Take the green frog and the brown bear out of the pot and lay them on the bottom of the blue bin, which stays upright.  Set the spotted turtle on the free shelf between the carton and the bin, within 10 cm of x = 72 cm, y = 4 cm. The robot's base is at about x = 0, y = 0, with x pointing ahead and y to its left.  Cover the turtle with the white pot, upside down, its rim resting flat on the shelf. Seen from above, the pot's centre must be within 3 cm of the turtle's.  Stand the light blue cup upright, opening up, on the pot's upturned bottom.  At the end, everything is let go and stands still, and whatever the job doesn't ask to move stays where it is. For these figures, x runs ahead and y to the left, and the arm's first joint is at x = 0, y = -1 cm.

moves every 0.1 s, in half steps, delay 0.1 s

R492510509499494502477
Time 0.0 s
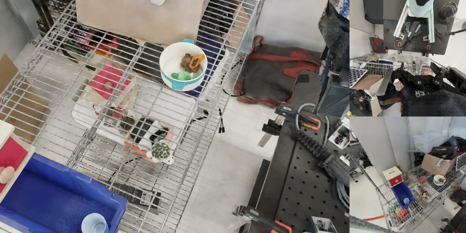C563 R554605315512599499471503404088e654510269

R484518518497490501477
R469536537493480503479
R457552553493472503489
R449560562491468504500
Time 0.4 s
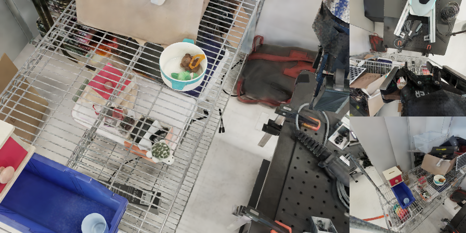C563 R552608318510599498478501403065e650509271

R444562566492464502500
R439560570492464502500
R433560572492462502500
R446544556494472501500
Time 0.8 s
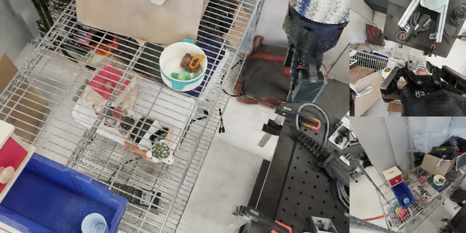C563 R546618327509600496494496400065e640508277

R444544555492472502500
R441546555491470504500
R434552560490466505500
R444544547492474505500
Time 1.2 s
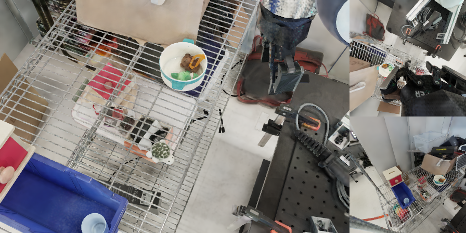C563 R540625334509599494509493401065e629508283

R440548550491472504500
R439552551490470505500
R433556557490468505500
R444548552491474506500
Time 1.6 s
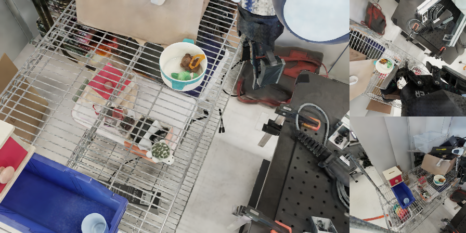C563 R535632341509599491524489403065e618510289

R441554555492474505500
R440556557491472506500
R436562564490468505500
R445552557491474506500
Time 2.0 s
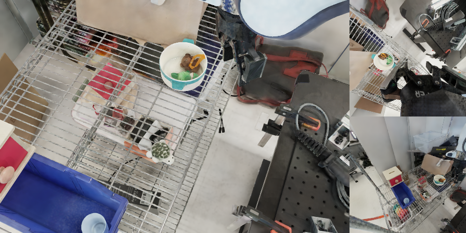C563 R529640347509599489537486408065e607514295

R443556561491474506500
R442560562491472506500
R436564564490470508500
R442554554491476506500
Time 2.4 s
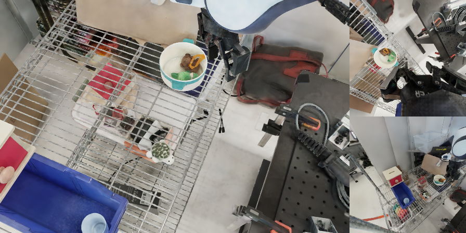C563 R523649354510599487550483415065e597519301

R440558554491476506500
R437562555491472506500
R436564556489470507500
R443554549489476507500
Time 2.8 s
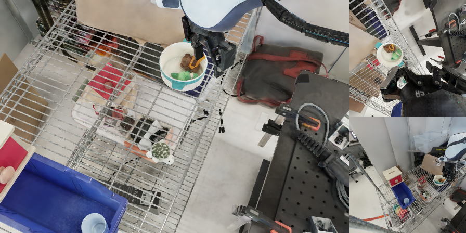C563 R517657361511598486561482423065e589527307

R448550545490478505500
R454542539490480505500
R456534532490482505500
R461526528490484505500
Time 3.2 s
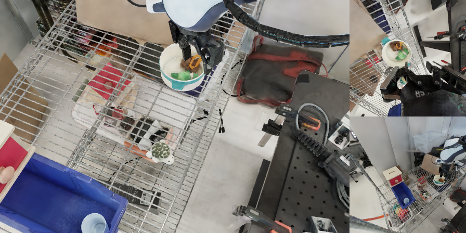C563 R513665367511598485569481430065e583534313

R464520522491488504500
R469516518491490504500
R473512516491492504500
R475510513492492502500
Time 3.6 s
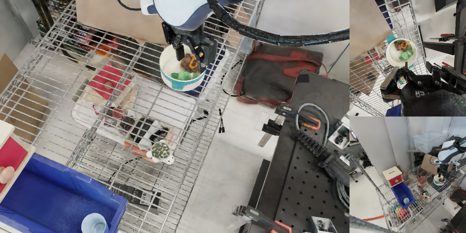C563 R510669370511598483573481434065e580539316

R477510514492492502500
R478510512492492502500
R479508510493494503500
R483504508493496503500
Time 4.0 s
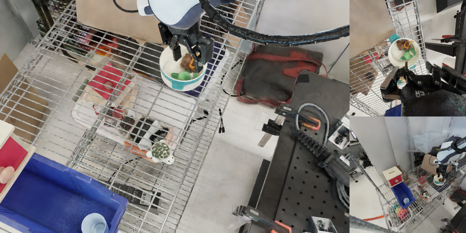C563 R508671372511598483575480437065e579542317

R485500505493498503500
R488496504493498503500
R489494502493498503500
R490494501493498503500
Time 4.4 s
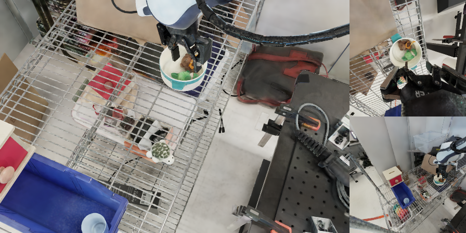C563 R508671372511598482575480437065e579543318

R490494501494498501500
R490496501
R493498500
R496502500
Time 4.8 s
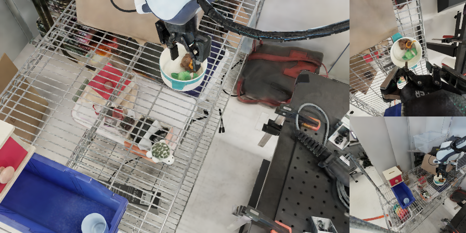C563 R507670373511597481576479438065e579544319

hold
hold
hold
hold
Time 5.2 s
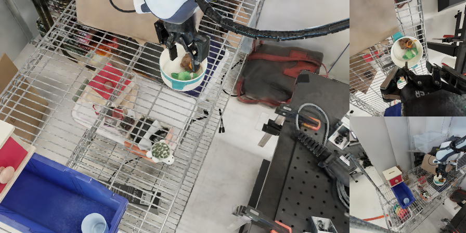C563 R506671372511597480576479438065e578544319

hold
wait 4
R500498500500506500480
R500498500500512500480
R499498502501528498482
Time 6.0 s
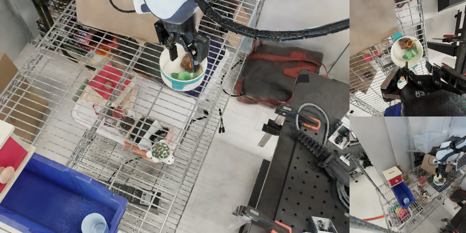C563 R506671372510597479576479438054e578544319

R501498506500540496492
R502498508502552494500
R502498508502558494500
R501498510502560494500
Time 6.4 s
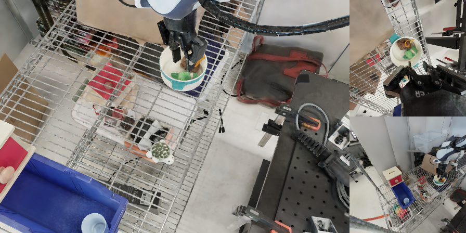C563 R506671372507597477561477424045e579544320

R501500510503562492500
R501500510503562492500
R501502510504562493500
R501502510504564493500
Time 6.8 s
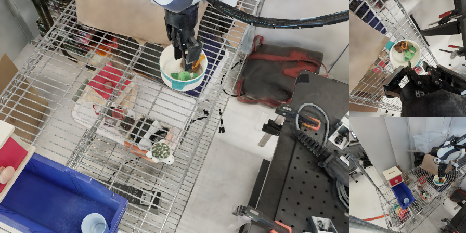C563 R505670373503596474537475411045e579544320

R502504511505564492500
R504506509505564492500
R505508508507564493500
R505524508507558493500
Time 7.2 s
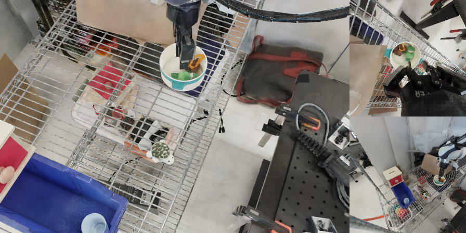C563 R504670375497596472509473404045e579544320

R506536506507554493500
R507554504507538493500
R507566504508526495500
R507556504508516495500
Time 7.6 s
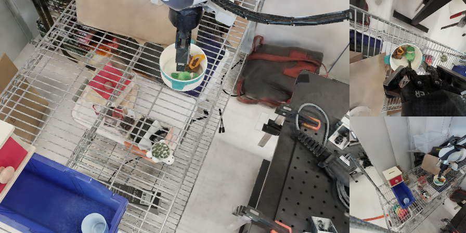C563 R504675374494596473490472404045e578546320

R506554506508512495500
R503548507507508497500
R500540507507508497500
R497536508508506498500
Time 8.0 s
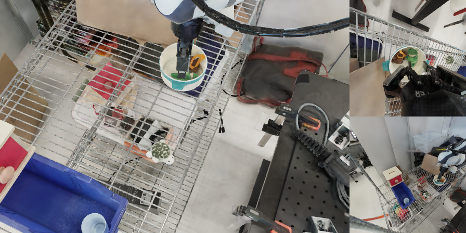C563 R506682374495596473488473405045e577549321

R495534508507506500500
R493532507507506500500
R493526507507506500500
R492526509506504499500
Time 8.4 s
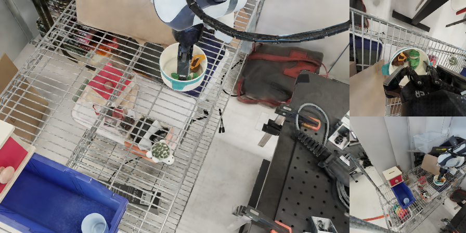C563 R506685374495596474487473405045e576550322

R492526509506504499500
R492524509506504499500
R492522509506504499500
R492520509507504500500
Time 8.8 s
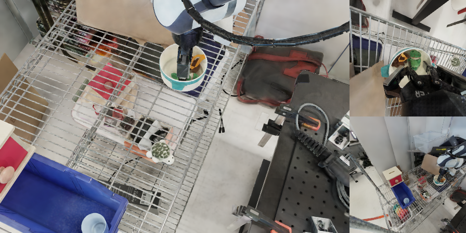C563 R506688374495596473487473405045e575552322

R494516510507504500500
R495512508507504500500
R495510508506504502500
R495510508504504500500
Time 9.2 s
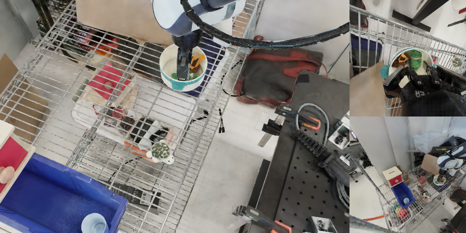C563 R506688374495596474487473404045e575553322

R495510508504504500500
R497508505506504499500
R498506503
hold
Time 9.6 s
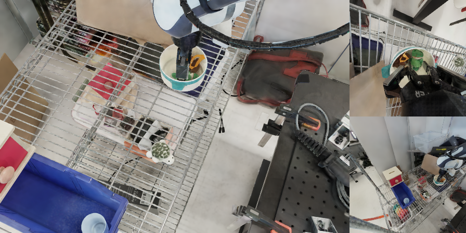C563 R505689375494597476486475404045e574553322

hold
hold
R505498503
R505498503
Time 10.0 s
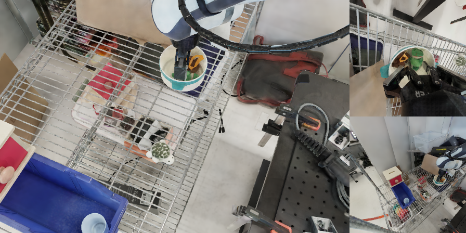C563 R504690375494597476485476404045e574553322

R505498503
R504498500
hold
hold
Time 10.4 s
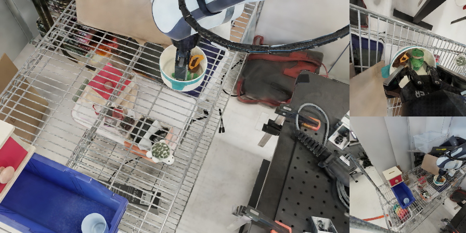C563 R505690375494597477485476404045e574553322

hold
hold
R503498499500500500460
R504500500500500500460
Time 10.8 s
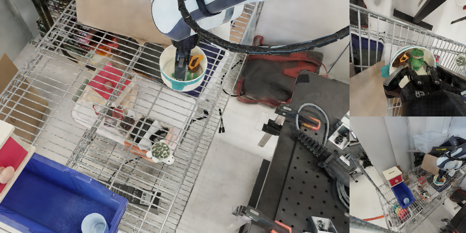C563 R504690375494597477485476404043e574553322

R503498499500500500460
R503498499500500500466
R503500499500500500472
R503500499500500500472
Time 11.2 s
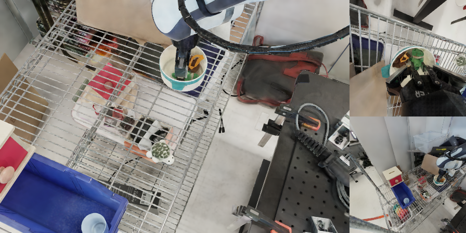C563 R505690375494597477485476404028e574553322

R503498499500500500472
hold
hold
hold
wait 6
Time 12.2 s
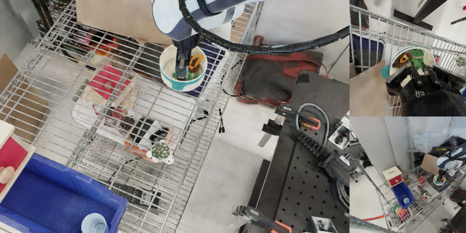C563 R505689375495597477485476404028e574552321

hold
R500490500
R500478500
R500446500
R501418498
R496392483500498500490
R491374469501494498490
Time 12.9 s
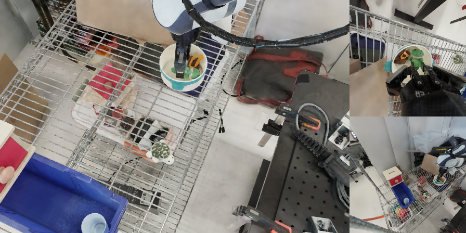C563 R504681377493597479485478404028e576548319

R475376439507488497490
R458384412512484496490
R447398393518482495490
R442406385520480494490
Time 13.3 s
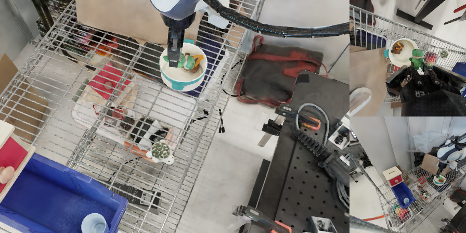C563 R497663368494599484492484402028e580538312

R441412392522480495490
R443414400523480498490
R449428416522482499490
R453440428519484503490
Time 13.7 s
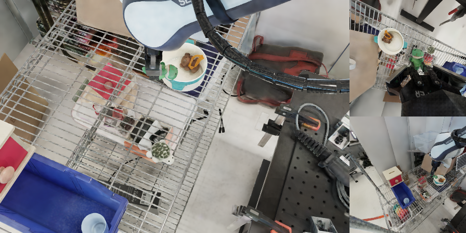C563 R487649351497600495503495400028e581530301

R458452436518484502490
R473470460513490501490
R470476457512488503490
R463478453512488503490
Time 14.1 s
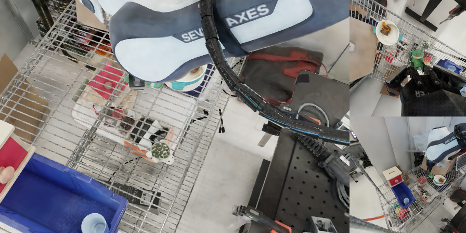C563 R481643342495600502510503401028e582527294

R455474441513484506490
R464480451510488504490
R461484445510486506490
R459490441510486506490
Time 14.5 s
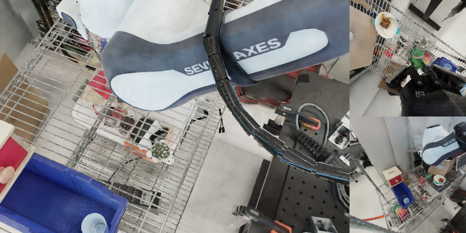C563 R475639334492599507517508402028e583526291

R451492431511482509490
R464494444507486507490
R460500439506486509490
R459504438508484510490
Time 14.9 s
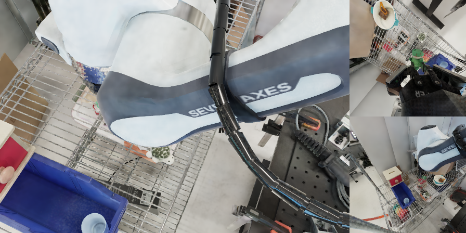C563 R469638325487599511524514404028e582526287

R451506429509480513490
R463508443506486509490
R460514439506484509490
R456520439505484510490
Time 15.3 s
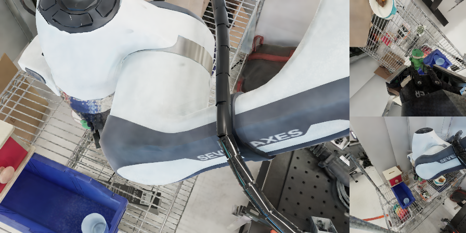C563 R463638315481597513531519407028e582526285

R447526431506480513490
R458526447505486510490
R455532443505484510490
R450532440506482513490
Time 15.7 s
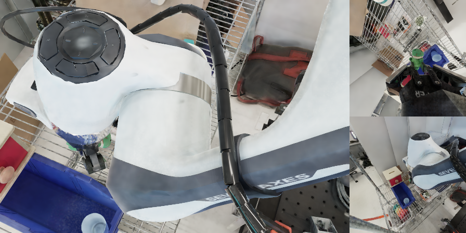C563 R458640306474596514538523411028e580527282

R446534435506482513490
R455530448505486510490
R459530453505486508490
R461526461505488508490
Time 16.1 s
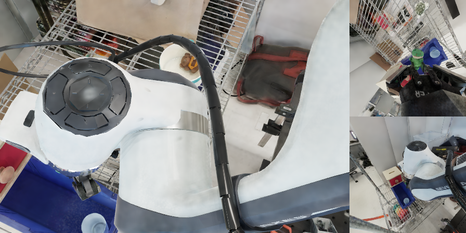C563 R453643297467593513544528415028e578529280

R461522468503490507490
R462520471503490507490
R464520475503492507490
R465518480504494505490
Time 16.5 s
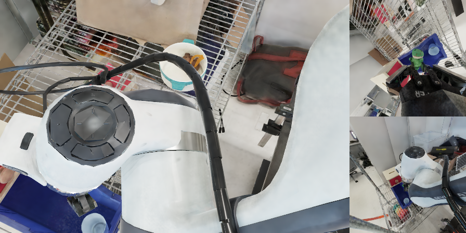C563 R450644292463592512547530417028e576530279

R469518482502494504490
R467516484502496504490
R466516486502496504490
R466516486502496504490
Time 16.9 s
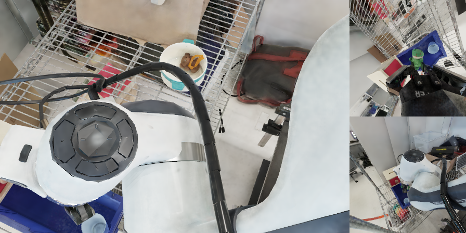C563 R449645289461591512549532419028e576531278

R469514490
R472514496
R474512500
R476512501
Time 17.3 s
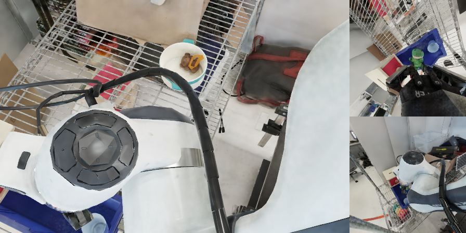C563 R448646288460591512550532419028e575532277

R476510501
R476510501
R478510501
R485510502
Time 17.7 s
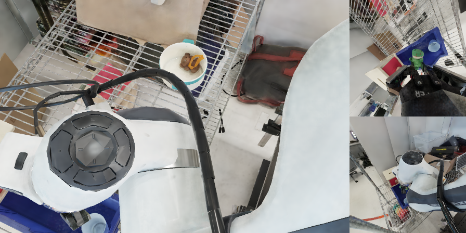C563 R446646288459591512550533419028e574532277

R492506502
hold
hold
R503496502
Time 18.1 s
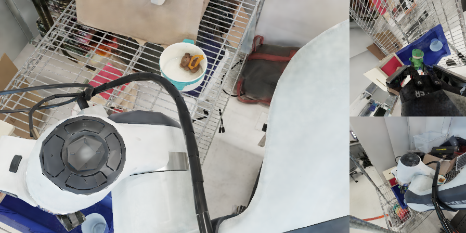C563 R444648288459591512550533420028e572534277

R506496502
R506498502
R506498502
R506498502
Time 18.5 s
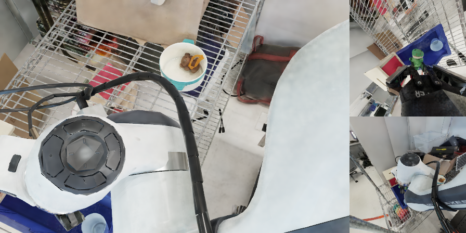C563 R444647288459590512549533420028e572535277

R507498500
R507498500
R506498499
R496502502500496500490
R487508506501494503490
R472534511500492504490
R457560515500490504490
R457558515501490506490
R449574513498492506490
R445584508498492506490
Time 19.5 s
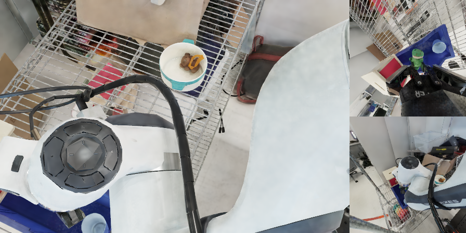C563 R442654290459590513550534420028e569539278

R449572506498492506490
R447580505498492506490
R445586505498492506490
R449572506498494506490
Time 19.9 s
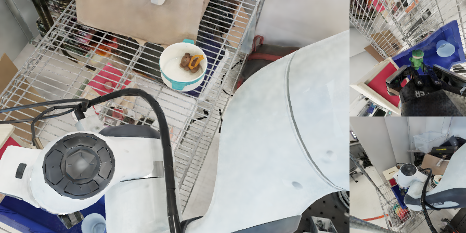C563 R439665291459591513551534421028e563547278

R447572505498494506490
R449568506497494508490
R454558506497494508490
R455554507496494507490
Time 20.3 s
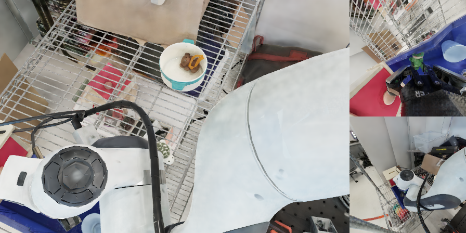C563 R435674291459590513551534421028e559555278

R458548507496494507490
R462542504496494507490
R466534505497494505490
R468530501497494505490
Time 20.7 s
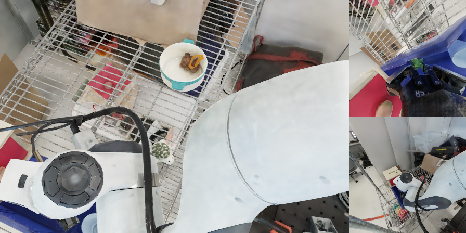C563 R433679292459590513551534421028e556561279

R470528502497494505490
R473528502497494505490
R475528503497494505490
R476526504497496505490
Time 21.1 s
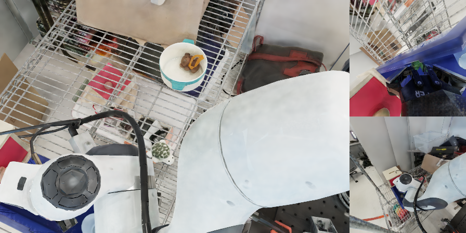C563 R431682292459590513551535421028e555564279

R476524504497496505490
R479518503497496505490
R481514504497496505490
R482510505497496505490
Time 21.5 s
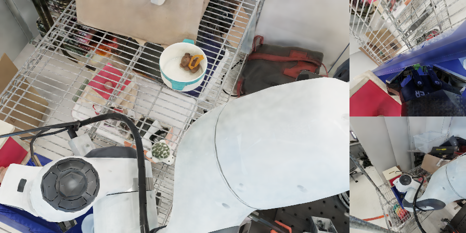C563 R430684292459590513551535421028e555566279

R483510504497496505490
R485510505495496504490
R486510503495496504490
R489508502496496502490
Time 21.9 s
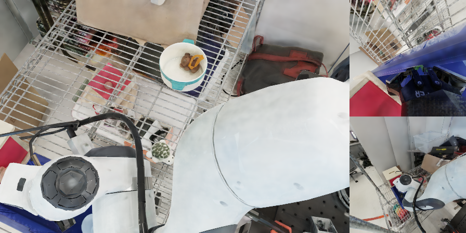C563 R429684292458590512551535421028e554567280

R493504500
R496500495
R500498493
R502498494
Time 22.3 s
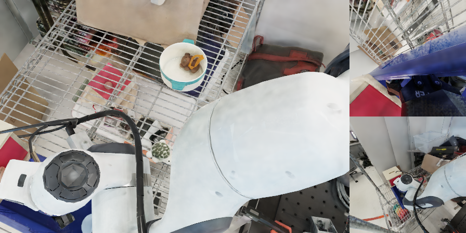C563 R428685293457590511552534422028e554569282

R502498497
R503498499
R504498500
R504498500
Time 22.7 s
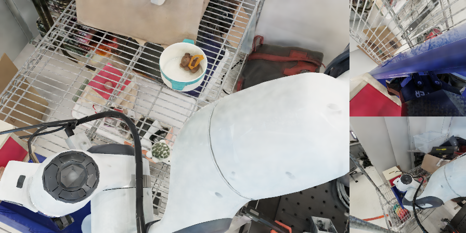C563 R428685292457590510552534422028e554569282

R504498500
R504498500
R504498500
R504498500502500501522
R504498500502500501522
R504498500502500501522
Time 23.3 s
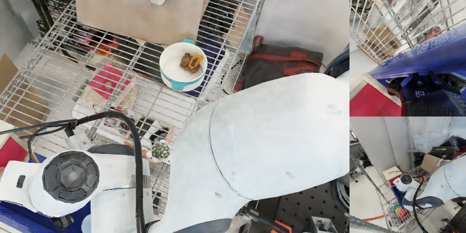C563 R428685292457590510552534422032e554569281

R503500502500500500515
R505500503500502500506
R505500503
R503498502
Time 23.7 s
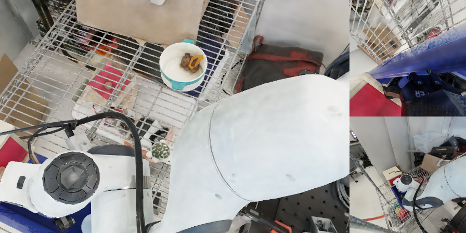C563 R428685292456589510552534422051e554569281

hold
R501496498
R501496498
hold
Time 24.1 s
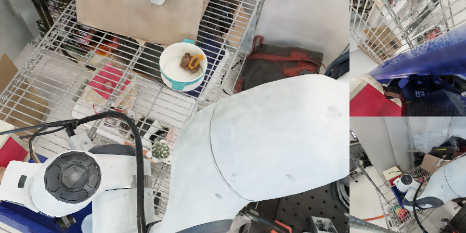C563 R428685292456589510552534422051e554569281

hold
hold
hold
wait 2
R504490498
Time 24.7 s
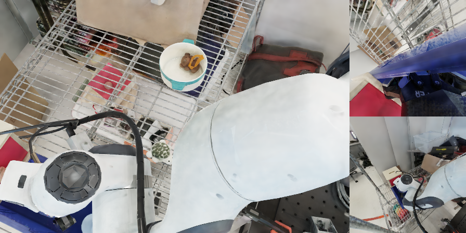C563 R428685292456589510552534422051e554568281

R508480498
R519448496
R529422495
R539396491
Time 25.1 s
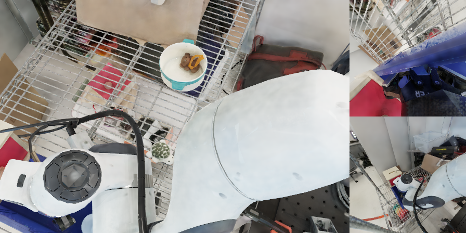C563 R429680292456589510551534421051e556563281

R549382491
R556378490
R563378490
R576388508501506491500
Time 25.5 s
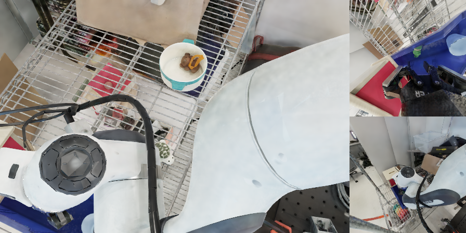C563 R433663291454588510550535421051e562549280

R587396524500512488500
R590424548501520487510
R589448561500526486510
R587470569500528486508
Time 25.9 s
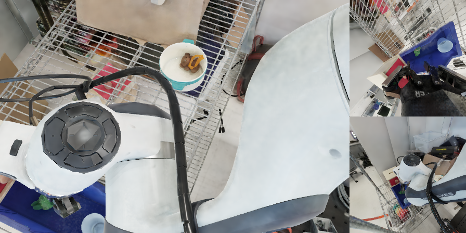C563 R443649297459590514544533416061e570537280

R563488547498520489500
R556492547498520489500
R554492549498524489500
R560488559496528488500
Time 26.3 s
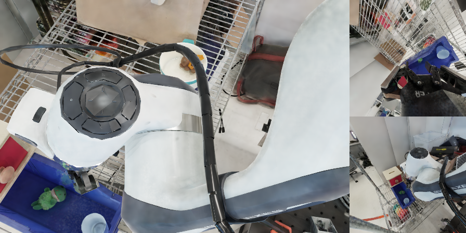C563 R452647306465592517535530411060e576531281

R547488546498520489500
R547488549498520489500
R551490551498524489500
R558492562498528489500
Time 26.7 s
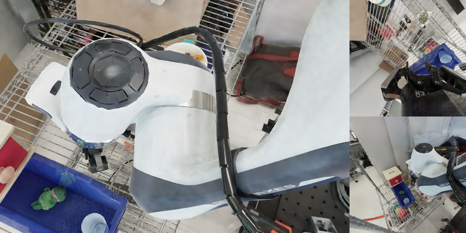C563 R460646315471593520524528407060e579528282

R543494548498520492500
R543496551498522492500
R547500553496524491500
R552504564495528490500
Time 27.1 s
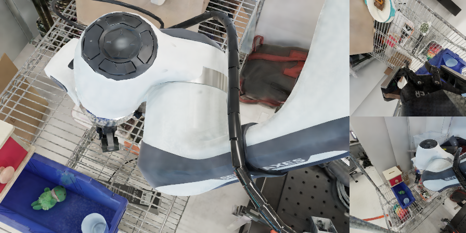C563 R467645324477594523512526404060e581527283

R540502549496520491500
R540506553498520492500
R542510557496524491500
R548514566496528491500
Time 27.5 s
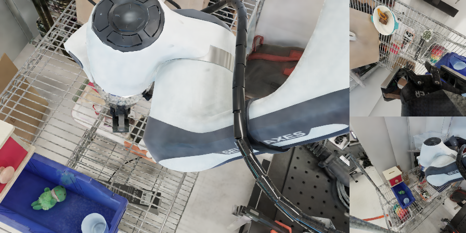C563 R474646333483595524501525403060e582526285

R535510550498520492500
R534514555498520492500
R535518557498522492500
R541524566496526491500
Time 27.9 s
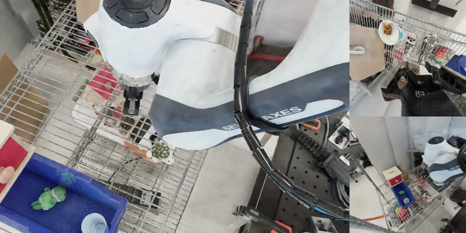C563 R481648342489596525489524404060e582526287

R530522554498520492500
R527528558498520492500
R527532562498522492500
R532538570498526492500
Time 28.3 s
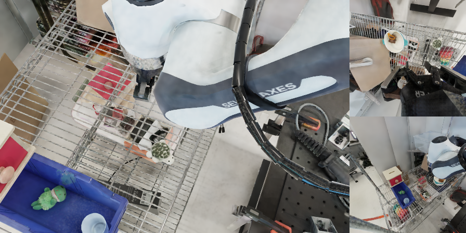C563 R488651350495597525478523405060e582526289

R520532558500520493500
R520534562500520493500
R519536567498522492500
R523538576499526490500
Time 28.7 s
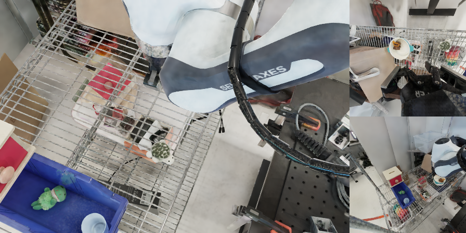C563 R495655359500597525467523408060e580528292

R512532564499520490500
R512534567501520491500
R514538568498522492500
R518540573498524492500
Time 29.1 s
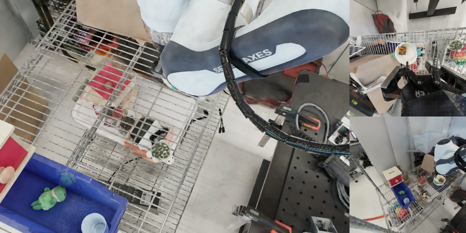C563 R500658368505597524457524413060e578531295

R512534564498518492500
R509532560500516493500
R503528552500514493500
R503528544500514493500
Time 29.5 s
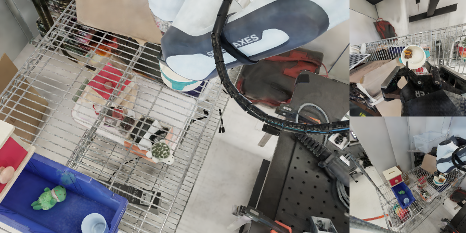C563 R505662376510597523449524418060e576534298

R499526539500512493500
R496524536499510494500
R494520532499508494500
R493518529499506494500
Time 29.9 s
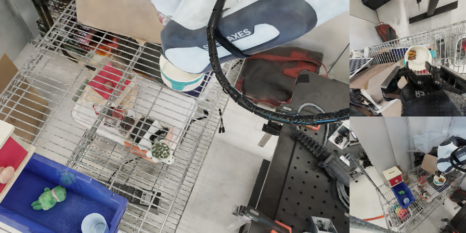C563 R508664380512597522444525421060e575536300

R493518529499504494500
R495518527499504494500
R495520527499506494500
R491518522499504494500
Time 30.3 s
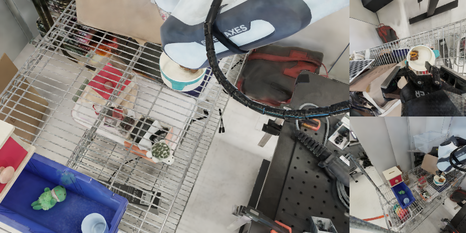C563 R509665383514597522442525423060e574537301

R488514519
R485512512
R485512512
R486512510
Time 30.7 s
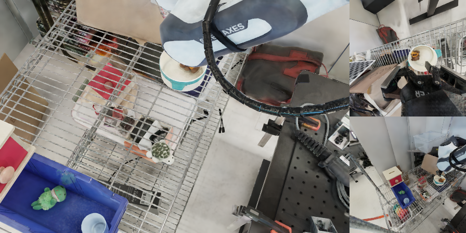C563 R509665383514597521441526424060e574538301

R486512510
R485510509
R483506508
R485502505
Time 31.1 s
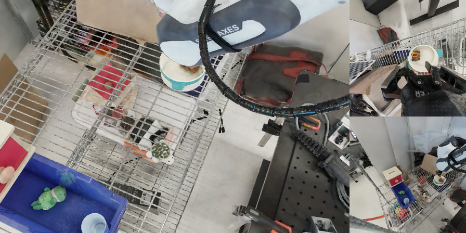C563 R509667385516596521441527424060e572540302

R492498502
R497496498
R501496498
R502496497
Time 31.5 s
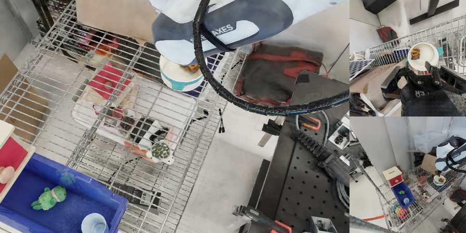C563 R507667385516596521441527423060e572541303

R503496495
R505496496
R505496496
R504496498
R504496498
R504496498
R504496498
R505498496
R505498496
R505500496
hold
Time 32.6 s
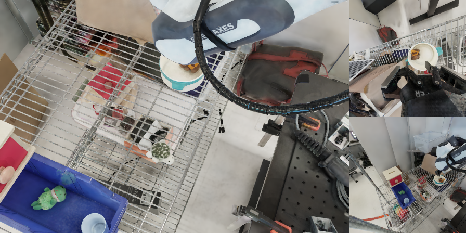C563 R508667385516597521441526423060e572541303

hold
hold
hold
hold
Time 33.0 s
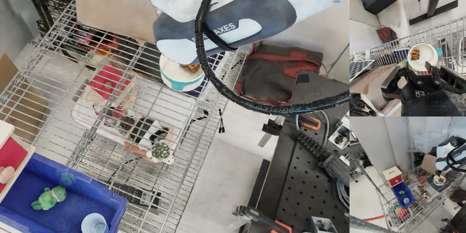C563 R508667384516597520441526423060e572540303

hold
R498506503500500500484
R498514503500500500484
R498534506500502500486
R496552510
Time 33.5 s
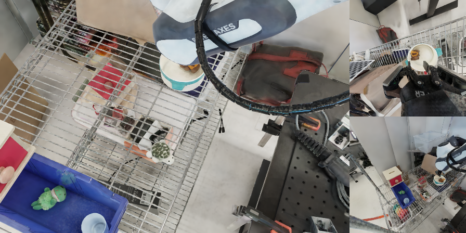C563 R508667384516597520441526423046e572541303

R496570514
R495582518502504501500
R492584521
R488580523502504504500
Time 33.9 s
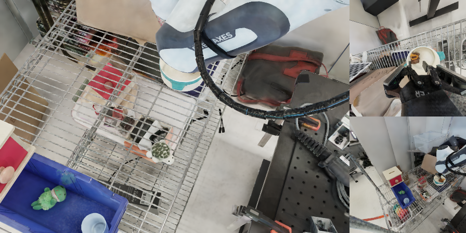C563 R511675384518596519442526423044e570544304

R483570523504504505500
R479560522503506507500
R478550519503506507500
R478544519503506507500
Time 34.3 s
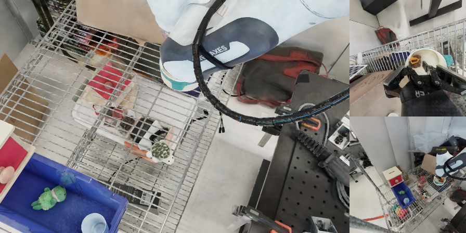C563 R511683385518596520442526423044e568548306

R478536519503506507500
R479530518501506506500
R480526516501506506500
R479522515502506504500
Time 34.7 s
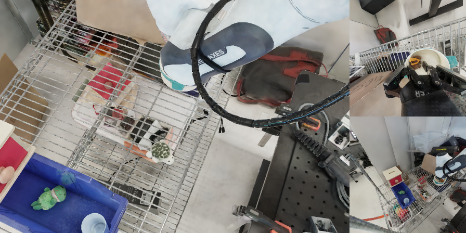C563 R511686385518596519442526423044e567550307

R479520515502504504500
R480518513502504504500
R480518509502504504484
R479516503502506504484
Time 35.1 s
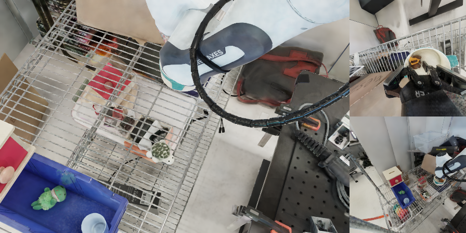C563 R511686385518596520442526423042e567551307

R479514496501504506486
R478512491498504506500
R479510489498504506500
R480506490497506508500
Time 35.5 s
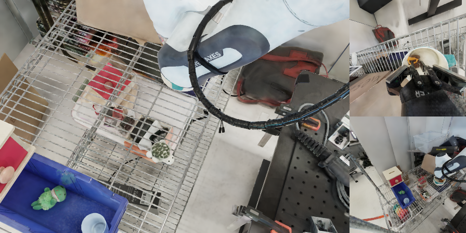C563 R509687384517597519442525423028e567551307

R482500491496506510500
R485498493496504510500
R489494498494504510500
R493490500491502511500
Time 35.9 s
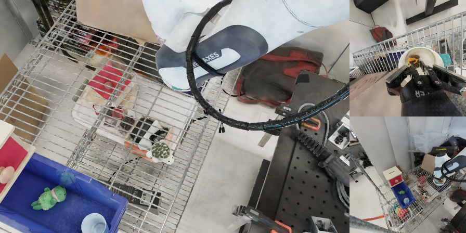C563 R507687382515598517440522423028e567551308

R494490501492502509505
R496490502496500507505
R496492500497500505524
R496496495498500503520
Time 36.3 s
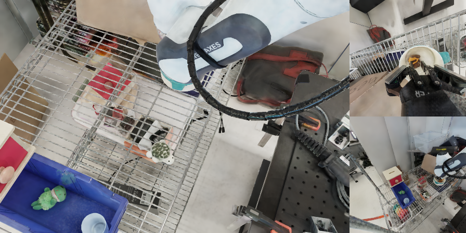C563 R507686383512598515439519423035e568550309

R497498493498500503518
R498498496498500503509
hold
hold
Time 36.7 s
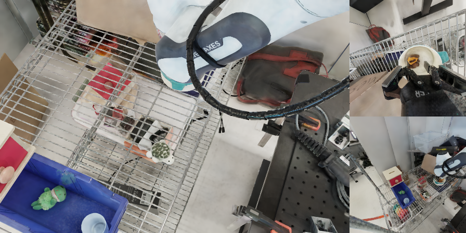C563 R506686382512598514438518423054e568550309

hold
hold
hold
hold
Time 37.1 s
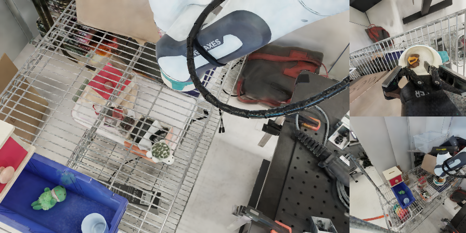C563 R507686382511598514438517423054e569550309

hold
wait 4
R501502506501498498500
R501504510503498499500
R504506517506498499500
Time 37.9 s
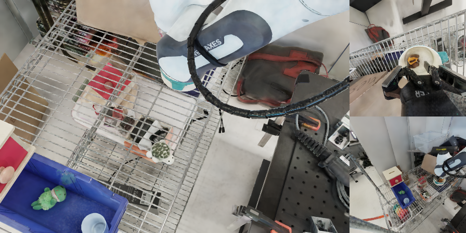C563 R507686382511599514439517423054e569549309

R504508524507496500500
R505516522507496500500
R506520520507496497500
R504526517507498497500
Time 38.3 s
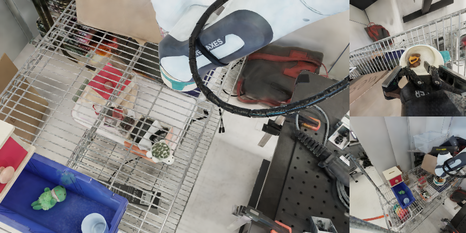C563 R507686384509598515439517423054e569550310

R502524515505498496500
R500526514505498496500
R500528514505498496500
R498524515505498496500
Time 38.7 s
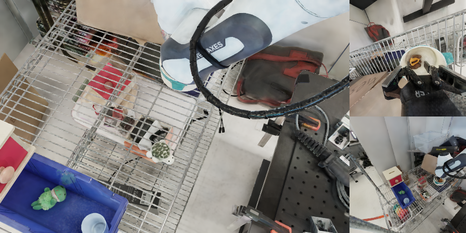C563 R508688384509598515439518423054e568551310

R496522514505498496500
R495520516
R493516515
R492514516
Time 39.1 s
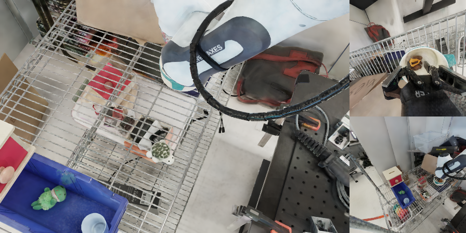C563 R508690383510598515439518423054e568552310

R492514516
R492514516
R492514516
R493512515
R496508514
R498504511
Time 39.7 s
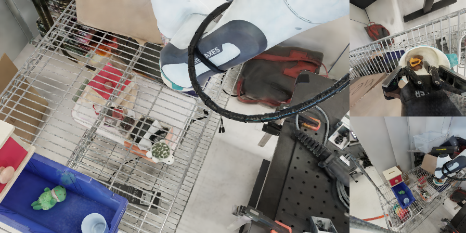C563 R507691384510598516440519422054e567553310

R500500507
R501496503
R503496499
R502496497
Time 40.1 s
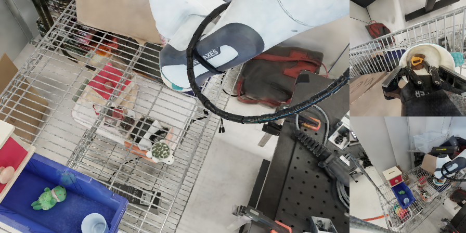C563 R507692386511598517441520422054e567554311

R502496497
R503496495
R503496495
R503496495
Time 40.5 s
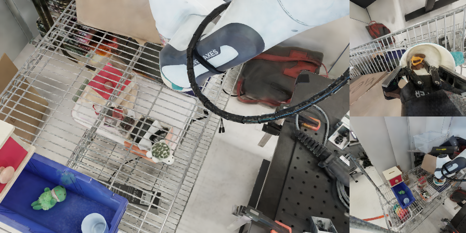C563 R507692386511598517440520422054e567554311

R503498495
R505498496
R505498496
R505498496500500500460
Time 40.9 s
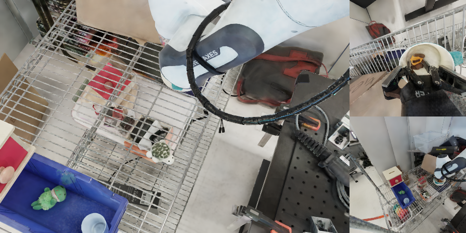C563 R507692386511598518440520423054e566554310

R505498496500500500460
R505498496500500500460
R504498498499500502460
R502496497499500502464
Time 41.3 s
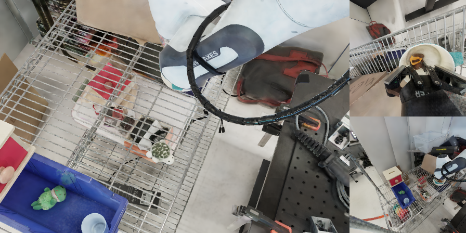C563 R507692386511598518440521423036e567554310

R501496498499500502464
R498498499499500502464
hold
hold
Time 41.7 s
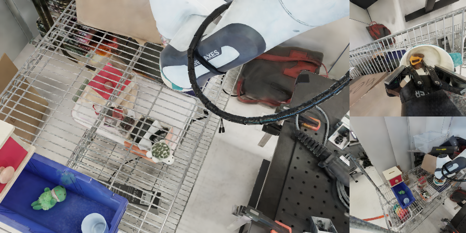C563 R507691385511598517440520423036e567553310

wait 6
R498488499
R498476499
R497440498
R499408494
R492386471500492500490
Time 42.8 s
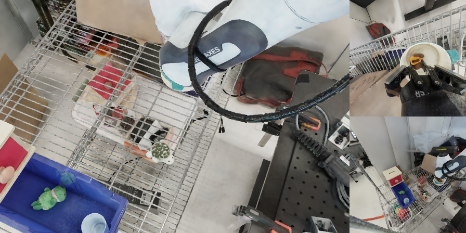C563 R505686386509598518439519423036e569550309

R489372446498482499490
R484394421498474499466
R482418406498470499466
R482442401499468497466
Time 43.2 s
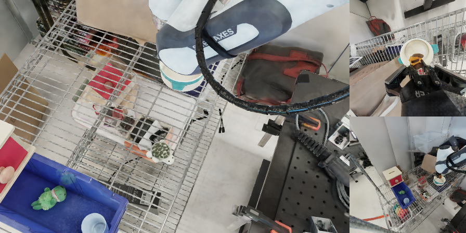C563 R500670379504598519446518418035e573540305

R491466424499474497490
R489470431501472498490
R484468435502470501490
R477462431502468504490
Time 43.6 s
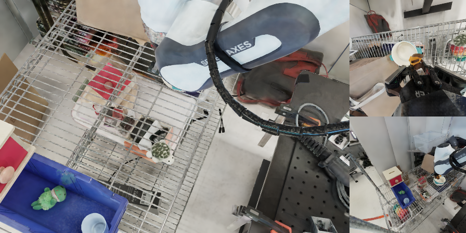C563 R496665367501598519456518412035e577534299

R482468442502474501490
R478466437502472501490
R475464435502470504490
R470462427502466504490
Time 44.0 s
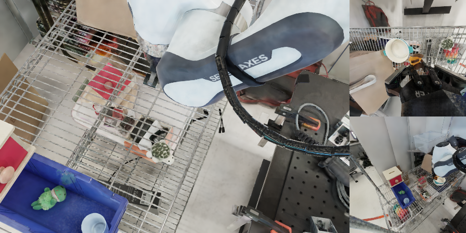C563 R491660357496598519467517407035e579530296

R480468442502472504490
R477470438503472502490
R474470436502470504490
R467470429502468504490
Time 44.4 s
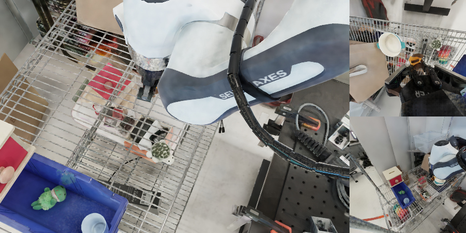C563 R486655347491598519479516404035e582527293

R475476442502474504490
R474478441503472502490
R470480439504470505490
R464478430504468505490
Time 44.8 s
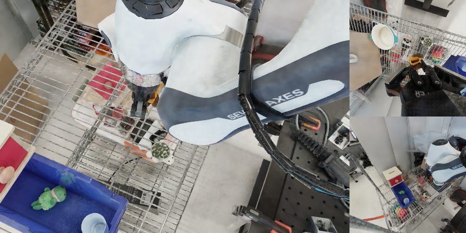C563 R481652336485597517491516402035e583525291

R470484443502474504490
R468486442502472504490
R463488439504470505490
R458488431504468505490
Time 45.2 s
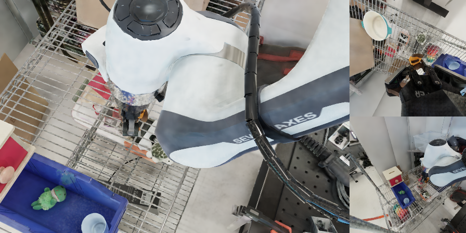C563 R475649326480597515503516401035e584525289

R467492444504474505490
R461496442504474505490
R456498442504472505490
R449502435503470507490
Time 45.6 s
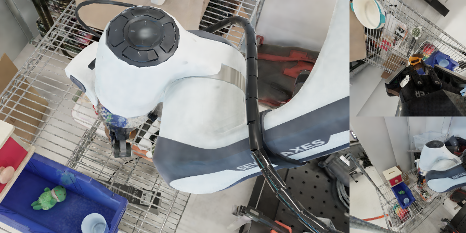C563 R470648315475596513515517403035e584525287

R455504448502474504490
R449510446504474505490
R440514445503472507490
R431518440503470507490
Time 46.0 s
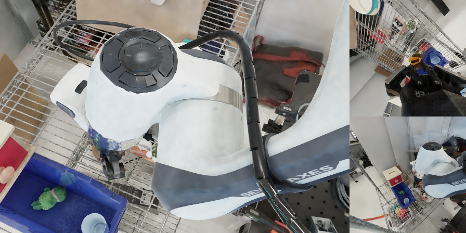C563 R465647305470595509526517405035e583525286

R439520450503476507490
R441522458502478504490
R446520466502480504490
R448518470502482504490
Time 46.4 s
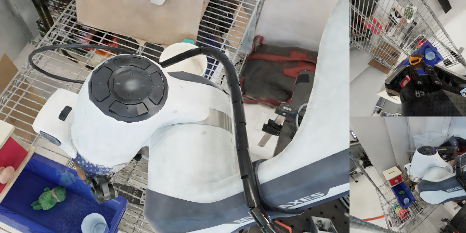C563 R459648296467594506535518408035e580527285

R452516475502484504490
R458516480502486504490
R462516485503488502490
R464516489503488502490
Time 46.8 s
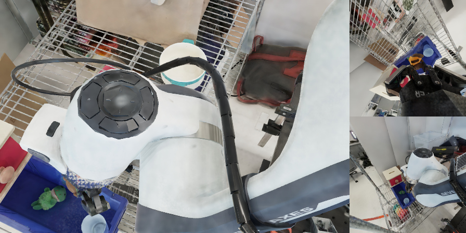C563 R456648291464593504540519410035e578529285

R466516490503488502490
R467516489503490502490
R469516490502490501490
R471514493502492501490
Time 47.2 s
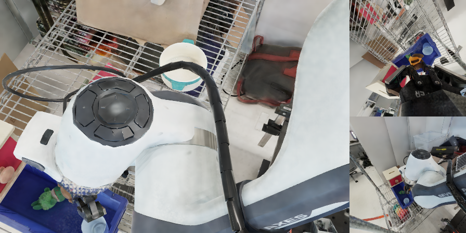C563 R454649289464593503543519412035e577530285

R472514499502492501490
R476514504502494501490
R480514506
R481514507
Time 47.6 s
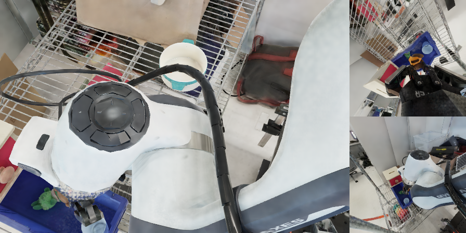C563 R453649288463593502544520412035e576531285

R481512507
R481512507
R487510506
R492506502
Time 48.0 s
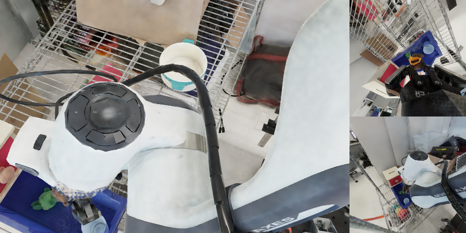C563 R451650289463593502546520413035e575532285

hold
hold
R503496499
R504496498
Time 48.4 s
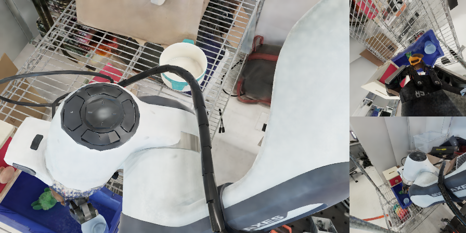C563 R450650289463593502546520413035e573534285

R506496499
R506496499
R506496499
R504496500
R504496500
R504496500
R503506499501500498490
R498516499500500496490
R488542500500498488490
R478568498501498484490
R463590498500498486490
R450604497499498490490
R454588497500498493490
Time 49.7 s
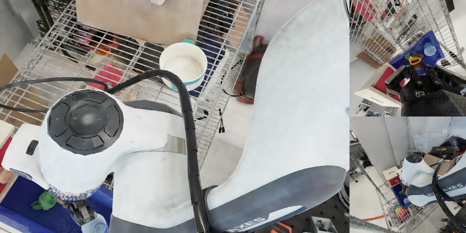C563 R448659289468595501547517414035e570538286

R454588497
R453584496
R460564496
R461564494
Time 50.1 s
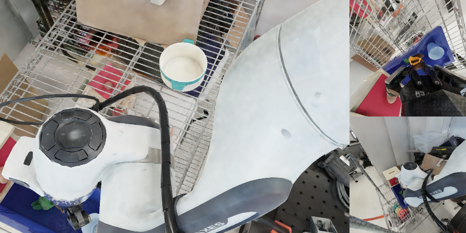C563 R444670288469595500548516414035e563547287

R463562495
R466554497
R469552500
R471548501
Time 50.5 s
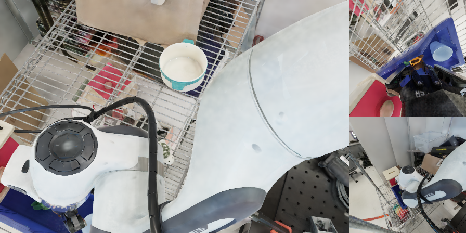C563 R441676288470595500548515413035e560554287

R474542500
R478536501
R481534500
R481532500
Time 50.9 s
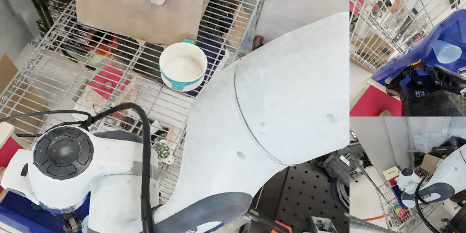C563 R439680288469595500548515413035e558558287

R483532501
R485528502
R486526503
R487526501
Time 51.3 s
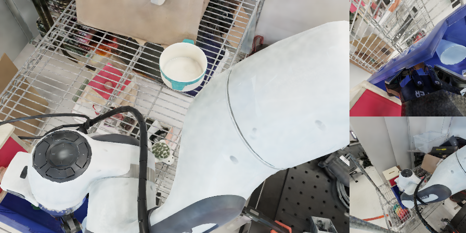C563 R438682287469595500548515413035e557560287

R489522502506498499490
R490520501506498499490
R492516502506498499490
R492514502506498499490
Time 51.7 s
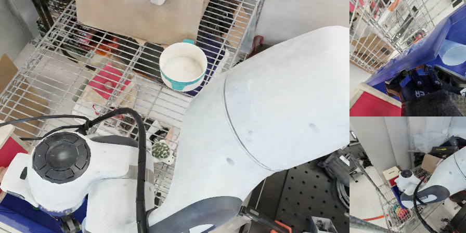C563 R437683287469595500548515413035e557561287

R493514503506498499490
R493514503506498499490
R495514504
R496510502
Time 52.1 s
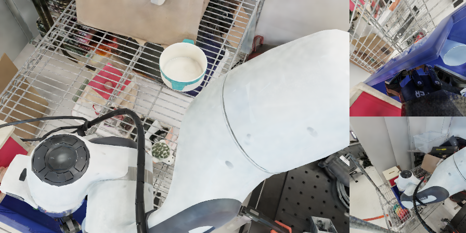C563 R437684287469595501549516414035e556562286

R499506502
hold
hold
hold
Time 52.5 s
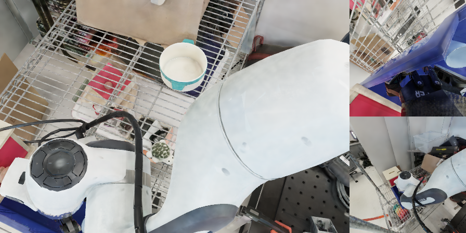C563 R436685287469595502549517415035e556564285

hold
hold
R503498499498502499516
R503498499498502499516
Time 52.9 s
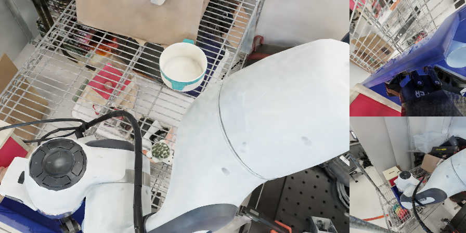C563 R436685288470595502549517415035e556564285

R503498499498502499516
R500498500498502499510
hold
hold
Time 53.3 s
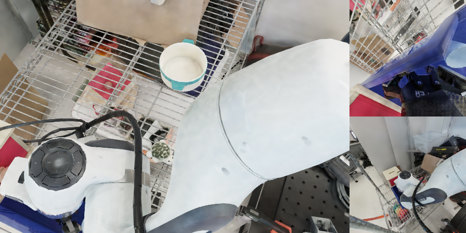C563 R436685288470595502549517414051e556564285

hold
hold
hold
hold
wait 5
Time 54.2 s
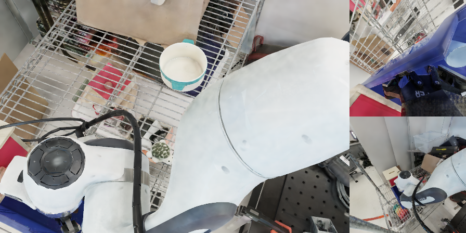C563 R436685288470595501548516414051e556564286

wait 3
R507488500
R512476500
R525444502
R541416502
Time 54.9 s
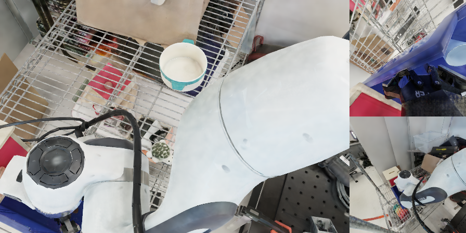C563 R436683288469595501548516414051e557561286

R559392504
R573376504
R584372506500502496500
R593372507
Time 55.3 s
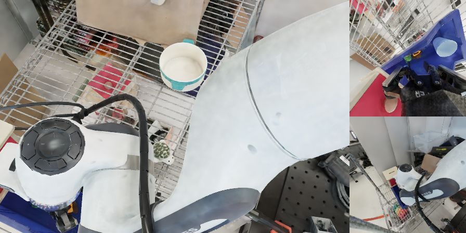C563 R439667289469595501548517414051e562550286

R603400520498516492500
R612428533495530490500
R597460530494530491500
R591486539492538490528
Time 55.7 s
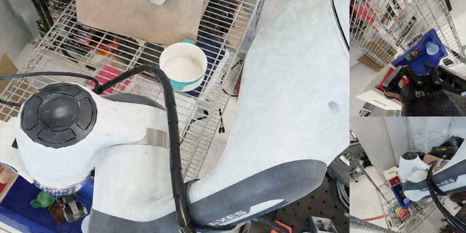C563 R450653292472596503540515410051e571537286

R588500544492546490528
R588510551491552487525
R589510554491556487516
R589512554489556488508
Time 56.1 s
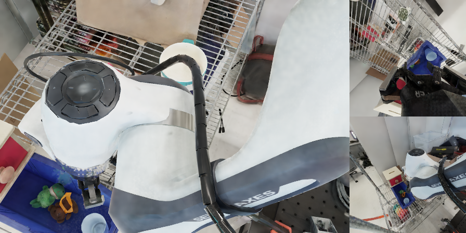C563 R460655300479598505520509402078e575532287

R588514551490556489500
R588520548490558489500
R588526548490558489500
R586534547490558489500
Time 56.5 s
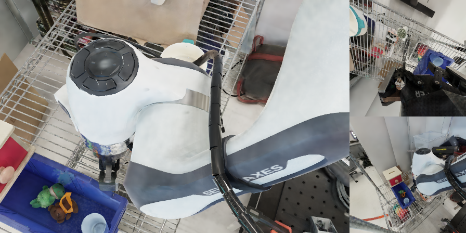C563 R471658309487599505493505400078e577530288

R584538546490556489500
R562528532494542491500
R557528529493538493500
R551526528493538493500
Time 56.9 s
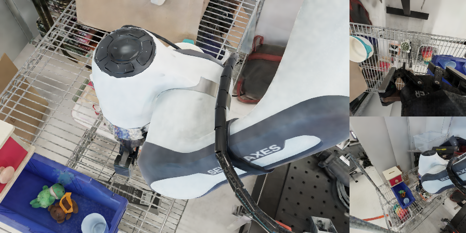C563 R481664315493600505471502404078e578530289

R551528528493538493500
R538522522496528495500
R534522521495524497500
R529522518495522497500
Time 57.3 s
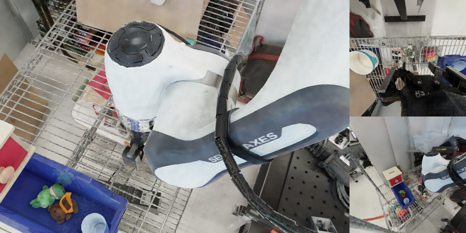C563 R486667318497600503459502409078e578530290

R527522517495522497500
R524522518497520498500
R521520516497518498500
R520518513497516498500
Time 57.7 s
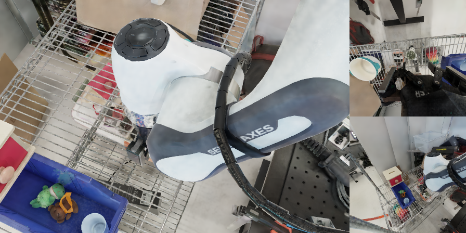C563 R489669321499600501451501413078e578530291

R520518513497516498500
R519516515497516498500
R518514513498514499500
R512512510498512499500
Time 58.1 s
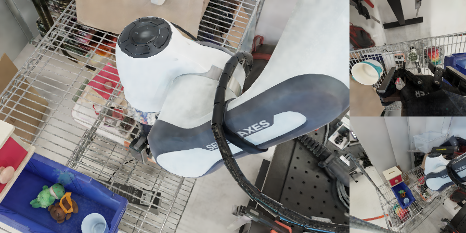C563 R491671322500600500447501415078e577531291

R510508506500508500500
R508506503499508502500
R508506503499506502500
R508506503499506502500
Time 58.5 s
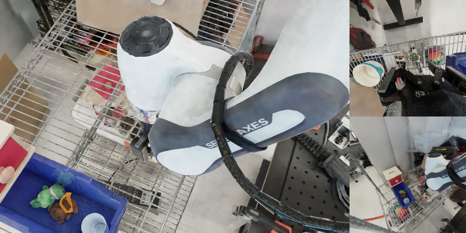C563 R492671322501600500445500416078e577531291

R507504504
R502502504
hold
R496500500
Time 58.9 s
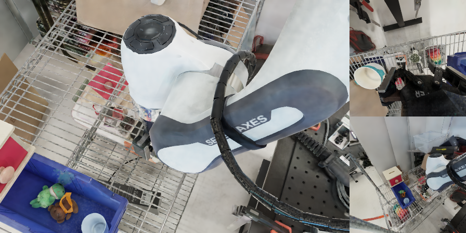C563 R493672323501600499443500418078e577531291

R497500498
hold
hold
hold
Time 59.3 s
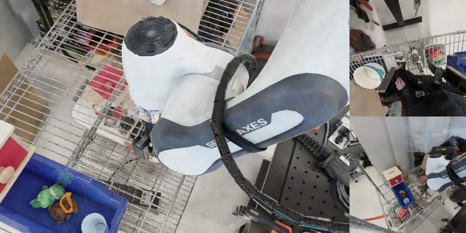C563 R492672323500600500444500417078e577531291

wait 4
R498508499
R499516497500502500500
R498540496500504500500
R498564496500506500500
R495580497500506500500
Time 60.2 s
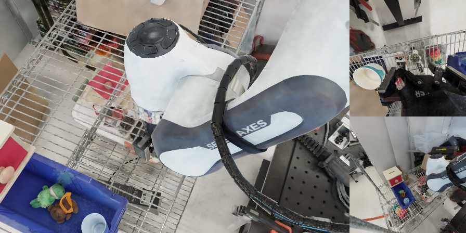C563 R493675323500600500443500418078e576532291

R495582497
R490568496
R486556496
R482544495
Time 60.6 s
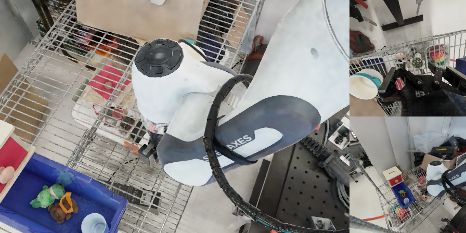C563 R495685323500600501442501419078e572537292

R479536496
R481530497
R481530497
R481528497
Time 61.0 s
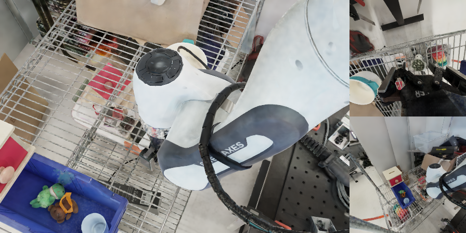C563 R494688323500600501442501419078e570539292

R482530495
R482526495
R483524497
R483522497
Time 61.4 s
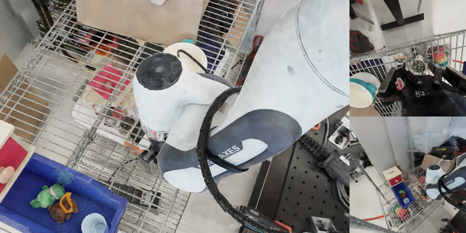C563 R494691323500600501442501419078e569541292

R483518497
R483514497
R483512497
R483512497
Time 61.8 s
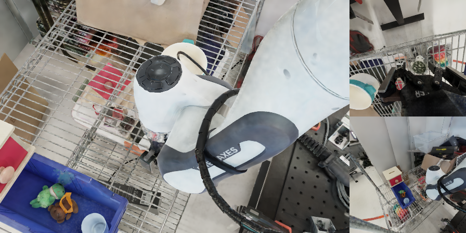C563 R494692323500600501442501419078e568542292

R485510498497502501460
R491508499498502499460
R496506502498502499460
R500502500498502499460
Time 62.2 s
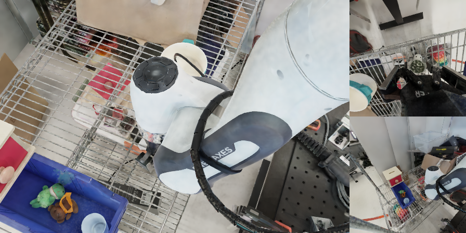C563 R492693323499600500441500419057e567543293

R503498499499502497460
R504496498499500497460
R504496498499500497460
R504496498499500497460
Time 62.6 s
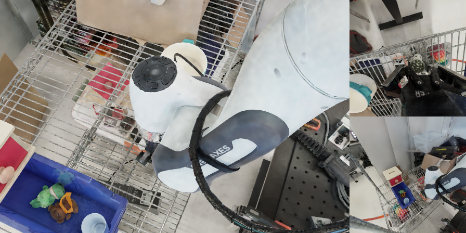C563 R492694323499600500441500420050e567544294

R504498498
R504498498
R503498499
R503498499
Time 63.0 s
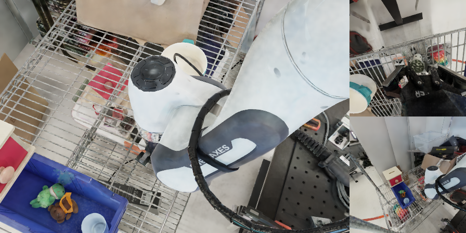C563 R492694323500600500441500420050e567543294

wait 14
R503488502
R503476502
R494456520500508500490
R486438536502518501490
R473440561502532501490
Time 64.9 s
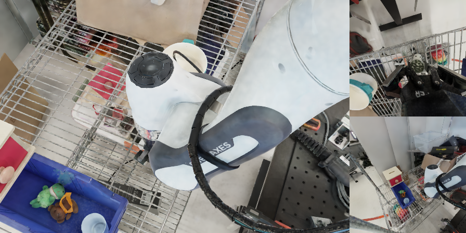C563 R491689324500600499438500422050e568542294

R462452575500540500490
R464474560500534500490
R458494563500536500490
R450508568497542501490
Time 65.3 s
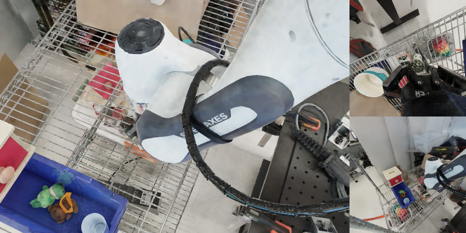C563 R488680334501600501425502434050e569540295

R456518555497534501490
R449528562496536502490
R448536564496536502490
R451536559496534502490
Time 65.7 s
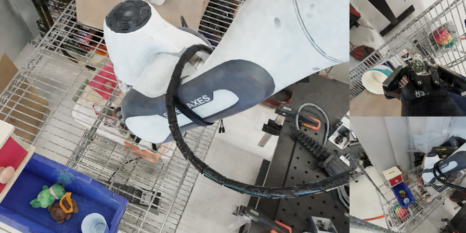C563 R483680342502600502414502448050e567544296

R454544554496528502490
R459550543496522502490
R464552534496518502490
R467550529496516502490
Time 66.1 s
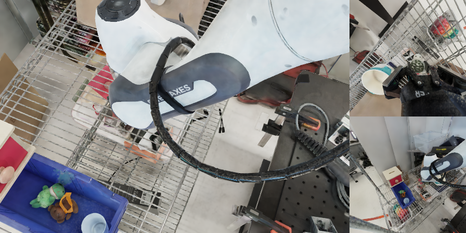C563 R480684348502600502409502459050e564550299

R471544524497514505490
R474534519497510505490
R478532512495506504490
R482532510495504504490
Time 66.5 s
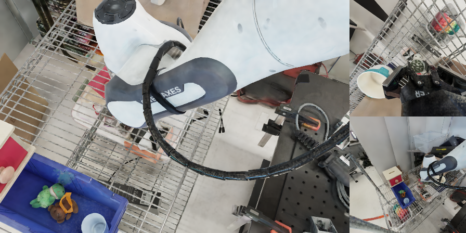C563 R478687350502600502407502463050e562554300

R483536508495504504490
R486538508495502504490
R486536508
R484532506497502505490
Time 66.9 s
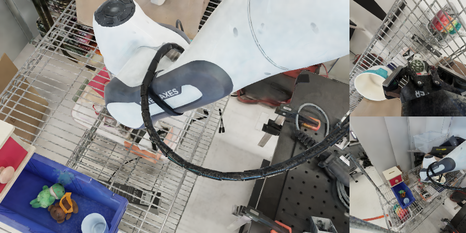C563 R478689350503600502407503463050e562556300

R482526505497502505490
R482522505497502505490
R482518505497502505490
R482518505497502505490
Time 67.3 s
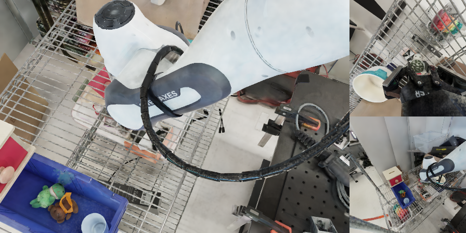C563 R478690351503600502407503463050e561557300

R485518505497502505490
R487518506497502505490
R491514506
R492508505
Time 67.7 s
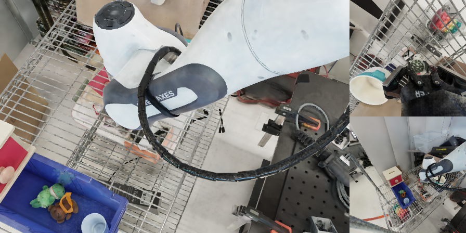C563 R477692351502600500406502466050e561559301

R493502503
R494498498
R498498496
hold
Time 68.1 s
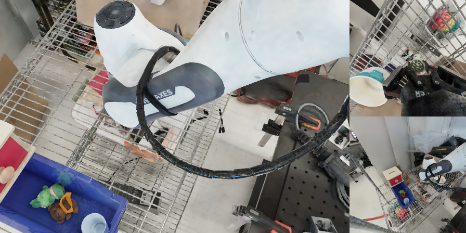C563 R476693352500600500406500465050e560560301

hold
R504500498
R506500499
R504500500
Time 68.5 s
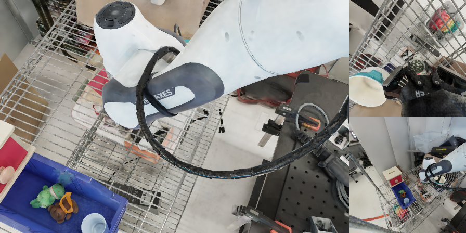C563 R476693351500600500407500464050e560560302

R504498500
R506498499
R504498498
R504498498
R504498498500500500525
R504498498500500500525
R502498497500500500525
R501496498500500500518
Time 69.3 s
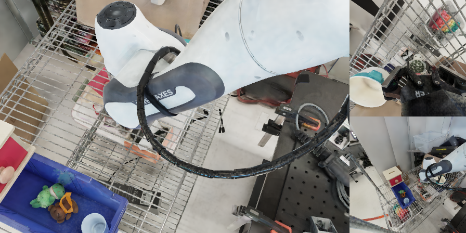C563 R476693351500600500407500464065e560560302

R501496498500500500509
R500494500
R501496498
hold
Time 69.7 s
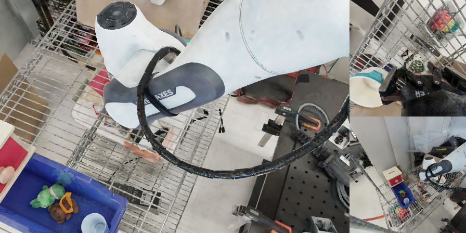C563 R476693351500600500407500464074e560560302

hold
hold
hold
hold
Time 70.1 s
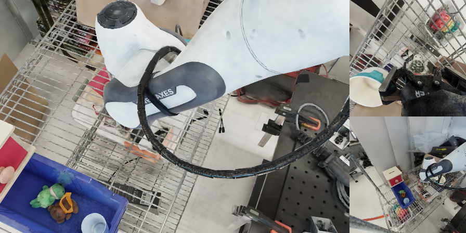C563 R476692351500600500406500465074e561559301

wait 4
R499488502
R499476502
R505442503501504498500
R514412504501508498500
R541400510507522497486
R569400515510538495486
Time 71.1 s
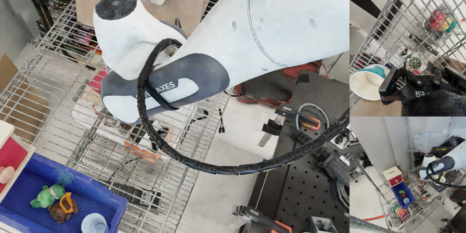C563 R475684352497600501406498466072e563554300

R591418517513550494488
R599438515515554495500
R576462510512542496500
R569478511514540497500
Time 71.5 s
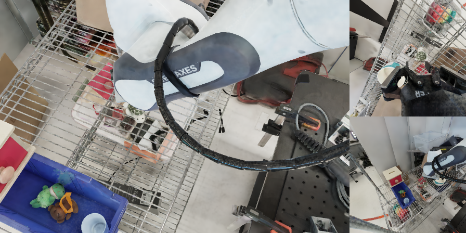C563 R486673355500600506401500487060e568543296

R560484514514538500500
R557488519514536500500
R543490515513528499500
R536488514511524498500
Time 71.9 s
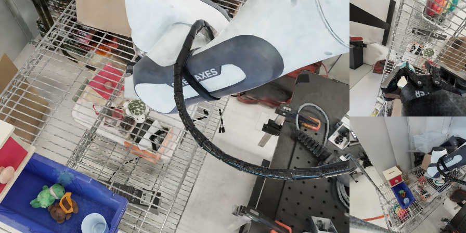C563 R494672357501599510400501503060e570539292

R529488514511522498500
R526490514510520499500
R524490515510520499500
R524490515510518499500
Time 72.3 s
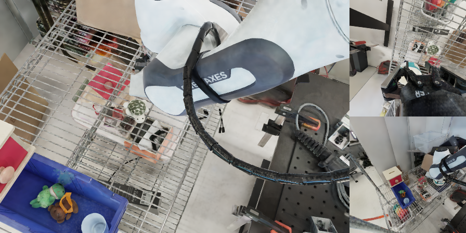C563 R498672357502599512401501511060e571537290

R521490516511518498500
R519490515511518498500
R515490514510514499500
R510490511508510498500
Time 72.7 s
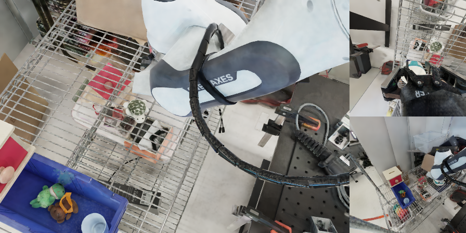C563 R501671358503599514402500518060e572536289

R505492510508506498500
R502490511508506498500
R500490512508504498500
R500492512507504497500
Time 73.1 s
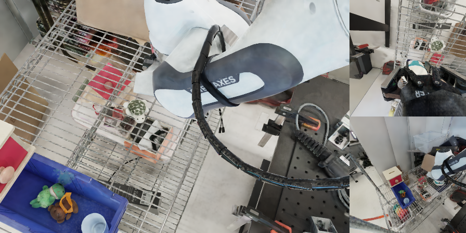C563 R501671358503599515402500520060e572536289

R499492509506504499500
R498496506
R500498504
hold
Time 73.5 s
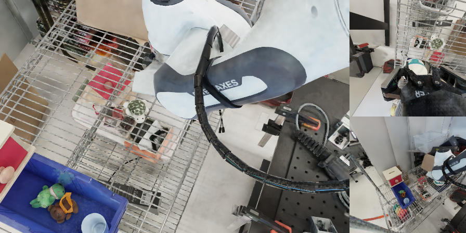C563 R501670359504598517402500521060e572536288

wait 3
R499508502
R499516502
R500534504500498500500
R500548507
R500550507
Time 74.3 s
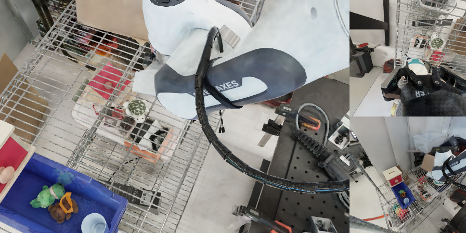C563 R502671360504598518402500521060e571536288

R497552508
R495548508
R493542507
R490536508
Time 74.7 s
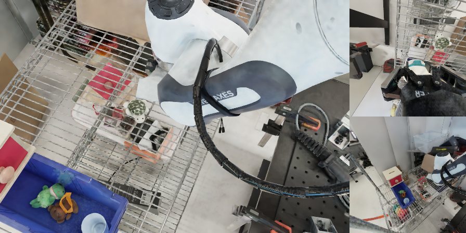C563 R503677361505598519402501521060e570539289

R489534507495498504500
R486534508495498504500
R486534508493498503500
R486532508494498501500
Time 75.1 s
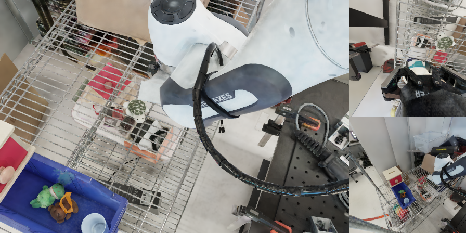C563 R504679361505598519402501521060e569540290

R484530506496498502500
R484524506495498504500
R483522504495498504500
R485518502493498503500
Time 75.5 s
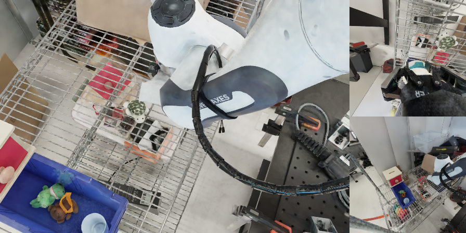C563 R504681362505598520402501521060e568541290

R485518502493498503500
R485518502493498503460
R488516504494498501460
R492512505497498501460
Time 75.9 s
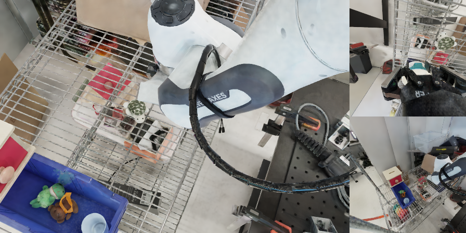C563 R502682362504598518402500521048e567542291

R496506502498498499460
R498502499498498499462
R500498496500500500471
R503498495498500499475
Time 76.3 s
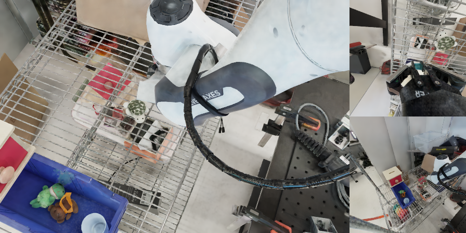C563 R502683363503598517402500520025e567544292

R503498495498500499475
R503498495498500499475
R503498495
R503498495
R503498495
R503498495
R503498495
R503498495
R502498497
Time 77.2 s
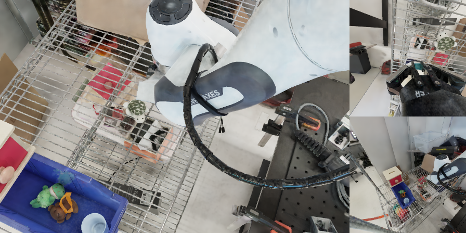C563 R502683362504598517402500520025e567544292

R502498497
R503498499
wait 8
R503484499
R502472501
R487436501504500500490
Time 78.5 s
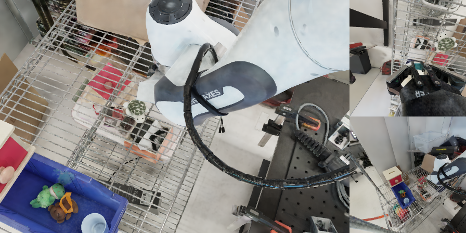C563 R502683362504599516402501520025e567542292

R476404504507500500490
R445380505517500496490
R419370505526500493490
R392372505531502491490
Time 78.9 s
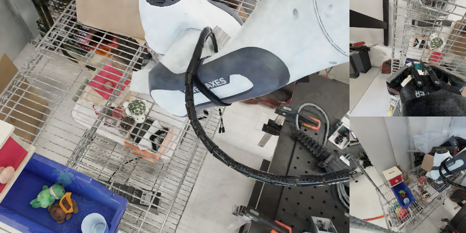C563 R497668361504598518402500519025e570538289

R379378508537504490490
R409420513530504493490
R441458522525504494490
R471492531519504496490
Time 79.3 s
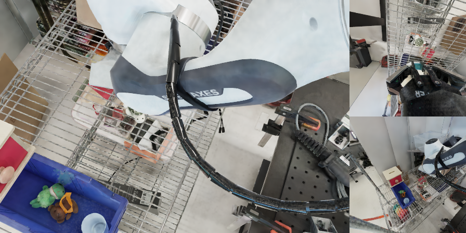C563 R483653358505596526402500518025e570537283

R486506534518506495490
R487504532515504495490
R484500525514504497490
R484498518513504499490
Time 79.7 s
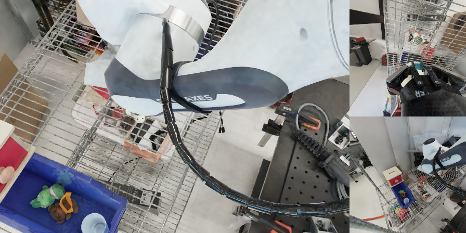C563 R483654361507595530402502519025e568539282

R487498509508502498490
R493498503
hold
hold
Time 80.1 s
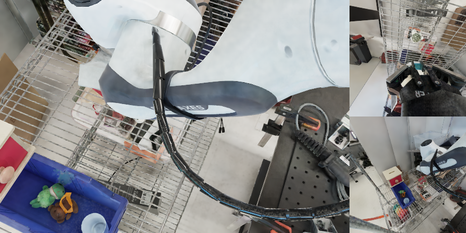C563 R481654362508594534402502520025e567541282

R504498500
R506498499
R504500498
R503500495
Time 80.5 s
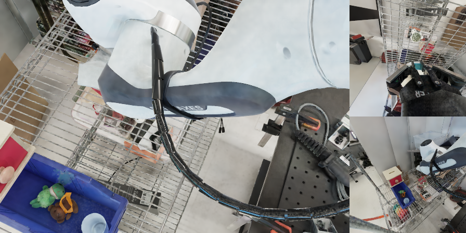C563 R481653363509594534402502520025e567541282

R503500495
R503500495
R503500495
R505500496e504496500
R508502498500492496490e503496499
R512504503505482489490e503498499
R519506507507470481490e500500500
R522510509508458472490e498502499
R527512513509448463490e497504498
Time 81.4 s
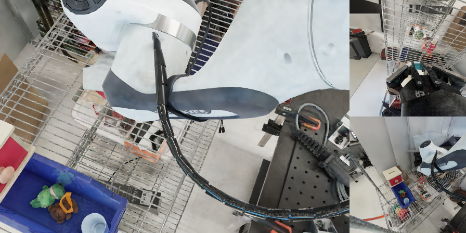C563 R483654365512591539401509510025e567542281

R529514518512440455490e496506500
R530514524514432447490e494510498
R527514529516424441490e489514498
R524514534516418434490e489516498
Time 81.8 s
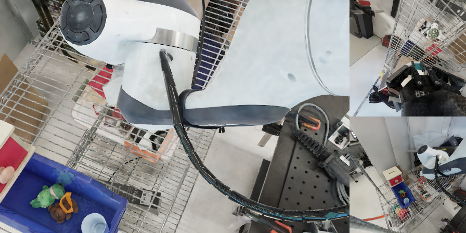C563 R488654368520584551407533482025e566542281

R521510537517414425490e487520499
R516508538518412419490e487520499
R509504539517410414490e485522498
R500500538518410407490e485522498
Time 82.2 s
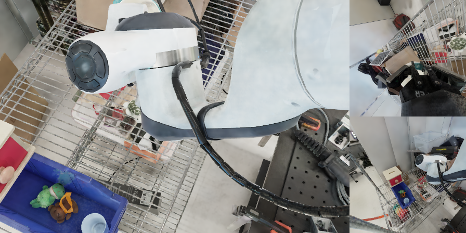C563 R492654374523568570442567453025e565544280

R494496536519412403490e487522499
R484494533521412400490e487522499
R474494526523416396490e487522499
R467494522526418396490e487522499
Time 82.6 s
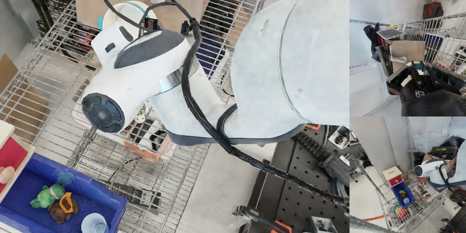C563 R490651380516548586504587451025e563546280

R458496514526422396490e487522499
R452500508527426397490e487522499
R450500501531432399490e488522500
R445504494533436403490e488522500
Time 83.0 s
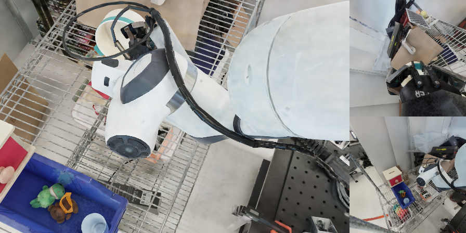C563 R483647382498528596562576479025e562549279

R445508486535440406490e488522500
R443512481534446413490e490520501
R448516477534450420490e490520501
R452518475533456426490e492518502
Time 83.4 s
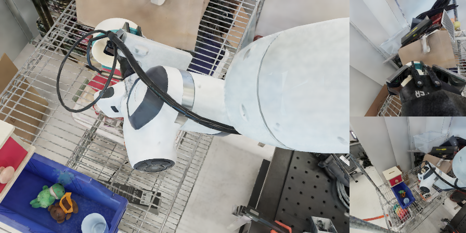C563 R473646380477514596589543515025e561551278

R458520473532462435490e492516502
R464522475528468444490e493516503
R472524477524474454490e493514503
R480526483519480462490e495512504
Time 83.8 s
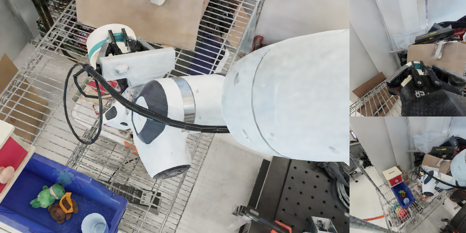C563 R466646376462507592592513537025e560552278

R491524487513488473490e495510504
R500524496507494481490e497508505
R506522499503498488490
R507522500501500491490
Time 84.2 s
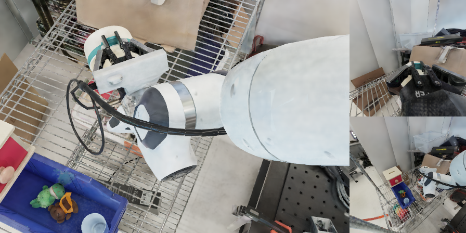C563 R464646375457505590590503543025e560553278

R509522501500502493490
R509522501500502493490
R509520501499502494490
R508516503
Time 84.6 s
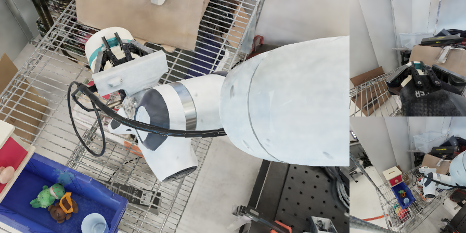C563 R464648374457506590590500543025e560553278

R505508503
hold
hold
hold
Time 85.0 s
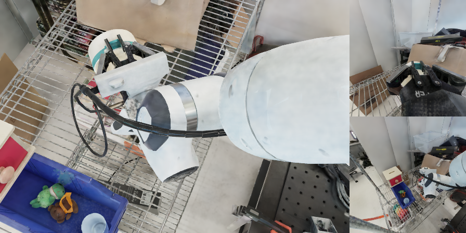C563 R465649375458507590591500542025e559554279

hold
R499502497
R500508496
R504522486497500498490
R508536479494502498490
R519540462490502496490
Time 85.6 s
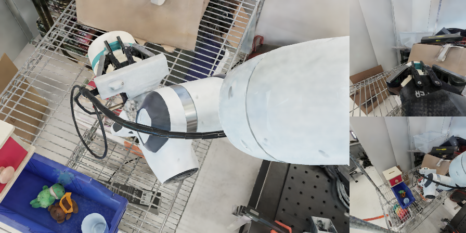C563 R465651373457508590590500543025e559554278

R530538448489502495490
R539536435485502493490
R544530426484502492490
R550538413478502491490
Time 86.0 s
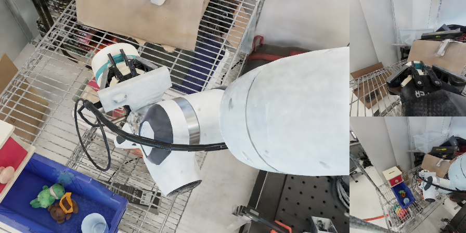C563 R467655367458512590591499542025e560553277

R555548402476502489490
R558560402474502488490
R558568402473500487490
R557578406470500488490
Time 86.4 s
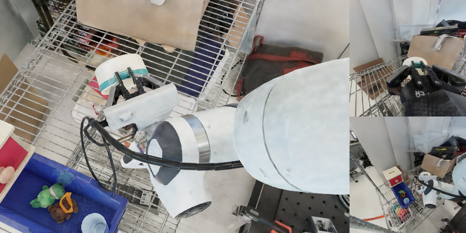C563 R472659355459519589591499542026e562549274

R556584412470500488490
R550590421470502488490
R546592427470502488490
R542594437470502488490
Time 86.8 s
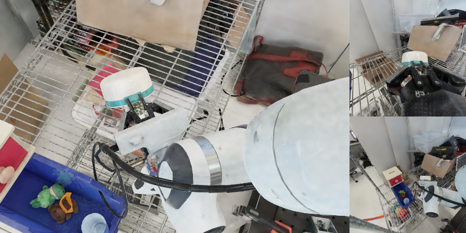C563 R478669344460531586591499542026e563548272

R535590449473502490490
R527576460478502493490
R523572472482502495490
R517568480483502497490
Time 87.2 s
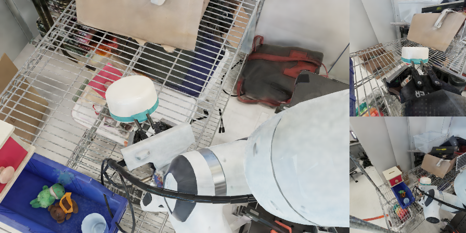C563 R481678337461538584590498543026e562549271

R517566485483504497490
R512560489484504499490
R510552492486504500490
R507548493487504501490
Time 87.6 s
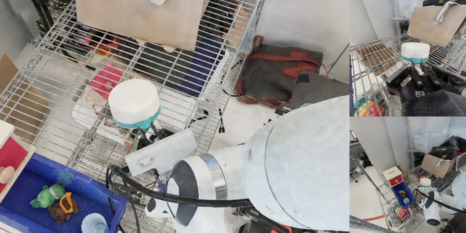C563 R483683335461541582590497544025e561551271

R506548494489504502490
R506550494489504502490
R506550494489504502490
R506546494489504502490
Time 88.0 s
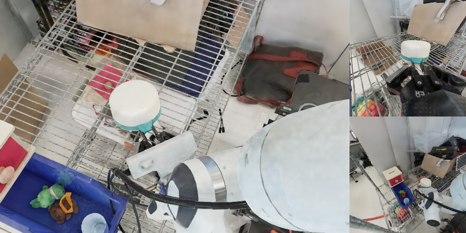C563 R483685335461542582590497544025e560552271

R505540496489506502490
R504534498489506502490
R504530498489506502490
R503530499489504502490
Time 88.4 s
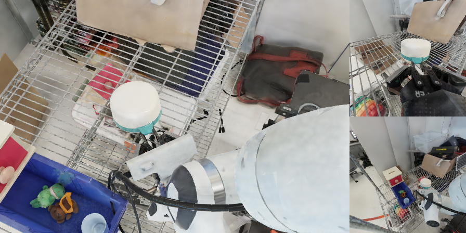C563 R483687334462542582590497543025e560554271

R504528500489504502490
R504526500492504502490
R504518500494502501490
R502512501
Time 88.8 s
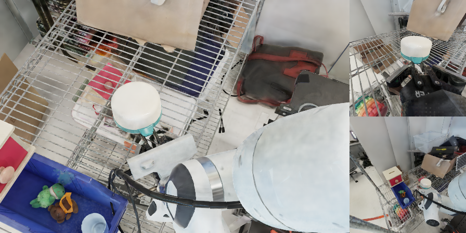C563 R483690334463545581591499542025e559555271

R502504501
hold
R499494502
R499492502
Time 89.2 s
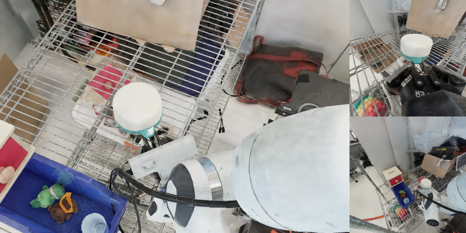C563 R484691334463546581591500542025e559556271

R499492502
R498492499
R498492499
R498492499
R498492499
R498492499
R498494499502500501523
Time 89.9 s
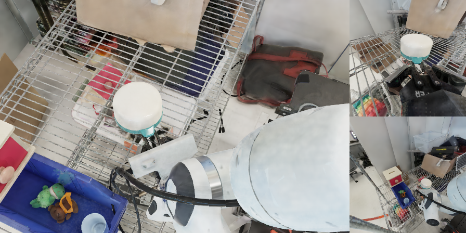C563 R484691335463546581591500542025e559555271

R499494497502500501523
R499494497502500501523
R501496498502500501516
R502496501500500500507
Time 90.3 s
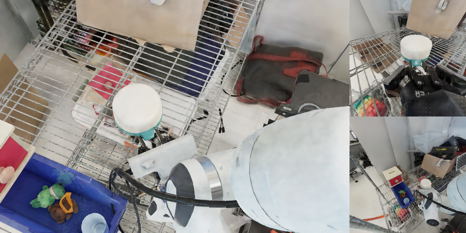C563 R483691334462546581591500542049e559555271

R502496501
R503498502
hold
hold
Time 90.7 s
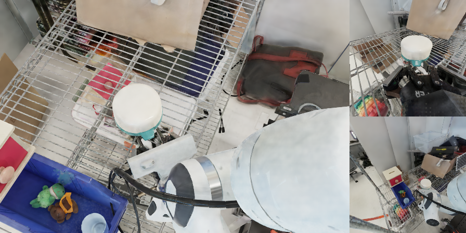C563 R483690334462546581591500542048e559555271

R504500500
R504500500
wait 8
R502488497
R503476492
R503444476496504500500
R503414462491506499500
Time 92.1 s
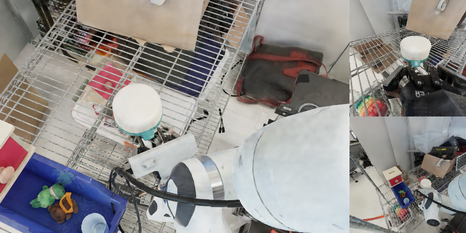C563 R484688334463546581591501542048e561552271

R492394445479516496485
R482384432469522492485
R472388425459526490487
R467396425452526491500
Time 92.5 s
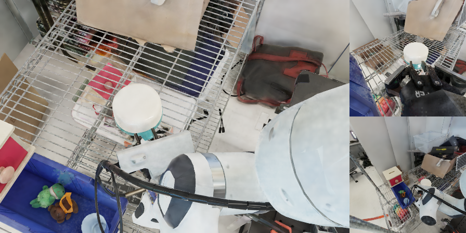C563 R481672326472554579595505530033e567541272

R464408430449524491500
R457416433449524491500
R450424433449524491500
R444430431450524492500
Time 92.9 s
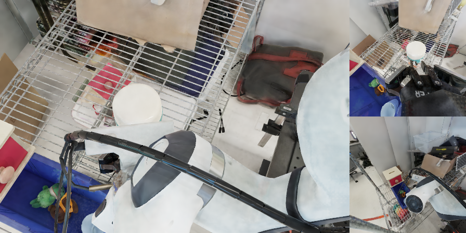C563 R478659317484571568599508515033e575532276

R442442430452524493500
R442452428452526493500
R440468427453526492500
R437480424453526492500
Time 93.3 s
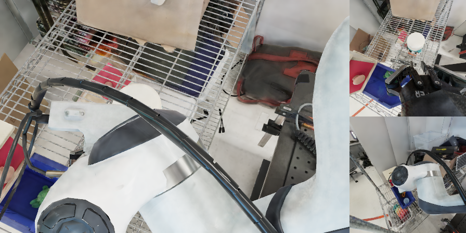C563 R472647305496588548600507495033e577530280

R430504423452524493500
R425528420449524494500
R423552423452522493500
R425562431457520494500
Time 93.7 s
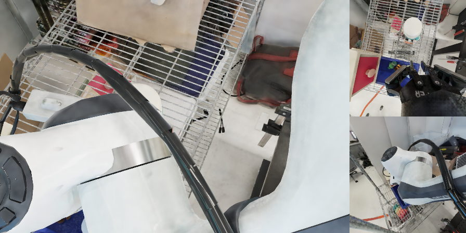C563 R466645294504596527598502479033e574533283

R431564440463516495500
R443550459473510497500
R449542465478506498500
R455534467479506499500
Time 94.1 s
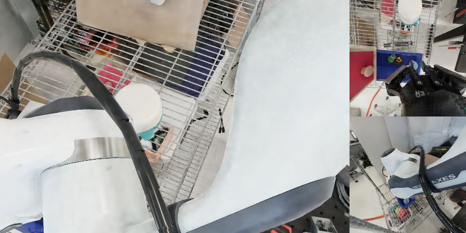C563 R461652288507599513595497470033e568541285

R458530466479506499500
R462528471479504499500
R464526475482504498500
R466524479484502499500
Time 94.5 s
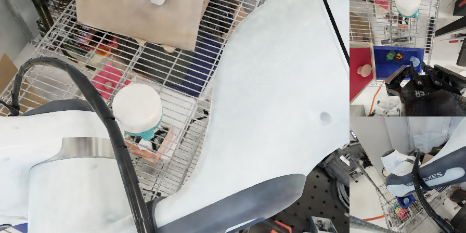C563 R458655284508600505594494467033e565545286

R468524480486502500500
R468524480486502500500
R470524481487502499500
R472520485488500500500
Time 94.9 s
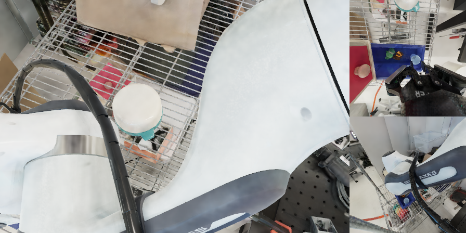C563 R457657282509600501593492465033e564547287

R474516488490498501500
R478514491493498500500
R479512492493498500500
R479512492494496501500
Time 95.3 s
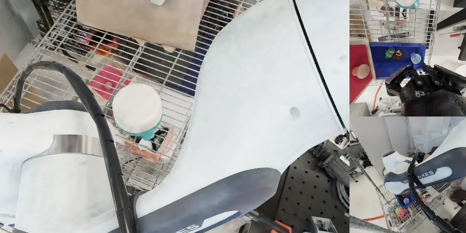C563 R456657281509600499593492464033e563548287

R481512493494496501500
R482510495
R485506498
R488502500
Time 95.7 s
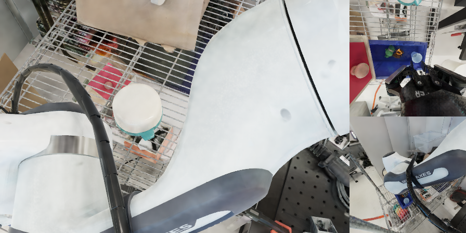C563 R454659280508600497593491465033e562550287

R496498500
hold
R503496499
R503498499
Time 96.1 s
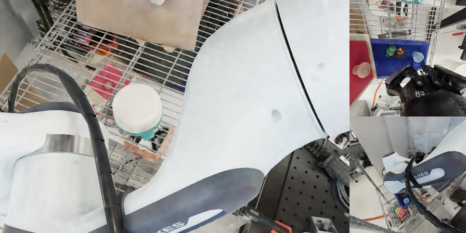C563 R453659280508600497594491466033e561552287

R504498500
R504498500
R504498500
R504498500
R504498500
R504498500
R504506500500502500500
R504512500500506500500
R504532500500508500500
R503552502500512500500
R501566503502512501500
R495574504501512503500
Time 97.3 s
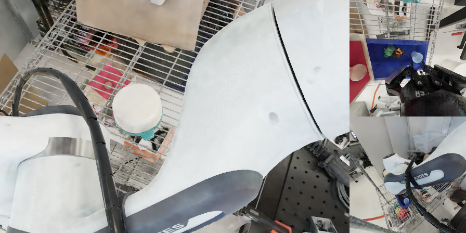C563 R455663280510599496593489465033e560553287

R491560506502510504500
R490554505502508504500
R487546506503508507500
R484538506503508507500
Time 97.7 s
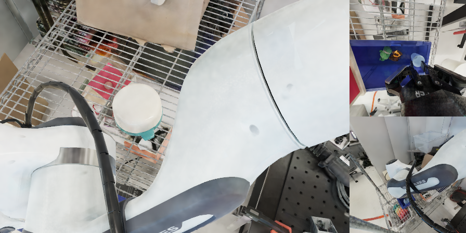C563 R456670279511599495592488464033e559556288

R484536506503508507500
R484534506504506505500
R484532506504506505500
R483528508504506505500
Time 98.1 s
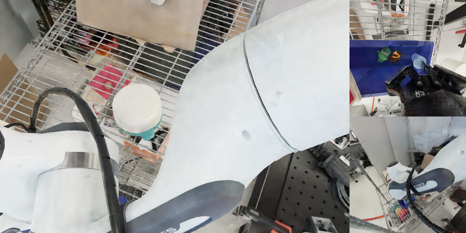C563 R456674279511599495592488463033e558558288

R481528507505506508500
R480528509505506508500
R480526509506506506500
R482524510504506505500
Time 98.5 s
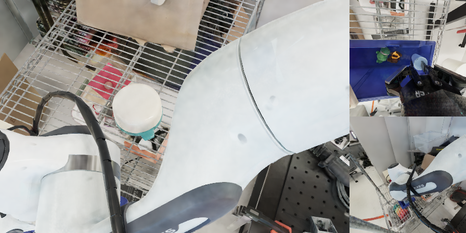C563 R456676279511599495592488463033e558559288

R480522509506506506500
R480518509506506506500
R479514508506506506500
R479512508506506506500
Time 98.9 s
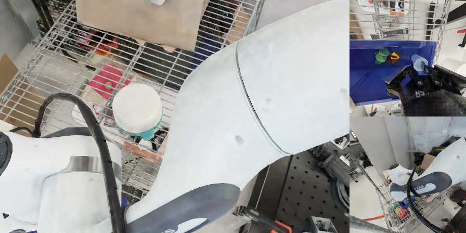C563 R456677279511599495592488463033e557560288

R477512509506506506500
R479512508506506506467
R483512508506504506467
R489510507505502503470
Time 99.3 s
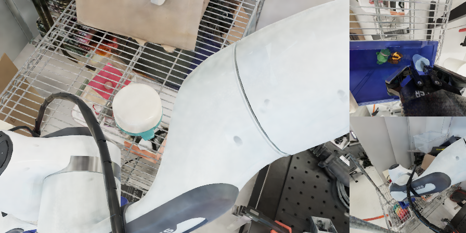C563 R455678280509599495591490461021e557560288

R492506505503500502479
R496502502502500501488
hold
hold
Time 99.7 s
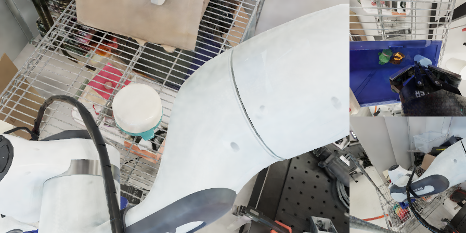C563 R453679280508600496591491460004e557561288

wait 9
R502486501
R502474501
R499438502
R496404502
R498372503
R503352502
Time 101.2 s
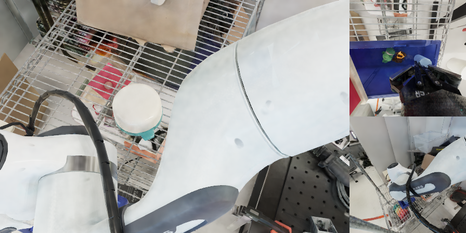C563 R451671281506600497592493460004e558558288

R512344507496500495496
R519344515494502494496
R531350536490506494496
R540354553485510493496
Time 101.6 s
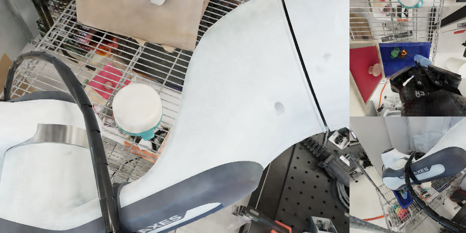C563 R450650285506600499591494459004e562550289

R547382565483512494496
R547408568481512493496
R549432564483510494496
R544456535483504494496
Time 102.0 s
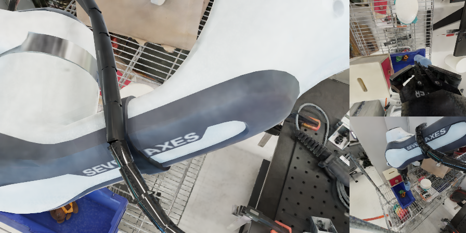C563 R453635299506600495587492451004e567544293

R544476532486502496496
R546490536487504494496
R549498550489506495496
R544496539488504497496
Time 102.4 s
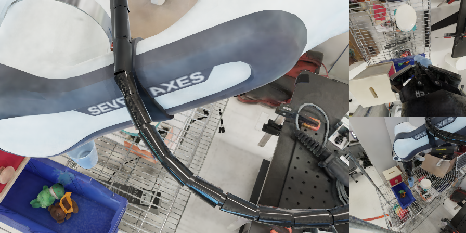C563 R457635309507600494584491447004e569542298

R542502546489504498496
R540508549491504499496
R540516556493504500496
R533512542494502501496
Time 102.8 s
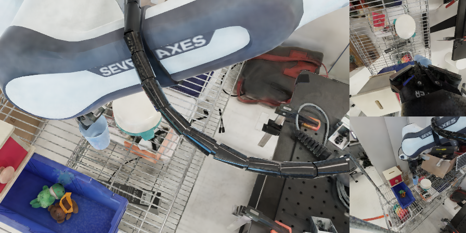C563 R461638319508599493581489443004e570542301

R532516544494504501496
R529522547494504501496
R531528555496504502496
R527522543493502503496
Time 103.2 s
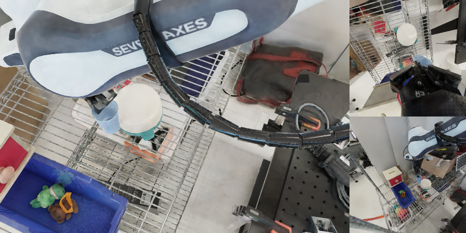C563 R465642329508599494578490439004e572542304

R525528547493502503496
R525532551495504504496
R524538560496506502496
R519532545
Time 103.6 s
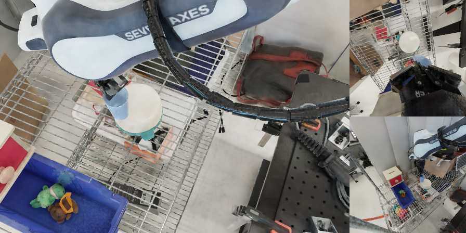C563 R468647339508600495576491435004e572543308

R519534548496502502496
R517534548496502502496
R517534548496502502496
R514530545496502502496
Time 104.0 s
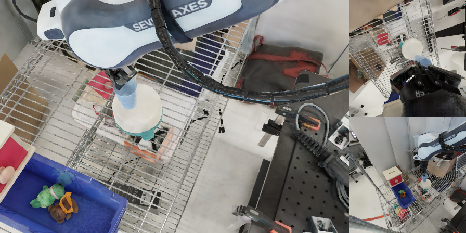C563 R472653348508600495573491432004e572545311

R510532530
R502532515
R498530503496496502496
R496526500496496502496
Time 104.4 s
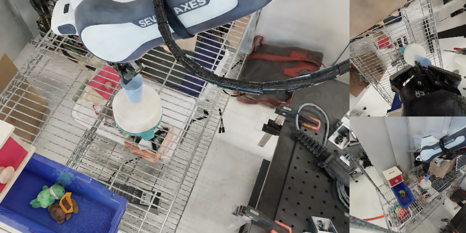C563 R473658353508600495571491430004e572548313

R497520501496496502496
R496514502
R496512502
R496512500498496503496
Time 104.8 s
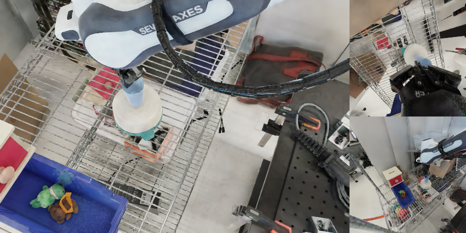C563 R474662353508600495571491430004e571549314

R496514500498494503496
R497510498496494502496
R499506497497494501496
R498500499497494501496
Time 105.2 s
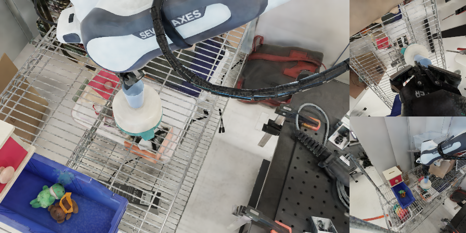C563 R473664353507600495571491430004e571550314

R498498499497494501496
R497496501496494502496
R497496501496494502496
R497496501
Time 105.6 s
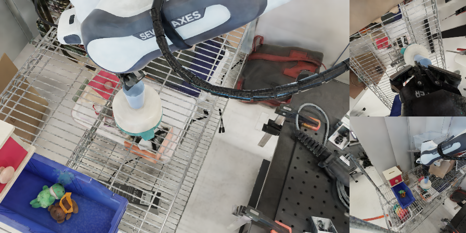C563 R473664353507600495572491431004e571550314

R497496498
R496498495
R497498493
R498500492
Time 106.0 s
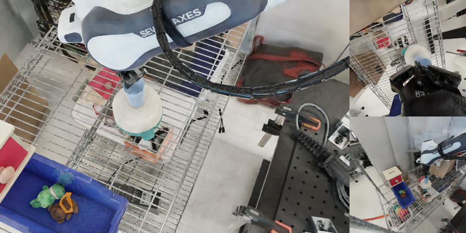C563 R473663354507600495573491432004e571550314

R497500493
R499500494
R500500496
hold
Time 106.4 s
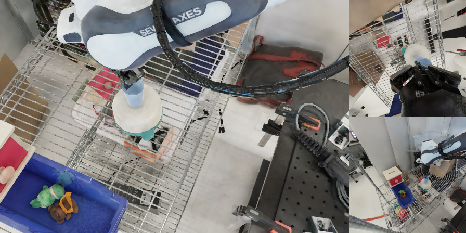C563 R473663353506600494573491432004e571550314

R501500498500502500523
R501500498500502500523
R501500498501500498521
R501500498501500498512
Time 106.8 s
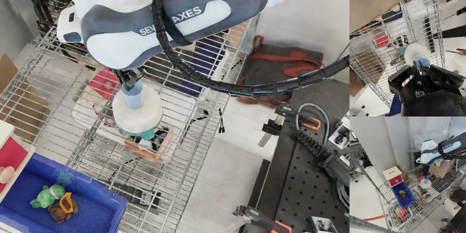C563 R473663353506600493573491432023e571550314

hold
hold
hold
hold
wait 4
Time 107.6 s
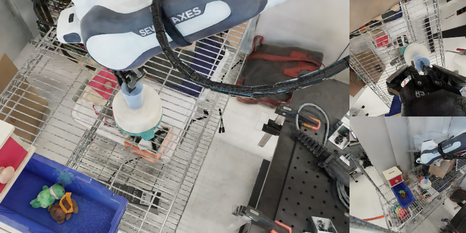C563 R473663353506600493573491432027e571550314

R502486504
R502472504
R502442504
R506414502
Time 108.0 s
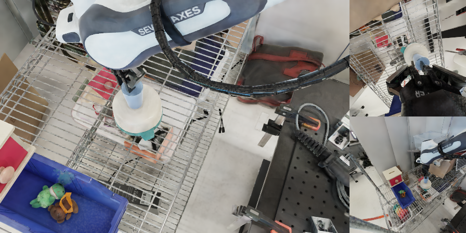C563 R473662353507600493573491432027e572549314

R523390491
R538376481
R544396478500502500540
R548420476500502500540
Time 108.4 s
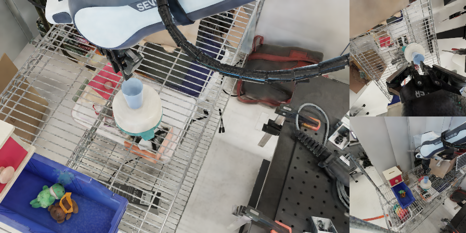C563 R473646353507600495573492433029e574544312

R543456480497502501540
R537482483497504501540
R529496488496504500540
R524500489497504501533
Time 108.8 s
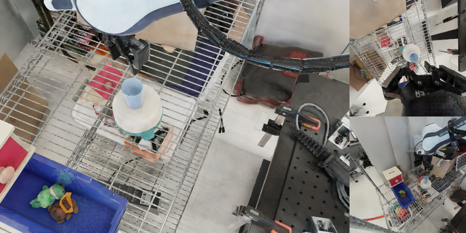C563 R476641352507600496573492433064e578538310

R518498490496504502525
R515496491496504502516
R511494493498504503507
R507494497
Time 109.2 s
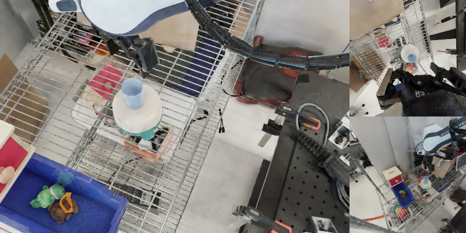C563 R478641351508600494573490432089e579537310

hold
hold
R497504498
R496504500
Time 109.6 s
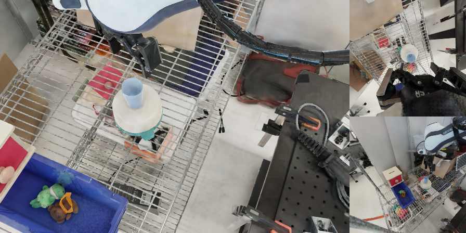C563 R479640350506600494572491431089e580536310

R496504502
R496502502
R496502502
R496502502
R496502502
R496502502
R496502502
R496502502
R496502502
R496502502
R496502502
R496502502
R496500502
R496500502
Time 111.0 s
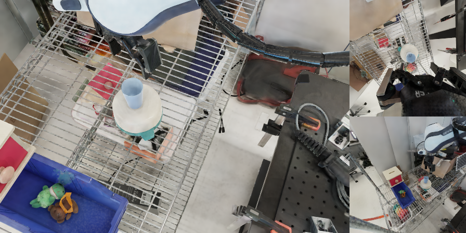C563 R479641350506600494572491431089e580536310

hold
hold
hold
hold
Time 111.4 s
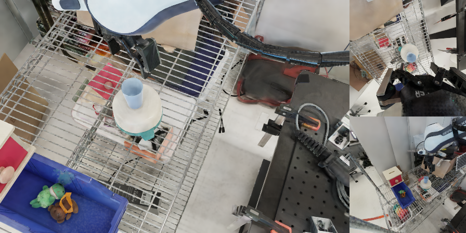C563 R478641350506600494572491431089e580536310

done
